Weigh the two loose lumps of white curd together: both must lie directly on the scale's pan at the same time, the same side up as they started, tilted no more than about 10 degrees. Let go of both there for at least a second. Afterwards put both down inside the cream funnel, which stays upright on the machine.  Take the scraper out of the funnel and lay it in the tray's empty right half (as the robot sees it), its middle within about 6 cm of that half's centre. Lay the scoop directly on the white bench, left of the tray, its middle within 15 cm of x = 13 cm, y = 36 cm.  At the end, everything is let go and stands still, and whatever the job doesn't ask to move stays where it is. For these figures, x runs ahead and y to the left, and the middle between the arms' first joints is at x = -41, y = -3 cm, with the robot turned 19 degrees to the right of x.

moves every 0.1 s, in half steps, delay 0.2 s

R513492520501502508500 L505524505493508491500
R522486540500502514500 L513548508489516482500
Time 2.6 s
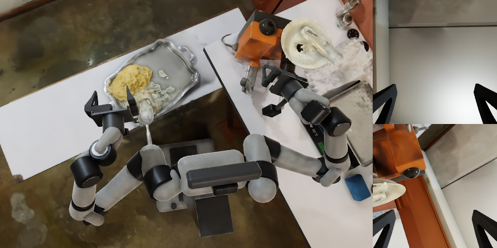C580 R580696329485562577409461513087e637726251 L456693308484535592402504482089e438735216

R543472572500506526500 L522586514478526470500
R553464591499508532500 L526614516470534461500
R563460603496512536500 L527626518466536458500
R562452607496516536500 L528624516466536458500
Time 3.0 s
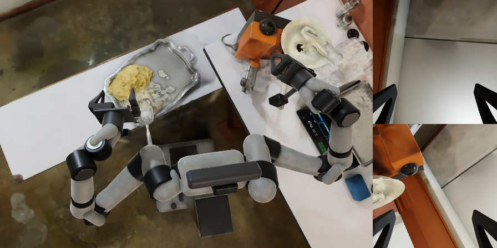C580 R589693341477560576418446518087e637724254 L461709311509549587402522498089e439738215

R562452607490524535500 L528616515467534463500
R562454607487530532500 L524604512469532467500
R552458593478540523500 L520592513472528469500
R544464580469548517500 L520586513474526474500
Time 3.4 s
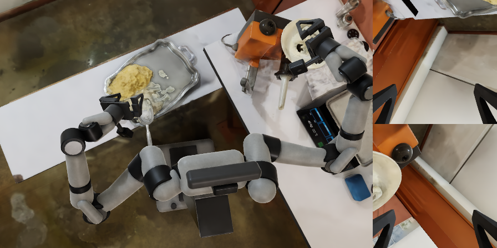C580 R602685360473559576436430532087e638717262 L467731314541560569412547512089e439742216

R521474546461548504500 L519576511475524478500
R510484524458548497500 L515570510477524480500
R503492509462540494500 L513564510478522482500e474476538
R502494502468534495500 L511558510478520486500e472470538
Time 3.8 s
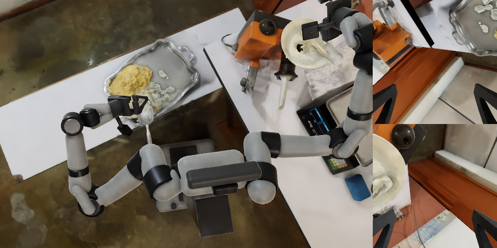C580 R611681374491574566461436566087e637703273 L471749316564561547426566516089e436742222

R502496498480524497500 L511552510477518490500
R497480493492514497500 L509550509479516491500
R499470492498512500500 L507538509483514493500
R503482492494514499500 L505536509484512498500e477456541
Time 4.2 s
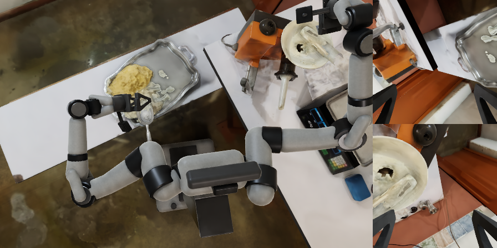C580 R613684376505588548476454586087e634691278 L475762317576560526436576513089e432738231

R507490491486522500500 L503528507484512501500e475442541
R512488488483530503500 L497528506483512505500
R525492482480544509500 L495520507484510510500
R540506478475554514500 L497512506486508512500e487444543
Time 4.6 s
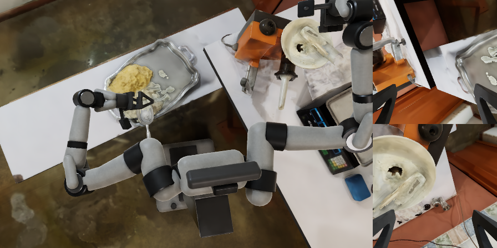C580 R616685375510592538490463592087e633681277 L477771317579560510439579508089e428731239

R563524473479562521500e468434487 L496512501487508520500e488434539
R574534469484562524500e482462487 L490514502486506524500
R582540466493560529500 L490522498487504530500
R588540467499560532500 L496530489489502533500
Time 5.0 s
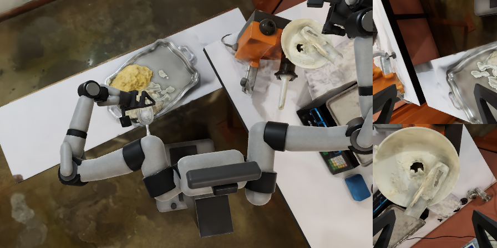C580 R626690371508598518530481593087e628668274 L477775315573568496432574503089e426722247

R588544469503558533500 L497546477496494540500
R588548469501558531500e502494484 L491560468501490547500
R553540482503538519500e494484487 L493562456505488543500
R528536490501518508500 L492560458508486538500
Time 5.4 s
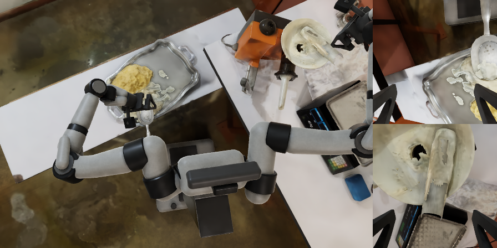C580 R644702364491599513569496572087e630669272 L476784312553584492415553498089e426712250

R507518497 L489560456511486536500
L489562454511486534500
R496496499e488482496 L491560456513486534500
R496494499e486478496 L491564454513484534500
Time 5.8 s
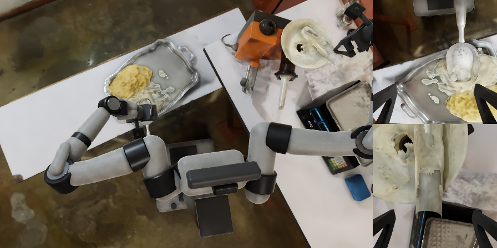C580 R651709361487598514578501562087e630668270 L475795305529596503405529492089e425703244

R504494499 L493568452511484534500
R504504501 L495570453511484534500
R500506500 L499564480509492520500
L503554507507498505500
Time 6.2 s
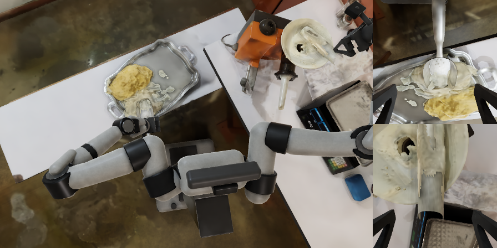C580 R650708362487598515578501563087e628666270 L473811293499599513402502481089e426702241

Re490484498 L497536508
Re490486498 L505516497
R504498499 L504502503
L502500502
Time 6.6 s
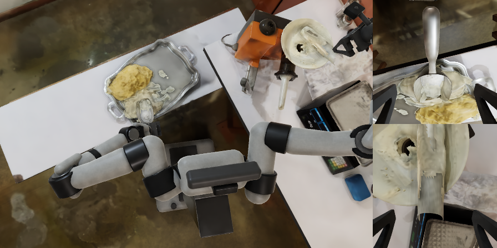C580 R649708362487598515578501563087e628665270 L473817293497599515402500480089e426709240

L502500502
hold
hold
hold
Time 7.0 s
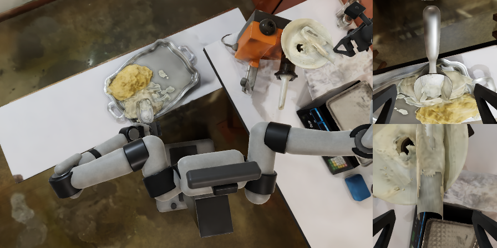C580 R650708362487598515578501563087e627665270 L473817294497599516402500481089e426709240

hold
hold
hold
R498506500 L500508500500500500490
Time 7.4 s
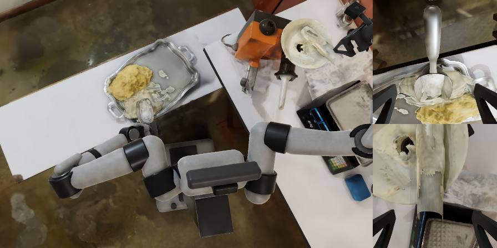C580 R650708362487598515578501563087e627664270 L473817294497599516402500480089e426709240

R498512498 L502514500500500500490
R497520495500502500485 L506520501500502500477
R490520496502500500485 L502526498500502500483
R488524496502500500487 L505532497498502500485
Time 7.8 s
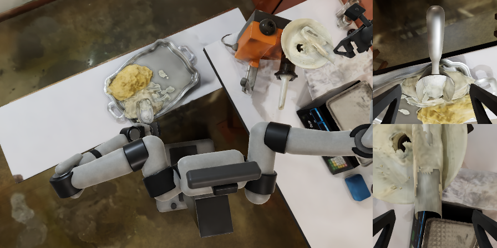C580 R651710361488598515579500562082e628665270 L474819294497598517402501481070e426712240

R490528496500500500495 L505534495498502500495
R488528496 L507534495e507522509
R490530496e499496496 L505536495e508520511
R490530498 L501530508
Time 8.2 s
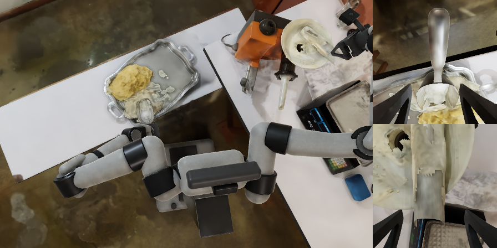C580 R650715360488598516579500562070e628665269 L475825293497599517402500482055e427717240

R494526499 L499522522
R496528497 L503524507
R494524501 L498526500
R492520501 L502520498
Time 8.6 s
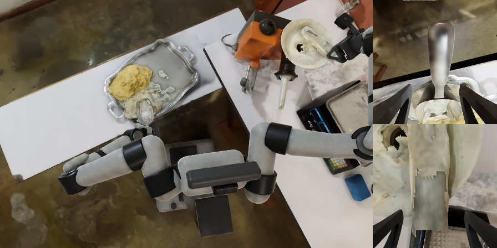C580 R650721360489598516579499561070e628665268 L475831294497599517402500482055e428721242

R492516501 L500514500
R492508501502498502460 L502508500500502500460
R490502502502498502460 L500504498498502500460
R491496503500498500460 L500502498498502500460
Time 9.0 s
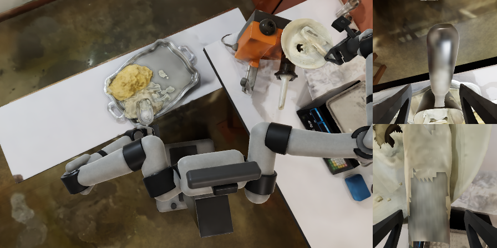C580 R650725360488598516579500561055e629666269 L475834294497598517402500482041e428724242

R491498503500498500460 L498502498498500500480
R492498501500498500460 L498502498498500500482
R494502499500498500460 L498502498498500500482
L498502498498500500482
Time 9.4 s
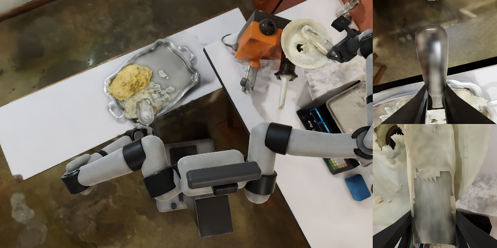C580 R650725360488598516579500561044e629666268 L475834294497598517402500482018e429725242

L499502496
L499502496
L499502496
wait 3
R500474500 L498478500
R500450500 L500454500
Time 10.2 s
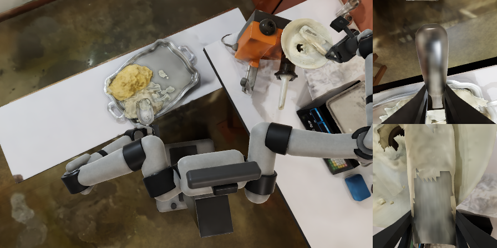C580 R649725360488598516579500562044e629666268 L475834294497599517402500482018e428724242

R470434509508484501490 L475424506501492494490
R451434515516468501490 L447408516500480490490
R413450523524448504490 L399422523499470492490
R394466528530438505490 L378440531503468494490
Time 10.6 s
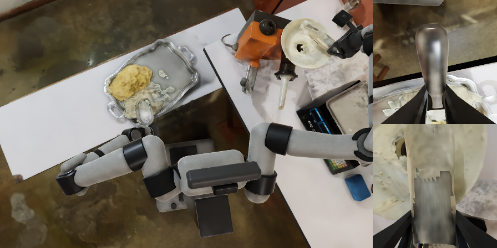C580 R645716362485597519573498568044e628664267 L473825292501599513403504478018e427715242

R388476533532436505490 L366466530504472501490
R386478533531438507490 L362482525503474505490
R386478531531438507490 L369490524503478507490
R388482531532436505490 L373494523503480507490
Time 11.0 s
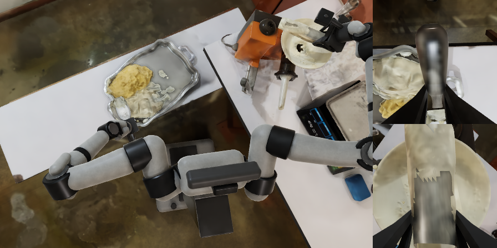C580 R624709367473592529539483591044e628663262 L449816296502599513410507458018e426698241

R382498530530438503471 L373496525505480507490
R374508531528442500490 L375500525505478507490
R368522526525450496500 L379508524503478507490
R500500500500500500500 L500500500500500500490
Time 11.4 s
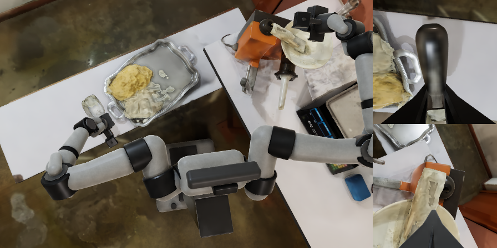C580 R596704374455582534493459591000e631669266 L417815300493599514419502442018e426697241

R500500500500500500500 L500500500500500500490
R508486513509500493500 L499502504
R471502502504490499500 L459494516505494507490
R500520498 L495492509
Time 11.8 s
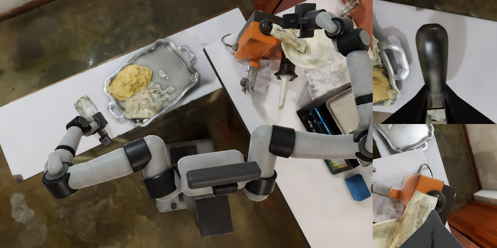C580 R592704376454581535487454588000e633672269 L414817299494599512421502439018e426699242

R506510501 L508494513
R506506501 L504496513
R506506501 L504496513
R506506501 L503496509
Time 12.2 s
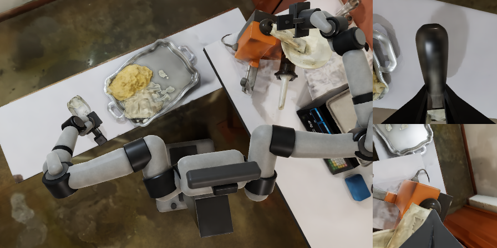C580 R589704376453581535484454587000e633673270 L410816299491599512422500438018e426699242

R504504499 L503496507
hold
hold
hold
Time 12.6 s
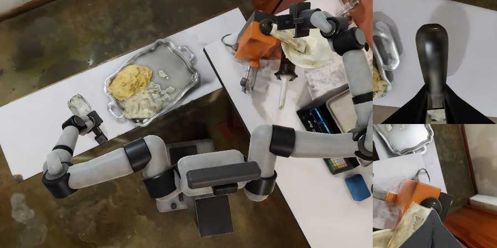C580 R589705376453581535485454588000e633674270 L411816300491599513422501438018e426699242

hold
R517506497491504503530 L479512505500498502490
R535510495485510506530 L460524508500494502490
R566518492474518512540 L446554508497488504490
R585524487463522516537 L454584499496488501490
R601530486463528518540 L483594491496494497490
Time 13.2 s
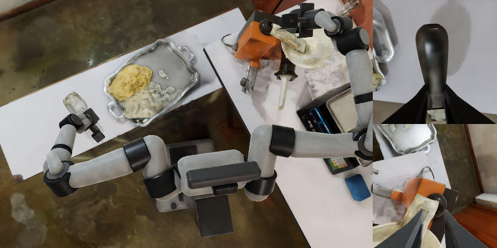C580 R594706375452582530489460591028e633674270 L404818303489598515424501435018e426704243

R602530484467526519540 L506586487494498497490
R596532481469524517527 L513564492
R594526484471524518513 L507546495
R565522486477518517500 L501530494
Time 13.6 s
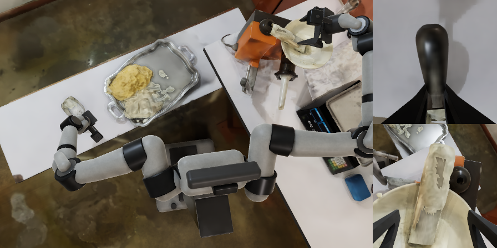C580 R615712372447583518509484598081e633676271 L400833303488598513427500432018e426718245

R546518493486512514500 L497524491
R517506497495504507500 L499514494e503520492
R504500501 L503510492e502514490
R496498501 L504510485496502499540
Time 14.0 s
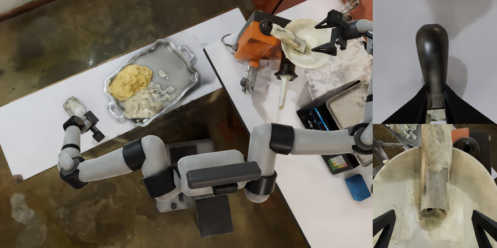C580 R629716369441580513521499598087e634679273 L400838304488598513427500432018e427724246

R495498503 L502508484496502499540
R495498503 L502508486496500499536
L502508486496500499515
L504506490
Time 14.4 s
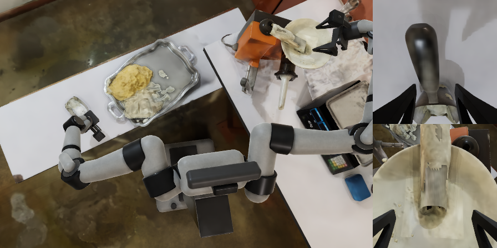C580 R629716369441580513521500598087e634680274 L400838304488598514427501432051e428726246

L501502494
hold
hold
hold
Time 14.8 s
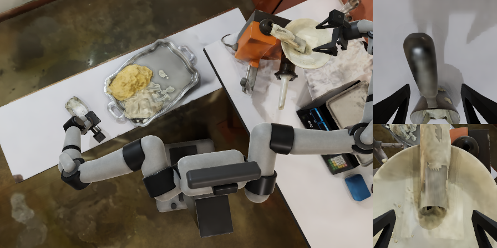C580 R629716369441579513521500598087e634680274 L401839303489599513427501432059e427725245

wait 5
R496506499500500500496 L500476498
R492512501 L500452498
R484518501498500500484 L494416501502494502500
R481522503498500500486 L486390510503488507500
R477526504500500500488 L486412522502466510507
R477530503500500500495 L487448528502444510507
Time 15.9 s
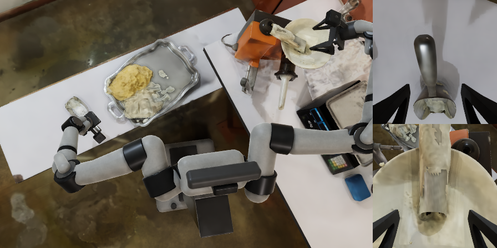C580 R626718370440579513521500598071e635680274 L403826302490599511429500430059e426715244

R475532502 L512470551504436503517
R477530503 L530470569507434497514
R477530503 L533464600511432492518
R479530503 L537466613512432486512
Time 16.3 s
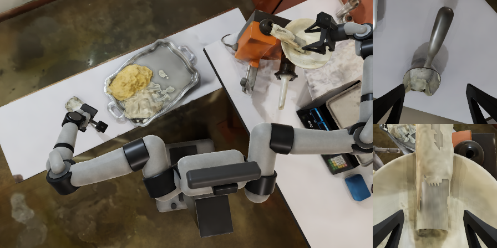C580 R622723371440579513521500598067e635681274 L402819307481598505460497408074e425708244

R483526503 L537474615513434482507e506572525
R484526501 L537478611513436480500e514580528
R488524500 L537494577509450481500
R492518501 L541508551505464483500
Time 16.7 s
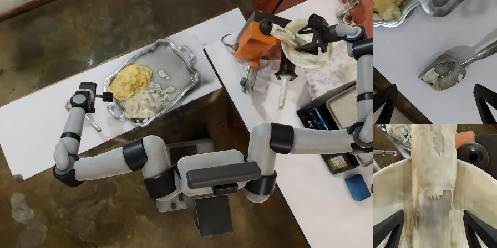C580 R618728372440579514522499598067e635681274 L407811329486599506507507401089e426716249

R496510499498500498460 L517498533505480493500
R498506500500500498460 L503488523505494497500
R502506498500500498460 L496490510
R502504498500500498460 L497494506
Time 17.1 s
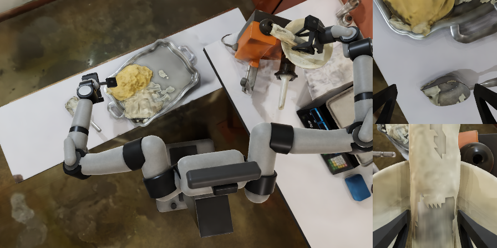C580 R616730372439578513522500598042e635682274 L414812338494600506528508404089e429725253

R500504498500498498460 L501494506
R502504498500498498460 L501494506
L499496504
hold
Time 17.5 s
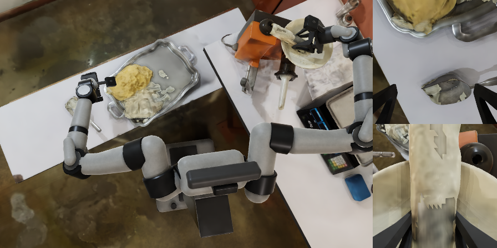C580 R616730372439578513522500598043e635682274 L413812338494600506529508405089e429725253

hold
hold
hold
hold
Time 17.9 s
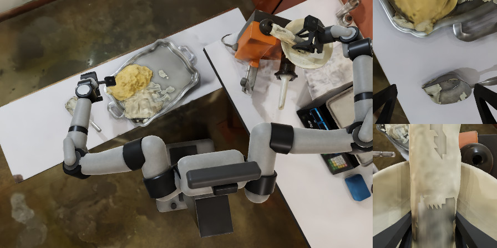C580 R616730372439578513521500598043e635682274 L413812338494600507529508405089e429725253

R500478500
R500452500
R486418502511490496490
R468390509525478494490
R448400508540460490490
R436430506549450487490
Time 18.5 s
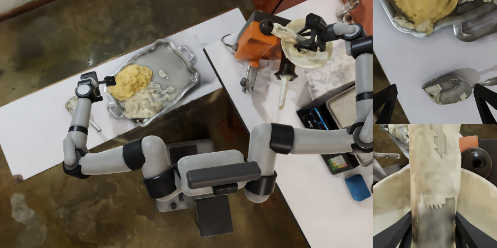C580 R615723372441580512517498598043e635681274 L413812338494600507529508405089e429725253

R430452505549448485490
R432458506549450485490
R407466510549456483490
R383476512549460483490
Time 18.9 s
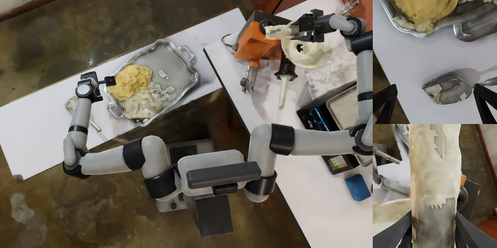C580 R603712372444581517481468593043e634679273 L413812338494600507529508405089e429725253

R371500510535476483490
R377520511525494486490
R391530509514504490490
R406528507509506493490e504602549
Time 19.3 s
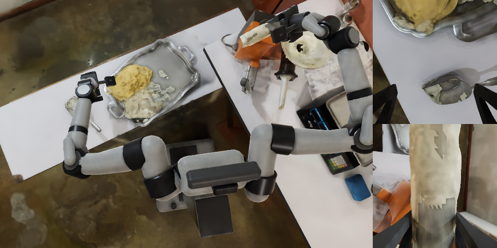C580 R578713374453583530456448573043e635685277 L413812338494600507529508405089e429725253

R414530509505510495490e495604556
R413540502501512496490
R411536502501516496490
R410510508507518497490
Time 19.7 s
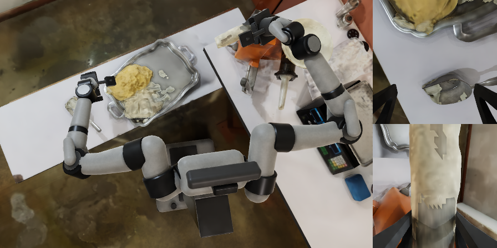C580 R563722376461585535458450575043e634699285 L413812338494600507529508405089e429725253

R410514506505518497490
R410526506503520496490
R408528506501522496490
R409526510501524496490
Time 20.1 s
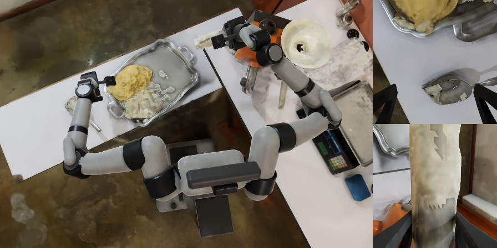C580 R547733377471587539466452581043e625709296 L413812338494600507529508405089e429725253

R411532514499530496490
R403540513499530496490
R399546511499530496490
R399550511496530497490e371496549
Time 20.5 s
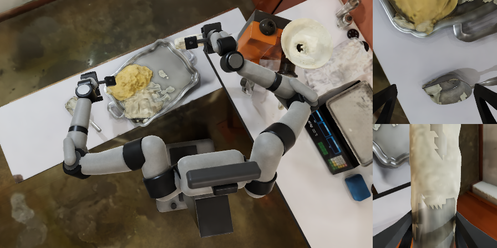C580 R530745378484590541480456588043e609713308 L413812338494600507529508405089e429725253

R404556507494530499490
R410558508496530499490
R417570503493528503490
R423576502493528505490
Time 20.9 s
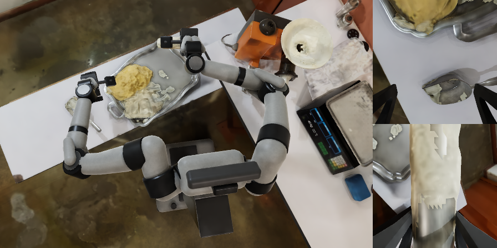C580 R513760379498592540498460592043e584715317 L413812338494600507529508405089e429725253

R436600496489528508490
R442612495486530512490
R467628491485528520490
R486638484482524525490
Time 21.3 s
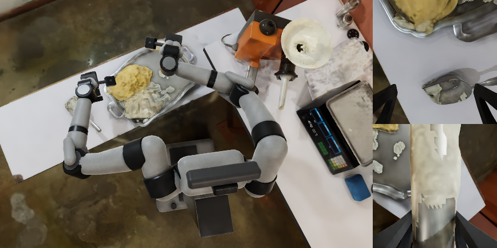C580 R500777381503594535517465592043e563726315 L413812338494600507529508405089e429725253

R519642483481518529490
R541640482483514532490
R553636482485512534490
R556638480483512534490
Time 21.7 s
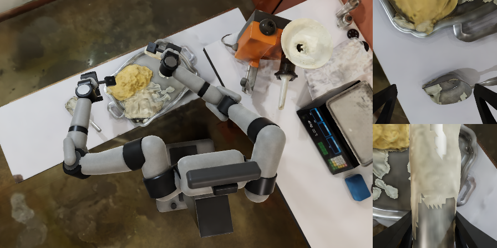C580 R499803380490596526536478591043e558745307 L413812338494600507529508405089e429725253

R550634479485510532490
R545626483487510530490
R526604488491508519490
R509584491493504507490
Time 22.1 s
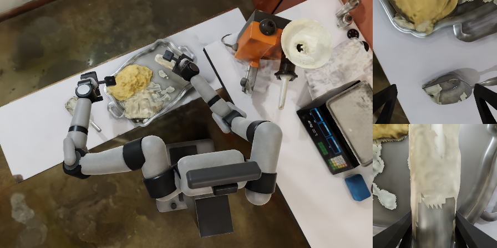C580 R510829378470593520544495590043e565760297 L413812338494600507529508405089e429725253

R486550496
R485526508
R497510518
R500506514
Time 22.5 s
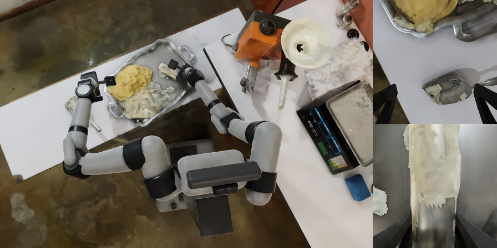C580 R512847374466593515546502589043e562761295 L413812338494600507529508405089e429725253

R498502510
R498496510
R500492512
R500492512
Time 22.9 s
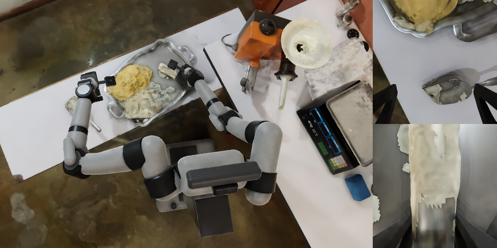C580 R512849374466593516546502589043e560759297 L413812338494600507529508405089e429725253

R503494509
R503494509
R501496506
R501496504
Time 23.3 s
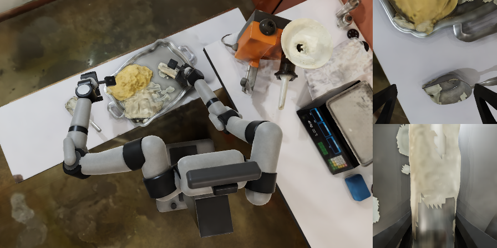C580 R512849375466592516546502589043e560759297 L413812338494600507529508405089e429725253

hold
hold
hold
R500502498500500500536
R500502498500500500536
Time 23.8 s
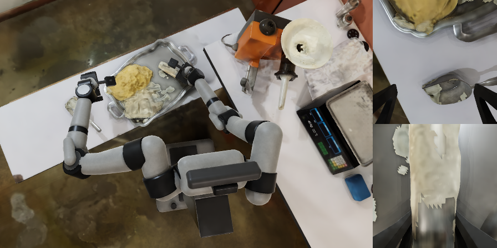C580 R512848376466592517546501589043e560759298 L413812338494600507529508405089e429725253

R500502500500500500532
R498500500500500500513
hold
hold
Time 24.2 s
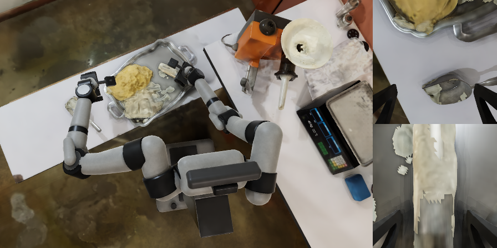C580 R512848376466592517546501589074e560759298 L413812338494600507529508405089e429725253

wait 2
R500488500
R500478500
R500452502
R507440495
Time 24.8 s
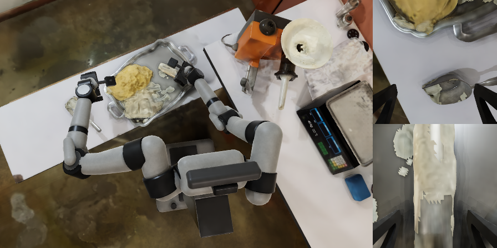C580 R511846377466592518546500589075e561759297 L413812338494600507529508405089e429725253

R495438479507480495500
R485442467514460488500
R479464452517446482508
R484476459523442479508
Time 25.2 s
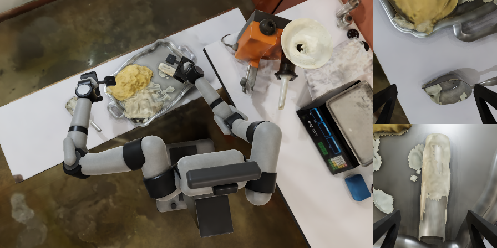C580 R508832375465592519537495593075e568762295 L413812338494600507529508405089e429725253

R478474462525440482510
R468474457523438481507
R459486439520438477507
R449496423516440472505
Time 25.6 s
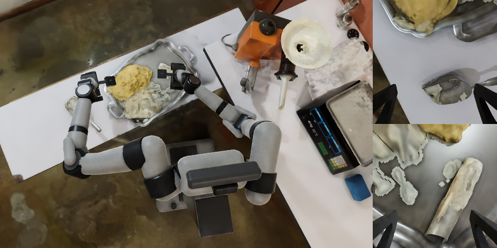C580 R501828364468593518495479598083e577760295 L413812338494600507529508405089e429725253

R443510410509444469500
R443516414505446468500e454486511
R455514436502458474500e455492505
R465512452501470480500
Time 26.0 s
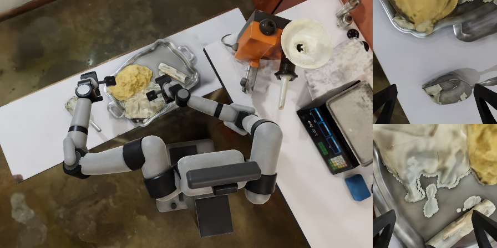C580 R490829346480597515451477584086e576756298 L413812338494600507529508405089e429725253

R485506481502484488500
R496500499503494496500
R505498507
R507500505
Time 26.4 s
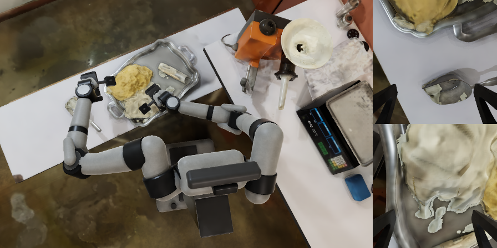C580 R483831336487598512434483573086e569755299 L413812338494600507529508405089e429725253

R507500505
R505500505
R503498505
hold
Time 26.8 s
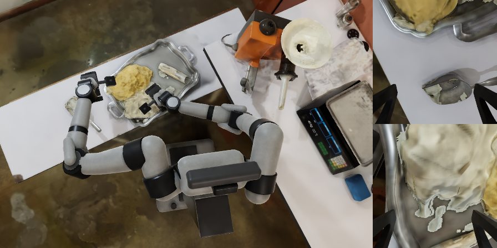C580 R484831337488598512434483573086e569755299 L413812338494600507529508405089e429725253

hold
hold
hold
hold
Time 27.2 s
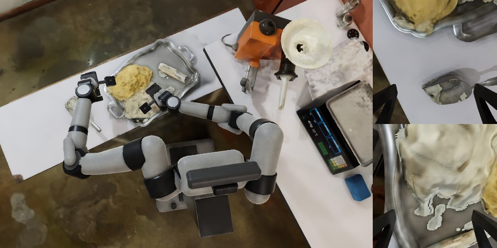C580 R484831337488598513434483573086e569755299 L413812338494600507529508405089e429725253

R498506500498500498496
R496512499
R494520501496500497488
R492526501495500495489
R490530498493500495490
R487532494492500497495
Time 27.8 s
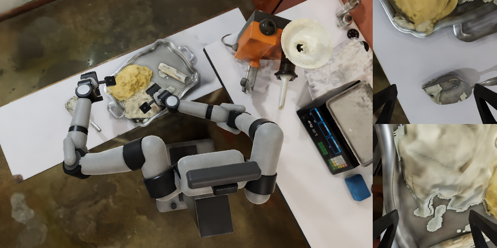C580 R484833338491599512433485573077e567754299 L413812338494600507529508405089e429725253

R486534496494500497500
R488536496494500497500
R489534494
R491532495
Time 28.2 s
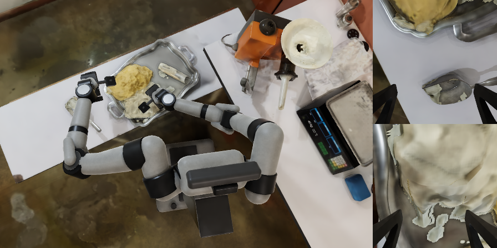C580 R483840339495600508433491574071e561754299 L413812338494600507529508405089e429725253

R493530495
R495528495
R493520495
R491516493
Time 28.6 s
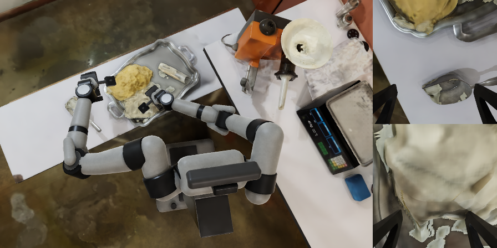C580 R482845339495600507433492574071e556754298 L413812338494600507529508405089e429725253

R493510495500500502475
R495508495500500502475
R497506493498500502487
R499506494498500502495
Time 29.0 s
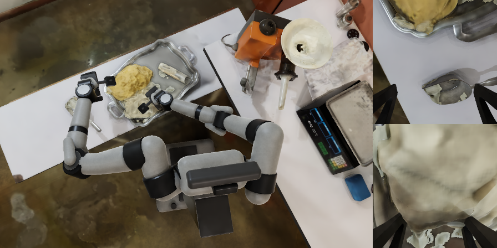C580 R482847339495600507433492574056e554754297 L413812338494600507529508405089e429725253

R499504494500500502495
R497504493500500502495
R499504496498500500505
R499504496
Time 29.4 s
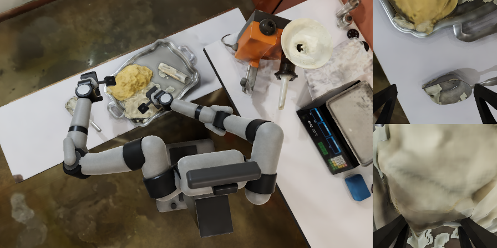C580 R482848339494600507433491573052e554754297 L413812338494600507529508405089e429725253

R499504496
R499502496
R501502496
R501502496
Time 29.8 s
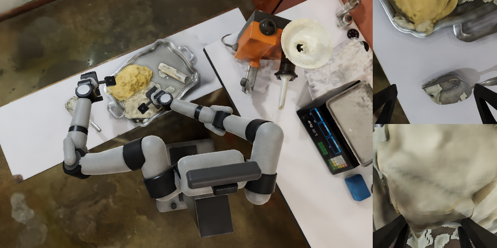C580 R481848339494600507433491573052e554754297 L413812338494600507529508405089e429725253

R500486498
R498470498
R503432509502508498500
R505398521505514497500
R506370537507524495500
R509360544507532491500
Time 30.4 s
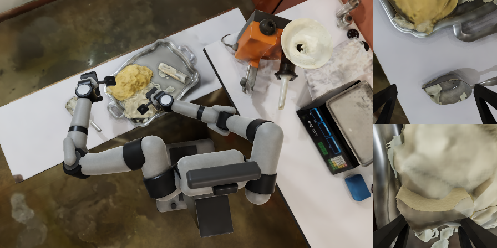C580 R482841337496600505435493575052e558754298 L413812338494600507529508405089e429725253

R514360543506534489500
R512358542507534491500
R520356540509532493500
R527354537509528495500
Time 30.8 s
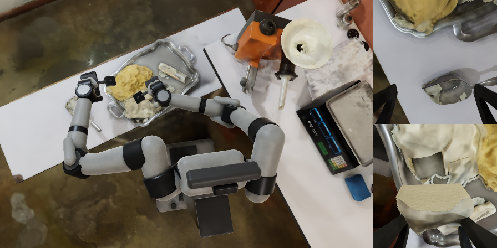C580 R484815343504600506453496588052e561746305 L413812338494600507529508405089e429725253

R542360531509522497500
R562370532507520497500e545368552
R575374526504516501500
R581370527508514503500
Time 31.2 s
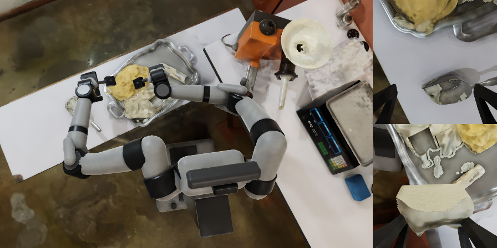C580 R491789347508599507469496595052e565730313 L413812338494600507529508405089e429725253

R588378520505512505500
R593382517503510505500
R595386513503510505500
R598390509503508507500
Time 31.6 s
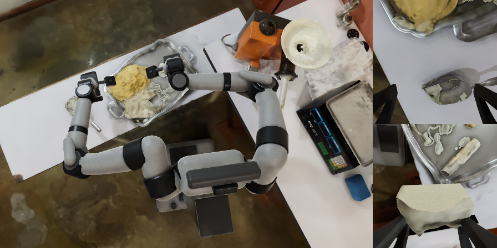C580 R506766350506600508476494597052e579709317 L413812338494600507529508405089e429725253

R600394506503506509500
R605396504501504506500
R607400501501504506500
R607400501503502509500
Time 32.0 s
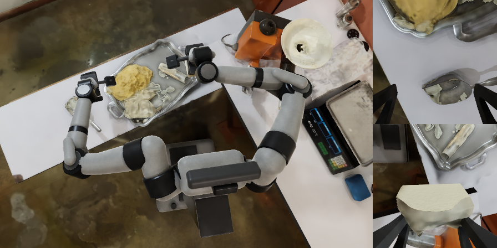C580 R524746351501600507480493598052e599695311 L413812338494600507529508405089e429725253

R612410493501504508500
R617422490499506506500e586446404
R622438481497506506500e576442390
R626434483501508506500
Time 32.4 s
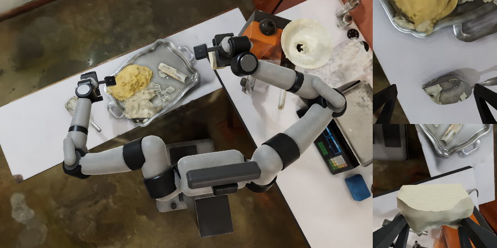C580 R545726351494600508481491598052e618685297 L413812338494600507529508405089e429725253

R633444480503510505500
R634462474500512502500
R636474469498514502500
R638474471502516502500
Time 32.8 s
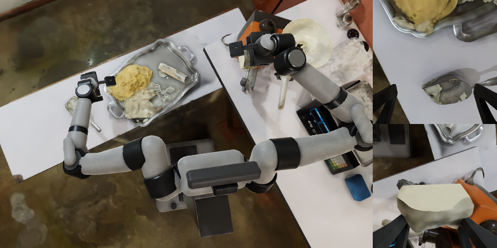C580 R570715347489599507485491598052e630674274 L413812338494600507529508405089e429725253

R643484468502518500500
R637488463502518498500
R632498460504518499500
R630506458504518499500
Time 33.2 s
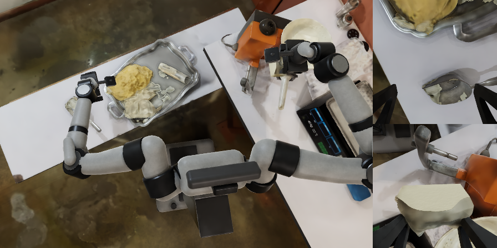C580 R596713340489599506492493599052e628663250 L413812338494600507529508405089e429725253

R626516455502518498500 L523502508499502506500
R626524457503520496500 L548504516496504512500
R624534457503520494500e470478473 L595510529496504514500
R621540454503520494500e474478488 L619514539496502514500
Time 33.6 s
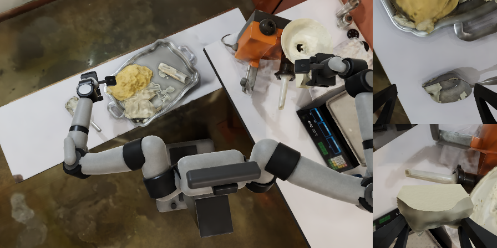C580 R622718331489599507504494600052e623659237 L414812339491599506529508405089e429726255

R620552448499520494500 L637516544497496508500
R618554448499520494500 L638514548499490504500e554568553
R615554453499518494500 L639514546504480499500e564568555
R615554453499518494500 L644524539505472493500
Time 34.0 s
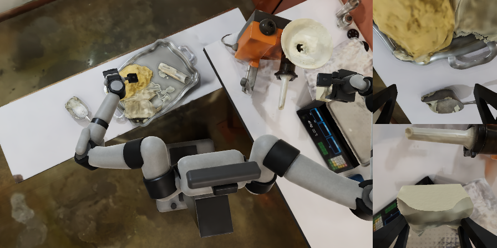C580 R646728322493599509516493598052e620657235 L437816345483598501530506405089e436734262

R612556455501518494500 L641532530504468486500
R608558456501516494500 L638526536506464485500
R608560456499516494500e522518554 L628530534505462481500
R608560456499518496500e527526563 L619542527502460476500
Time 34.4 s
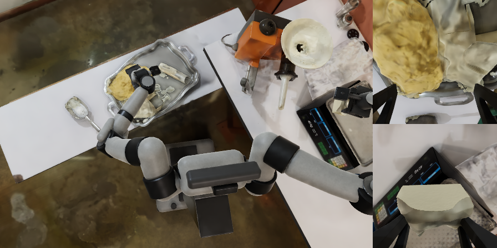C580 R669739312498600509529492595052e622658240 L464821352488599501550507414089e450746273

R600564457498516498500 L569556515501476484500
R593560462500516498500 L524566500499492494500
R579558474500514498500 L501546492
R570558479500512498500 L499518492
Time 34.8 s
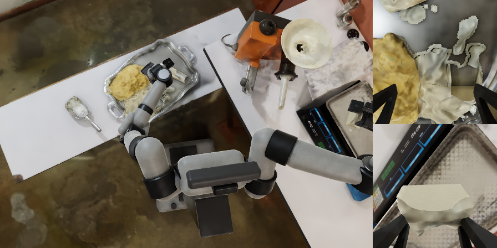C580 R692751302503600507539492592052e627664251 L483828358500600501567501426089e466755280

R538564490502506500500
R512570498 L502498502
R499556508
R499542506
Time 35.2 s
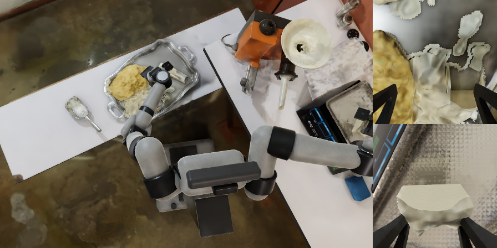C580 R704765297504600507545492589052e632675261 L482833356500600499568499427089e468757279

R501524504
R504514503
R502508502
R500506502
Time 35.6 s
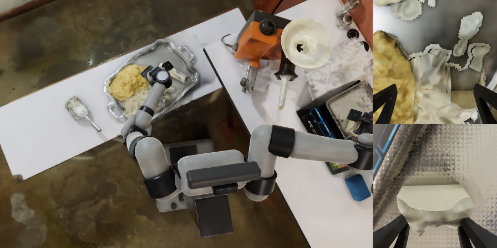C580 R704771298504600507544492589052e634680264 L482833356500600500568500426089e468757279

R500506502
R500504502
R498504502
R498504502
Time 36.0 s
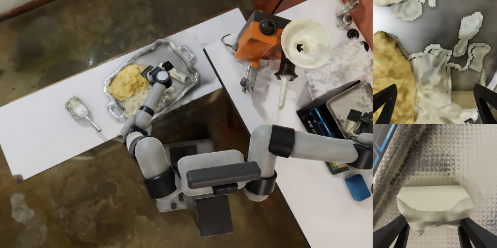C580 R704772298504600508545491589052e634680264 L482833356500600500568500426089e468757279

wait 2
R500502500500502500524 L500508500500500500489
R500502500498502500524 L500516500500500500489
R499500504500500500516 L502526500500502500472
R499496504 L503536494498502500479
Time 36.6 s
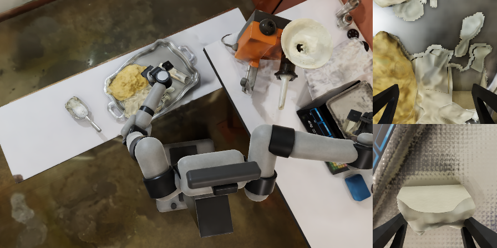C580 R704773297504600507546492589070e634680264 L482833357500600501568501426078e468757279

R500470502 L505540495498502498482
R500446500 L505540497498502498493
R489410519503490494500 L505542495
R477392533505482491500 L507544495
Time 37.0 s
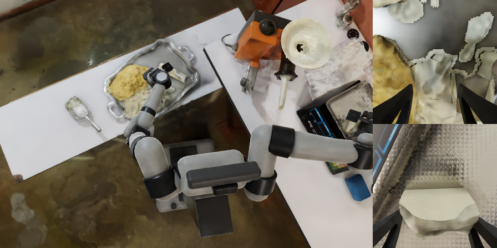C580 R703769298503600507545493589072e633677262 L481840357499600501566501425048e472759279

R452396561510468487500 L507542495
R440406572510458485500 L507540495
R429414580512454486500e473450465 L507534497
R428416584513454484500e473458476 L507532497
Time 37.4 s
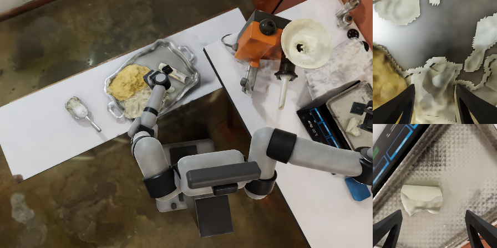C580 R695753306507599511529487595072e629667254 L481847357499600501566501425048e475760280

R430424572509454483500 L507524497
R428428572508454485500 L507518497
R424422583512452486500 L504508499500500500477
R424418587515450484500 L505506497498500500477
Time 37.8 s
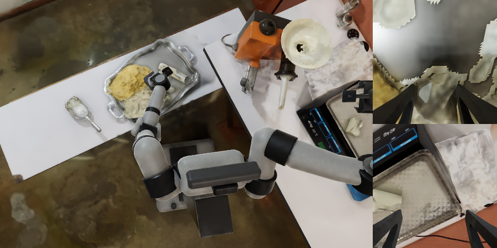C580 R679737324511597522494478597072e625660249 L481852357500600501567501425048e478760282

R425428579512452486500 L503508494498500500488
R421432581510452485500 L503508494498500498494
R435450565508464489500e501496516 L503506494498500498494
R452466545505474491500e499496516 L503506494498500498494
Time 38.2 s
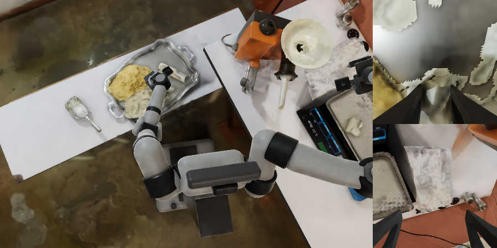C580 R664722340511593535460472587072e625659248 L482852358499600501567501425031e479760283

R481492515501488496500 L503508492498500500504
L503506494
L503506494
L503506492
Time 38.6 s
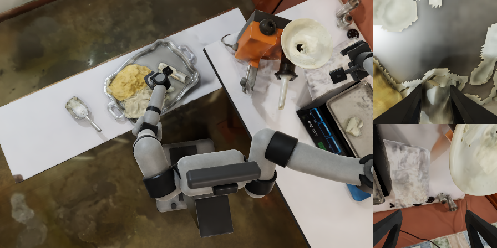C580 R655715348510591540446471579072e625659250 L482852358499600501567501425031e479760283

L503506492
L501506494
L501506494
L503506494
L503506492
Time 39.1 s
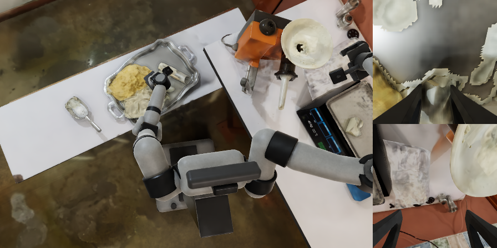C580 R655716348509591540445471579072e625659250 L482852358499600501567501425031e479760283

R485488516501492496500 L510490502
R469478532503484492500 L519474509500500498500
R441466554508472489500 L544466515503500496500
R419464566506462485500 L564464518503500494500
R399462577509458483500 L588480506501500494500
R397472575509462481500 L613486504503500494500
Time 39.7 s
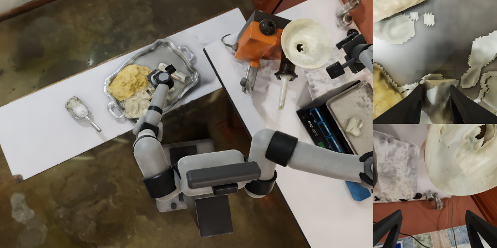C580 R647710356509589545433472568072e627660253 L487848359500600502567501425031e480760283

R392488572507464481500 L603502502505500495500
R388492571507464479500 L580520494
R384502569509468479500 L538532492
R380510566509470479500 L511534496
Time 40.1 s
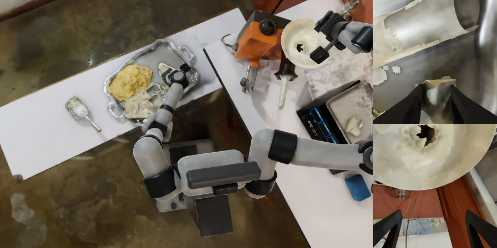C580 R627702372508584554413479545072e631667263 L506846361503600505566501425031e488760284

R377518564509472481500 L502516502
R375522563509474481500e486638625 L504502501
R369526558509476479500e464618616 L506498501500502498523
R362532555511478483500 L502498500500500498523
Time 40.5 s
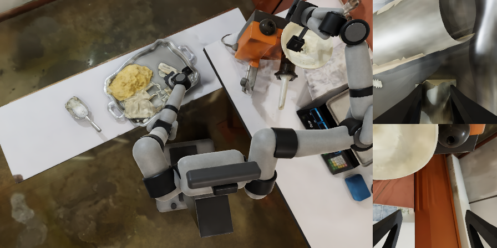C580 R605703385511578562404493526072e632684280 L508852359503600504567501426031e493760286

R365534548511480480500 L504500501500500498514
R367518546515482480500 L504502499
R368526540515484480505 L499492494
R372540539513486480505e429528554 L492484489
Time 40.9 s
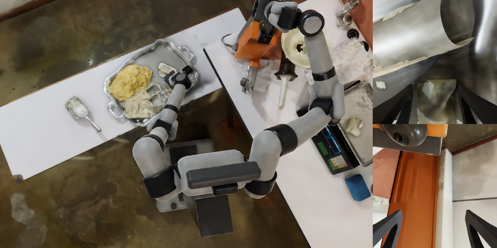C580 R580712396513572568401506513072e623702299 L508851360503600505567501426052e492760285

R377546535513490480506e428524547 L479466480
R381540536515492484505 L468456471
R380544532512494486506 L441444464496504501500
R376556527510494485505 L419438463495508503500
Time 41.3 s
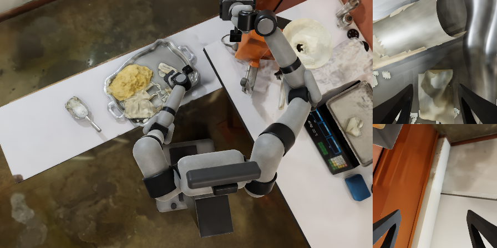C580 R556723404518562576403522506075e608710310 L507845359504600506566502425052e486761282

R377560521510496487506 L381444471497512506500
R380560520510496489505 L364450479499518506500
R382568514505498491506 L358460476501520508500
R385576508503500492505 L358462478501520506500
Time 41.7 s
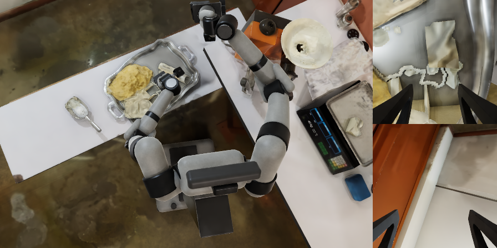C580 R533735410523554581406533505080e590717317 L492834352504600503559501419052e467760274

R389578497502504498506 L360464478501520504500
R392588489500508502505 L360468474501518506500e426464442
R405600475495512507505 L366474467499518506500e436466441
R413606464492516513500 L372474466497518504500
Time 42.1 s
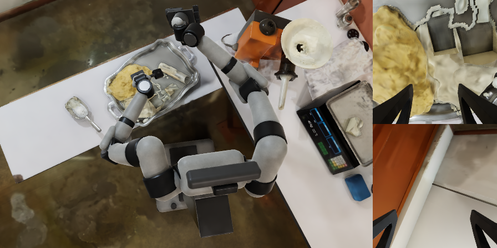C580 R512750412528550582408537508084e570721318 L464825349500600506546505411052e448752265

R431610449487522520505 L371472468499514504500
R447612435484528526500 L369468471501512506500
R472612423479534533500 L372468474501512506500
R493614414474536538500e513570472 L374470474499510506500
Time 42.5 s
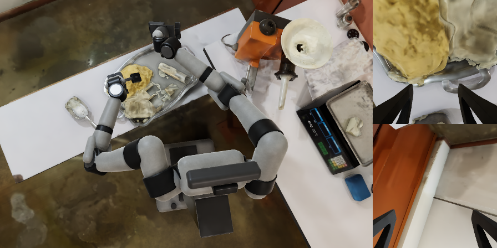C580 R496772404531559575406528518086e554729314 L438819343498600506535506407052e437744255

R511610407469538544500e539582468 L400478478499506506500
R523606404467538543500 L428484483e490490486
R530608399467538545500 L469492493e498502490
R532612400465536545500 L495502495
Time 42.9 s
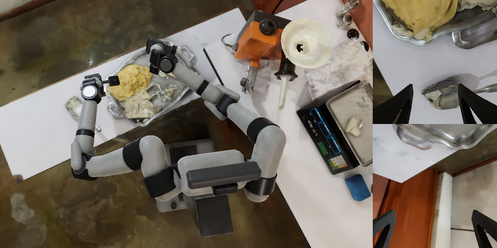C580 R493792387528579555408506538087e556743307 L415813339494600507529508405052e431736251

R530612397463534545500 L507506495
R528610399465534545500 L505502497
R521606404467530543500
R521606406467528541500e544550428
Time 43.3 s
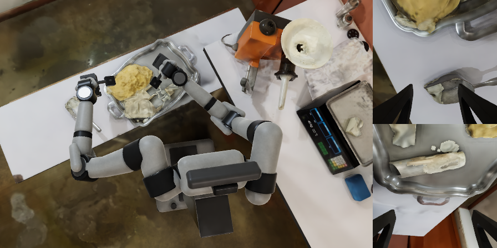C580 R498811368509595530421489560087e566760295 L412812339493599508528509405052e431736250

R513588441478516525500e527526460
R510570477491506507500
R500532498
R494504501
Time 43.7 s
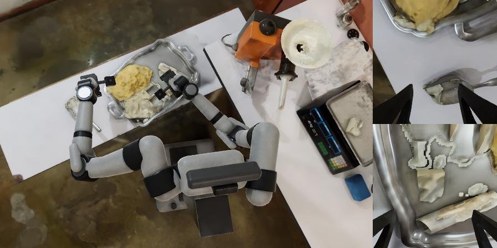C580 R502831354490599512434484574087e572769283 L412812339494600507529509405052e431736250

R496496501
R498496502
hold
hold
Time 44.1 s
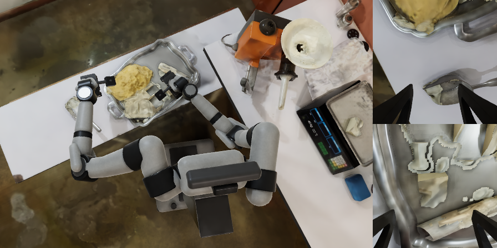C580 R502833354490599512435485574087e571769283 L413812339494600507529508405052e431736250

R500506500498500500492
R500512500498500498492
R498520502495500495474
R495522505493500493479
R495522509491498493482
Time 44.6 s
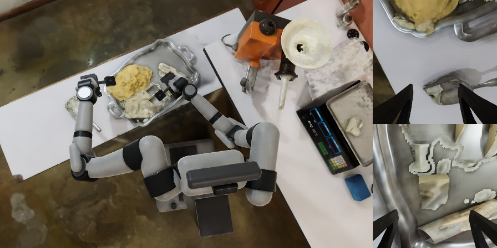C580 R501835353491599510434486574075e570769284 L413812339494600507529508405052e431736250

R495522509493498493493
R496524510495500493495
R497526506495500493500
R497526506
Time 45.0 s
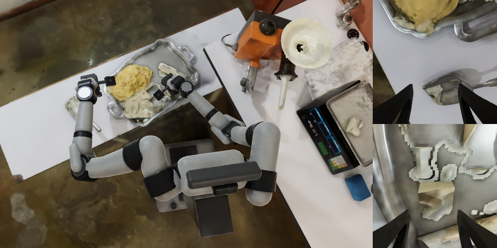C580 R501841354496600504433494574053e565766287 L413812339494600507529508405052e431736250

R497524508
R497520506
R499520506
R499514506
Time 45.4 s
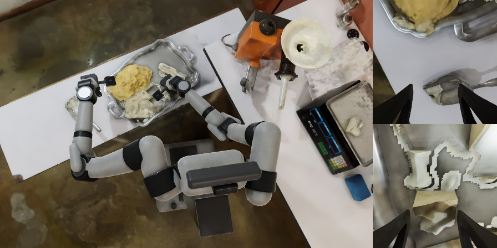C580 R500847354498600502433497575053e561764290 L413812339494600507529508405052e431736250

R499508506
R499502506502500500471
R501500504502500500471
R501498504500500500484
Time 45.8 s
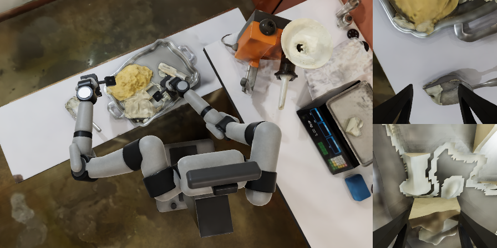C580 R500850354498600502434497575047e559763291 L413812339494600507529508405052e431736250

R502500502500500500495
R504498503500500500494
R502498502502500498494
R500500500500498498504
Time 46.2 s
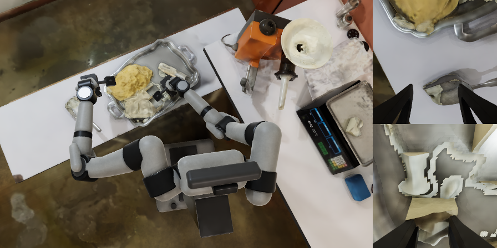C580 R500850354497600502434497575030e559763291 L413812339494600507529508405052e431736250

R502484502500500500505
R501468504
R499432508503508496500
R499406506502516490500
R495386517502530484500
R494376527505540479500
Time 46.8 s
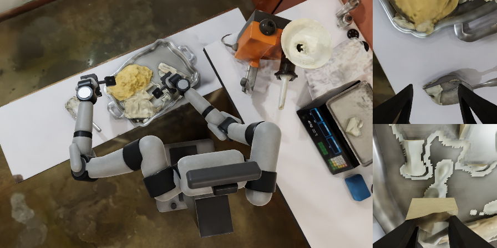C580 R501840357501600504436497577030e561764291 L413812339494600507529508405052e431736250

R489388529507536481500
R483400530508528487500
R493424519506522489500
R522432530506520485500e509384586
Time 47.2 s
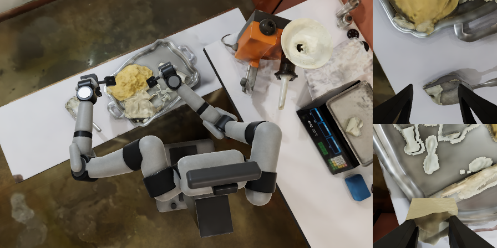C580 R499818360514599504456502590030e557759294 L413812339494600507529508405052e431736250

R535428536508522487500
R527422522505520491500
R534414515505520493500
R546406515505520493500
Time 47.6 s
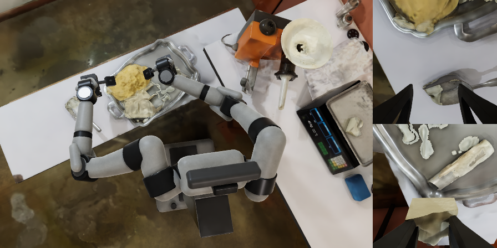C580 R500805364522597505469502595030e560738310 L413812339494600507529508405052e431736250

R563398514507520497500
R566392508506518499500
R576394504506516501500
R583398503506514501500
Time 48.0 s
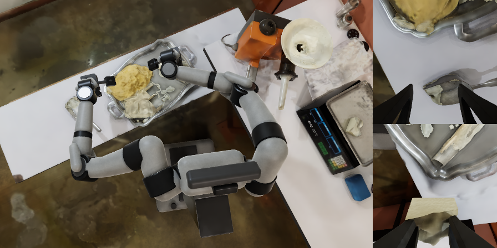C580 R509787365526597505481500598031e565718317 L413812339494600507529508405052e431736250

R593400498506514503500
R598398493503514505500
R604398492503512507500
R604398492505512509500
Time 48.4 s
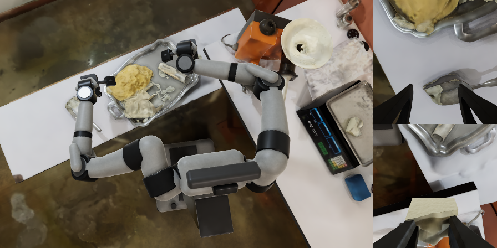C580 R524766365524597506489496599031e581701317 L413812339494600507529508405052e431736250

R607402488504510511500
R607406486502510510500e598426430
R612408485502508510500e590426417
R609402489506506511500
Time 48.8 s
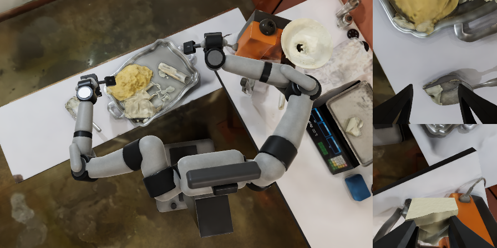C580 R544746363517598508496493600031e601687308 L413812339494600507529508405052e431736250

R611406487508506511500
R615418479504508511500
R617426476502508510500e556454389
R619430476502508510500e542456387
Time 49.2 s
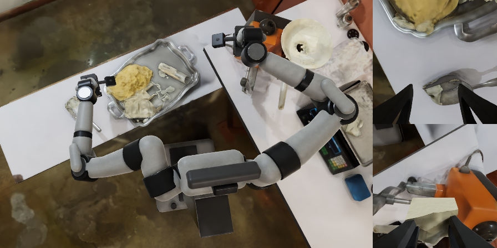C580 R568724360508599511500489599031e619674288 L413812339494600507529508405052e431736250

R625430477504510511500
R631430480507512509500
R634448472503514509500
R633458468500514510500
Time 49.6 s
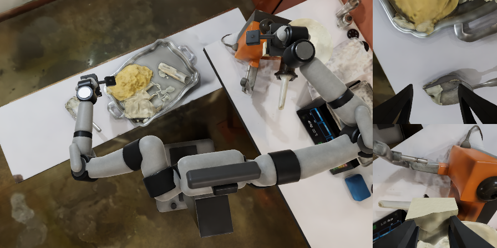C580 R588713355503599513504487599031e627668269 L413812339494600507529508405052e431736250

R637472465500514510500
R637484463501514508500
R636508461499514506500
R634528458495516505500
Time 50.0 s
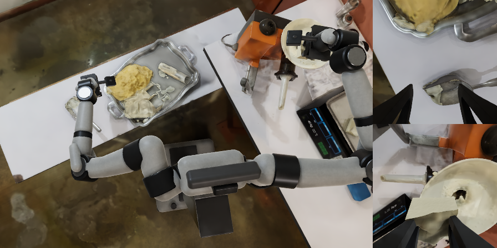C580 R614705350498599515512486598031e629666253 L413812339494600507529508405052e431736250

R626552457493516505500
R620560458495516503500
R612576457494516501500e493488493
R606586458492516501500e493488505
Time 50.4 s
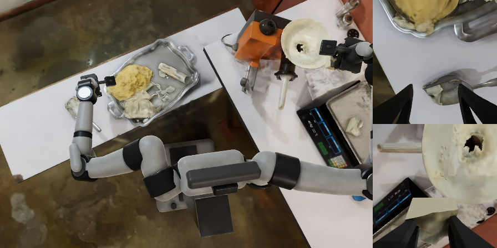C580 R641710343497599514521487597031e629665245 L413812339494600507529508405052e431736250

R604600454490516500500
R600604453490516500500
R596596458492514499500
R595594462492514497500
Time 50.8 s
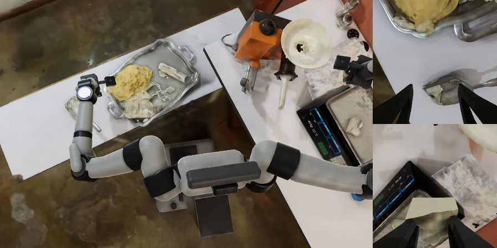C580 R662727335498599510530491595031e628665246 L413812339494600507529508405052e431736250

R593600462492514499500
R589604461492512499500
R585604463492512499500
R576604467494512501500
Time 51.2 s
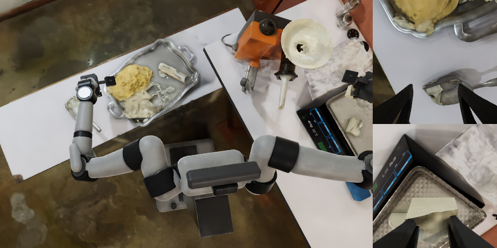C580 R682745327502600506540493592031e630669253 L413812339494600507529508405052e431736250

R542596480496506501500
R514588490
R496566501
R498550500
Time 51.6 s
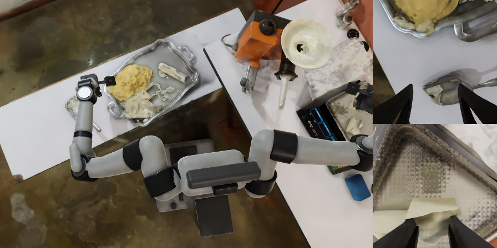C580 R696763321503600503545496589031e633677264 L413812339494600507529508405052e431736250

R500532498
R501526494
R501514494
R498510498
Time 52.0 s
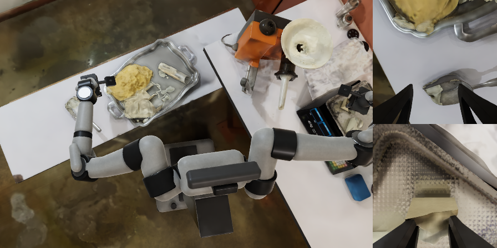C580 R695771322503600503544496589031e634682268 L413812339494600507529508405052e431736250

R500504498
R501504496
R498504498
R500504498
R500504498
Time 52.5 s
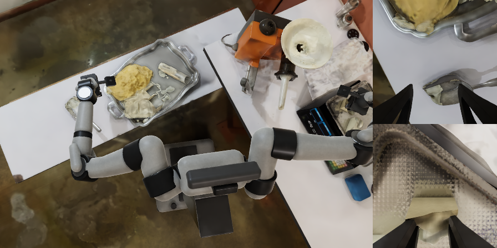C580 R695772322502600503544496589031e634682268 L413812339494600507529508405052e431736250

hold
hold
hold
R500500498500502500530
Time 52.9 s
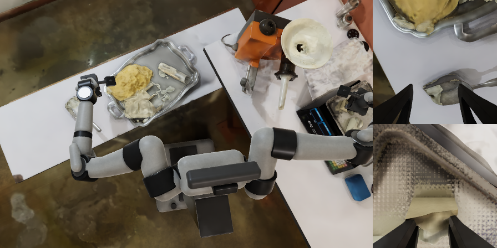C580 R695773322502600503545496589030e634682268 L413812339494600507529508405052e431736250

R500500498498502500530
R500500500498500500520
R500498500500500500505
hold
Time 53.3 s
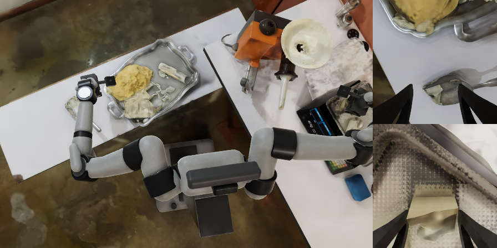C580 R695773322502600503545496589056e634682268 L413812339494600507529508405052e431736250

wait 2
R500474500
R500450500
R509420479501500496516
R516404460499502494516
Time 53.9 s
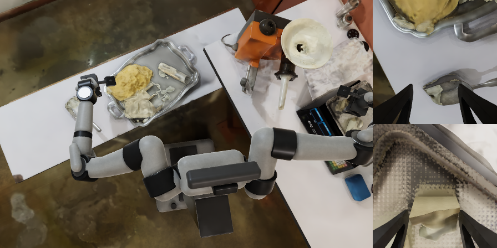C580 R695771321501600502545497589057e634681267 L413812339494600507529508405052e431736250

R529428416499502492527
R537460382501502492521
R529486391499502492512
R519486428501502492500
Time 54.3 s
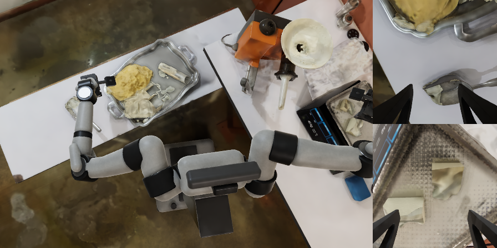C580 R698757311505600503545495589082e632673259 L413812339494600507529508405052e431736250

R504496472e492486499
R500502490e497494508
R498502498
R496502497
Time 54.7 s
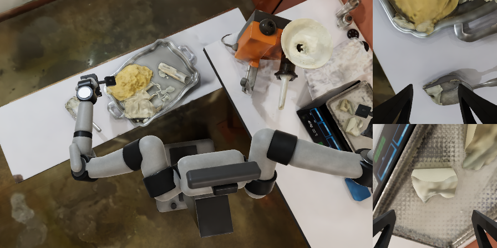C580 R702755298510600502546493588087e630669254 L413812339494600507529508405052e431736250

R496502501
R496502501
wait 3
R500506502500498500496
R500512502
R504520501500500500489
R502530498498500500491
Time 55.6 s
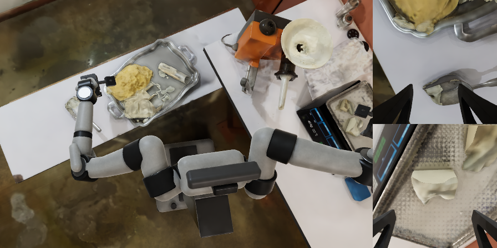C580 R702755298509600503546493589086e630669255 L413812339494600507529508405052e431736250

R504534499498498500491
R506534499498498500495
R507536497
R505538497
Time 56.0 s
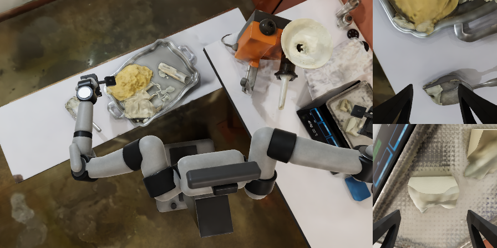C580 R702761299509600504545493589074e631671257 L413812339494600507529508405052e431736250

R504536499
R507534497
R506530499
R505528497
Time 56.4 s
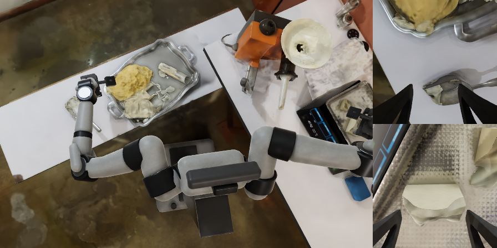C580 R702767299508600503544494590073e632674260 L413812339494600507529508405052e431736250

R504520499
R505516497
R504508499500500500473
R502504498500500500473
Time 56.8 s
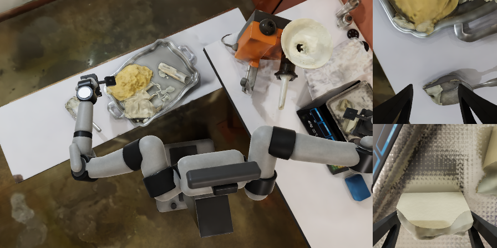C580 R702772299508600503544494590073e633677262 L413812339494600507529508405052e431736250

R505502497500502498485
R505502497500502498495
R505500497498502500495
R505500497498502500495
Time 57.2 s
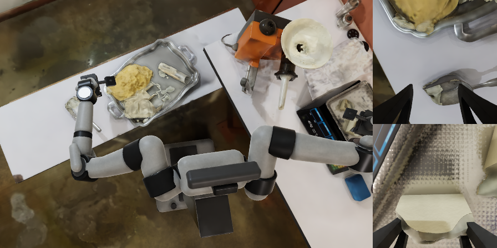C580 R702773299508600503544493590051e633678262 L413812339494600507529508405052e431736250

R502500498498500500505
R503502496
R503502496
hold
hold
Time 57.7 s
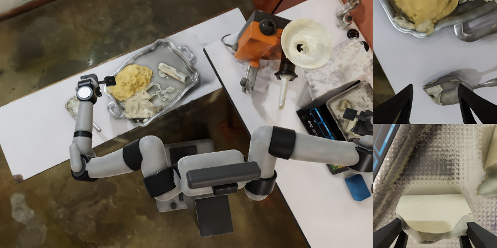C580 R703773299508600503544493590051e633678263 L413812339494600507529508405052e431736250

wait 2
R500476500
R500452500
R490412513502502498500
R481380529504502499500
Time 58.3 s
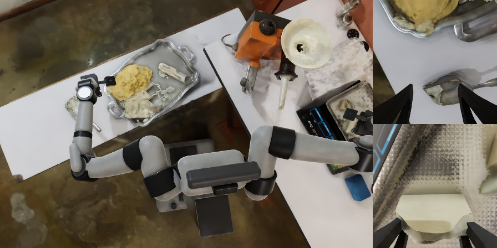C580 R702771297507600500545496589051e632675260 L413812339494600507529508405052e431736250

R465368541504504501500
R457372542502506500500
R446378546
R446380548504504501500e466450470
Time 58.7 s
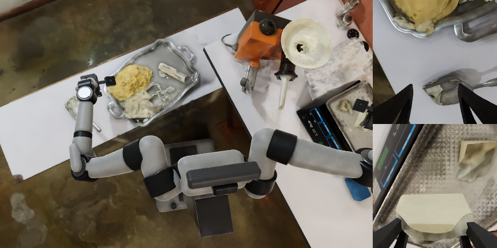C580 R697751303507600500547497588051e629667253 L413812339494600507529508405052e431736250

R444380546504506501500e467454481
R443388542500508502500
R437402543498506502500
R432400558502504500500
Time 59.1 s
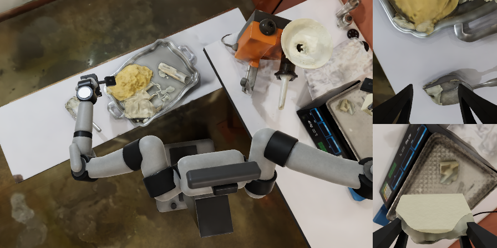C580 R686726313506600501550496587051e623658247 L413812339494600507529508405052e431736250

R425410565504504501500
R422418569504506501500
R413436577504504499500e482476527
R410454583504504499500e480476539
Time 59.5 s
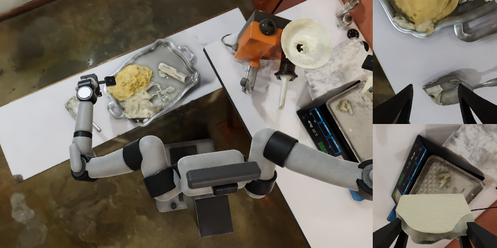C580 R672707325506600501554496584051e621654247 L413812339494600507529508405052e431736250

R412482581503506496500
R416490582505506497500
R414504582505502497500
R419514578504502499500e493502558
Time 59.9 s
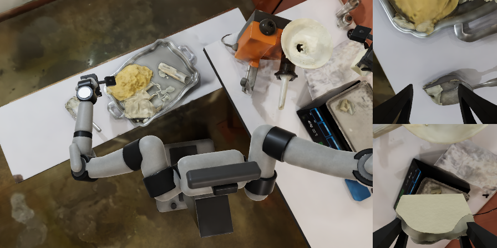C580 R652696345508600505558491581051e618651256 L413812339494600507529508405052e431736250

R424534573502502498500e490506561
R430542570501502496500
R429558568502502498500
R429574568
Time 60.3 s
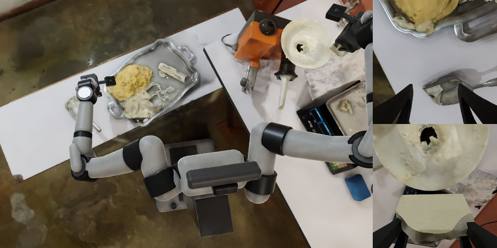C580 R638699359509599509559488580051e618653266 L413812339494600507529508405052e431736250

R436590561500500500500
R445598554
R473586530
R492574511
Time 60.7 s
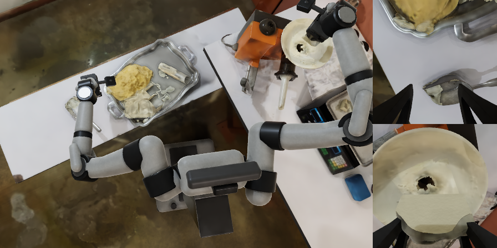C580 R622715374508599510560487579051e619661280 L413812339494600507529508405052e431736250

R502550502
R496538499
R496526501
R496518501
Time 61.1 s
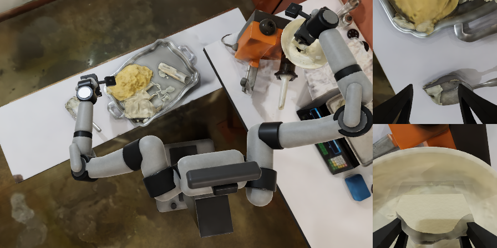C580 R622726375509599510560487579051e621666285 L413812339494600507529508405052e431736250

R496508501
R496500501
R496496501
R496496501
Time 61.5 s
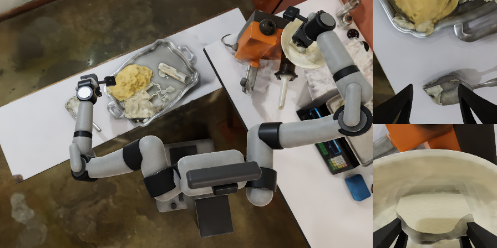C580 R622730375509599509560487579051e622668285 L413812339494600507529508405052e431736250

R496498501
hold
hold
hold
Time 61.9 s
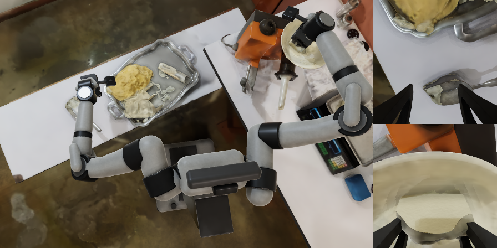C580 R621730375509599510560487579051e622668285 L413812339494600507529508405052e431736250

hold
R500498500502500500519
R500498500502500500519
R500498500500500502513
hold
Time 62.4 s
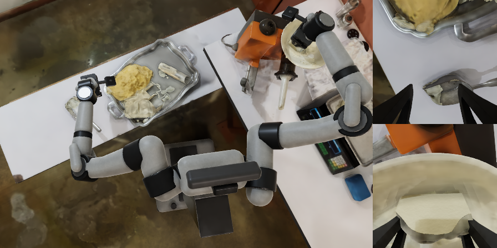C580 R621730375509599511560486579061e622668285 L413812339494600507529508405052e431736250

hold
hold
hold
R500476500
R500450500
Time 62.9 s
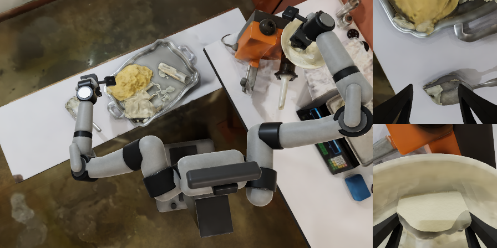C580 R621729375509599511560486579067e622667285 L413812339494600507529508405052e431736250

R517410497500498500500
R532386491498496500500
R576418467494494499500
R603462447488488500500
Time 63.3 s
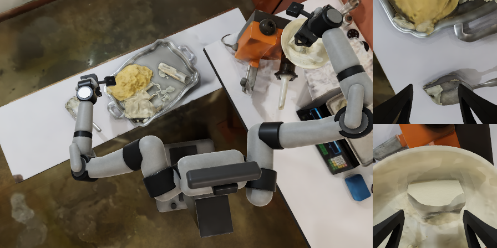C580 R622720373505600507559491580067e620664282 L413812339494600507529508405052e431736250

R611502436487490504506
R605514436489490504506
R597524438495492503510
R597534438500494500509e504490462
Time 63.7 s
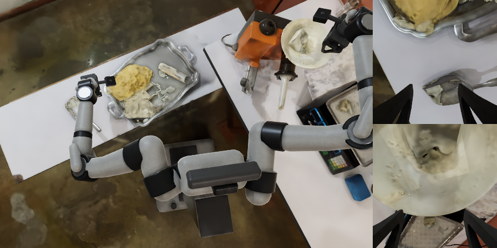C580 R642715362504600498554500584069e622660274 L413812339494600507529508405052e431736250

R592552440502492500512e501492468
R595556438504494499509
R593558438504496499511
R591562437504496499508
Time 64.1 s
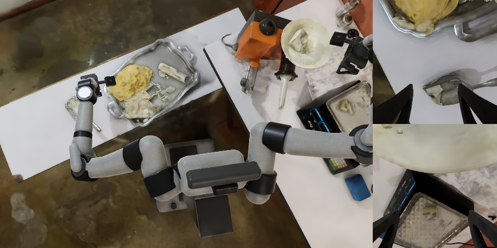C580 R661726348501600495550504587080e624660268 L413812339494600507529508405052e431736250

R589570437504496501506
R589574437504496501500
R584574440504496499500
R582578440502496498500
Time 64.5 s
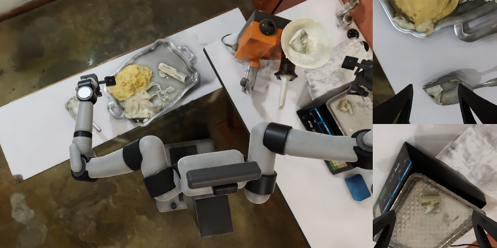C580 R680740334500600497548502588087e627664266 L413812339494600507529508405052e431736250

R562570451
R545554460500498500500
R521528483
R511510492
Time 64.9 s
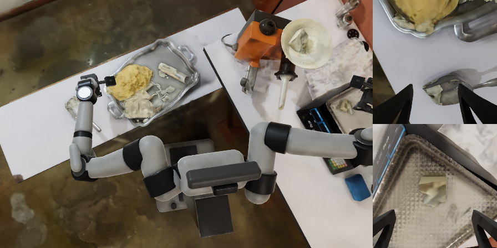C580 R694754323500600500546500589087e631671268 L413812339494600507529508405052e431736250

R504502499
R504500499
R504502499
R504502499
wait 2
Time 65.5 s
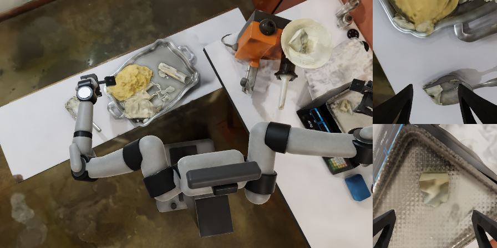C580 R696755321500600500546500589087e631673268 L413812339494600507529508405052e431736250

hold
hold
R500506500500500500492
R500514500500500500492
R500524498500500502474
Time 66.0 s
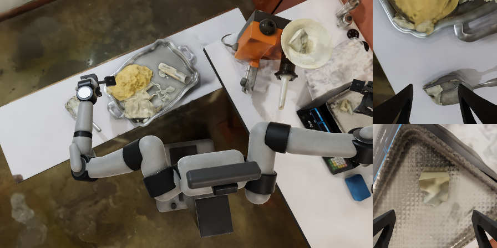C580 R696755321501600500546500589086e632674269 L413812339494600507529508405052e431736250

R502528498500500502479
R503534496500500500482
R501536496498498500493
R499536496498500500495
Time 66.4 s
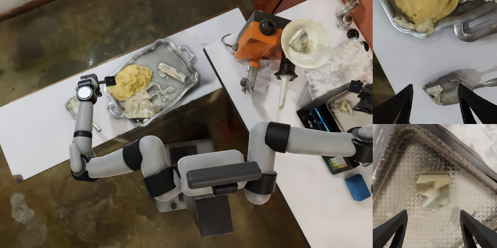C580 R697760322500600500545500589058e632676270 L413812339494600507529508405052e431736250

R499540496
R500536498
R501538496
R503532496
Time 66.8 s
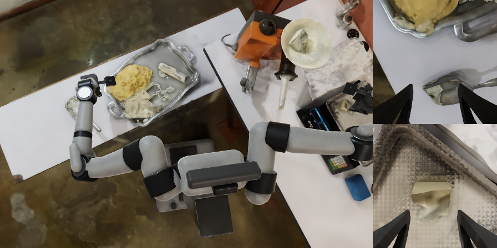C580 R696766322500600501545499590053e633679271 L413812339494600507529508405052e431736250

R501528496
R502518498
R502514498
R504506499500500500471
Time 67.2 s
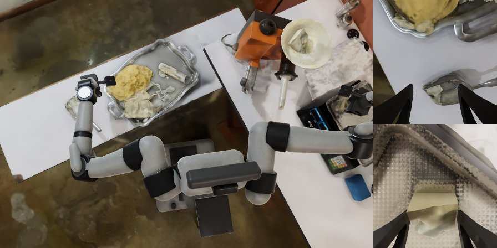C580 R696773321500600500545500590053e634682272 L413812339494600507529508405052e431736250

R502502498500500500471
R502500498500500500484
R500500500500500500495
R500500498500500500495
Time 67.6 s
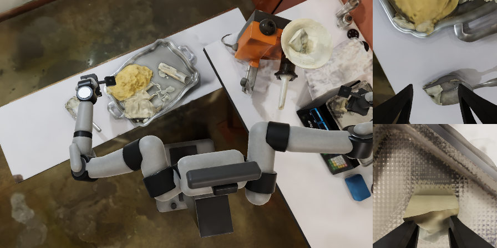C580 R696774321500600500545500589030e635683272 L413812339494600507529508405052e431736250

R500500498500502500494
R500500500500500500504
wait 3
R500476498
R500450500
R484412514500502498500
R463388533504504499500
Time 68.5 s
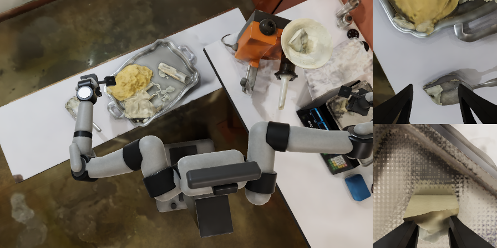C580 R697772320500600499545500589030e634682271 L413812339494600507529508405052e431736250

R442380550506506499505
R435382555507508497500
R424388559507506497500
R425394555507508497500
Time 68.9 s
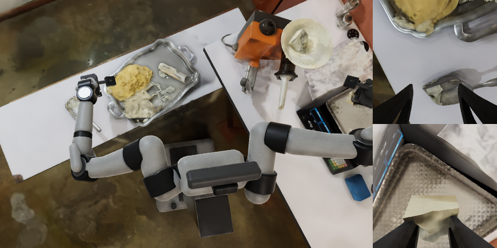C580 R689753326502600500548499588030e630669267 L413812339494600507529508405052e431736250

R423396555507508497500
R421398554504508499500e465454490
R419402554504508499500e466458499
R421408552503508496500
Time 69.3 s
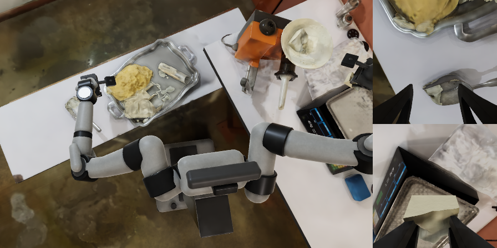C580 R673732339504600505552494585031e624659262 L413812339494600507529508405052e431736250

R411428551502508498500
R404436558502508498500
R395470561502506500500
R391504564502506500500
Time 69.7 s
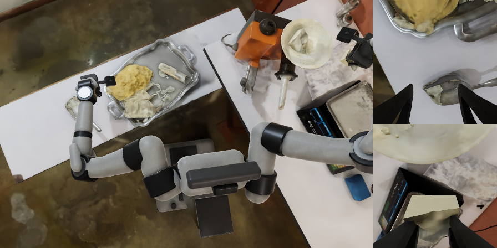C580 R656713352508599509556488582031e618653263 L413812339494600507529508405052e431736250

R407558552500506500500
R425592541
R461596516495504503500
R484588501
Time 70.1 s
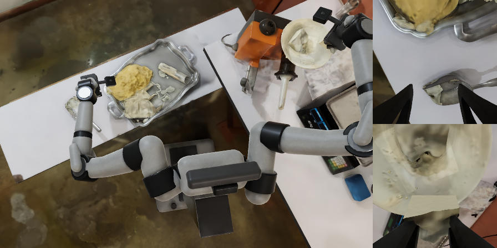C580 R637713365510599513559484579031e617653270 L413812339494600507529508405052e431736250

R498560498
R494542499
R494530497
R495526495
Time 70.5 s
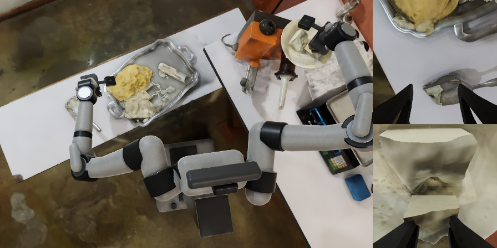C580 R634728366509599511559485579031e620659275 L413812339494600507529508405052e431736250

R494514497
R495508495
R495506495
R494504497
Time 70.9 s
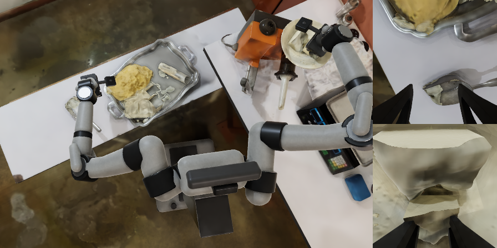C580 R634731367509599511559485579031e621660276 L413812339494600507529508405052e431736250

R494504497
R494504497
R496504497
R498504498
hold
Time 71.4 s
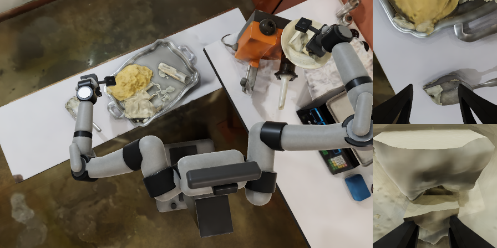C580 R633732366509599511560486579031e621660276 L413812339494600507529508405052e431736250

hold
R498500500500500500523
R500500500500500500523
R500500500500500500515
hold
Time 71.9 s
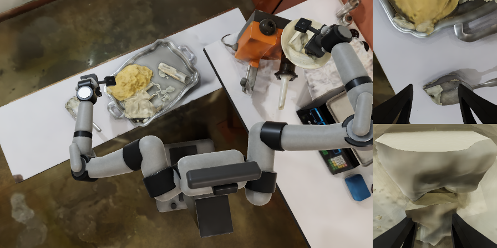C580 R633732366509599511560486579043e621660276 L413812339494600507529508405052e431736250

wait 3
R502492500
R502484500
R500468500
R500454500
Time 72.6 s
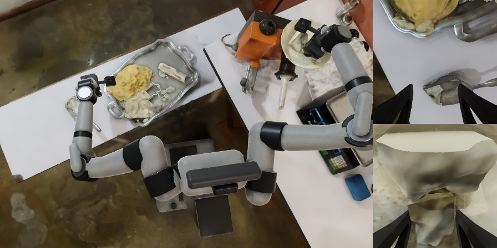C580 R633732366508599511560487579050e621660276 L413812339494600507529508405052e431736250

R503430505
R501418506
R501412504
R502414502
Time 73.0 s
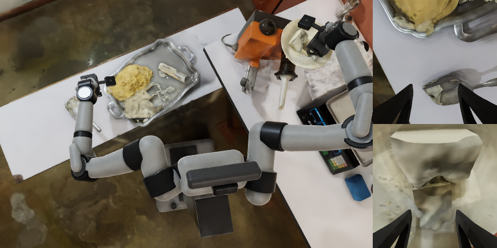C580 R633723365507599509561488579050e619657275 L413812339494600507529508405052e431736250

R502430502
R504444503
R502468502
R502482502
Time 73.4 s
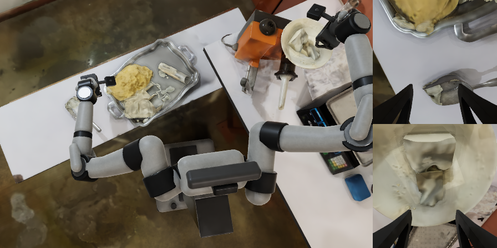C580 R632711366507599510561488579050e616653273 L413812339494600507529508405052e431736250

R502490500
R502492500
R502492500
R502492500
R502494500
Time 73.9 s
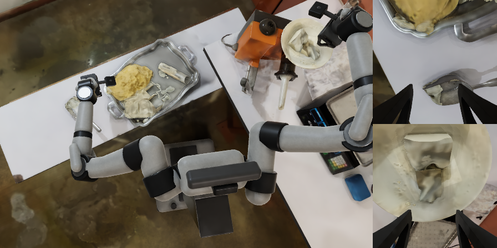C580 R632709366507599510560488579050e615653273 L413812339494600507529508405052e431736250

hold
hold
hold
hold
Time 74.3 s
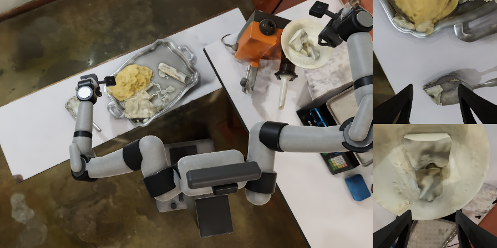C580 R633708366508599510560487579050e615652273 L413812339494600507529508405052e431736250

hold
hold
hold
hold
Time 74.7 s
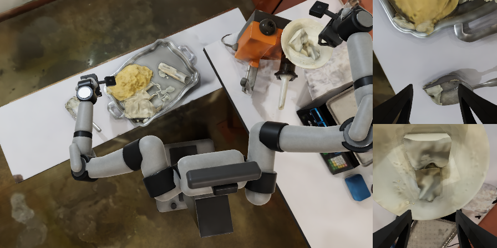C580 R633708366508599510560487579050e615652273 L413812339494600507529508405052e431736250

hold
hold
hold
hold
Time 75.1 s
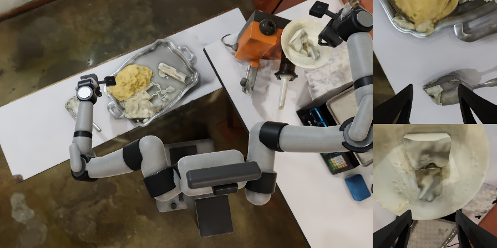C580 R633708366508599510560487579050e615652273 L413812339494600507529508405052e431736250

hold
hold
hold
hold
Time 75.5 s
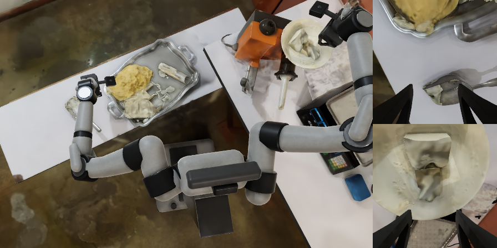C580 R633708366508599510560487579050e615652273 L413812339494600507529508405052e431736250

done
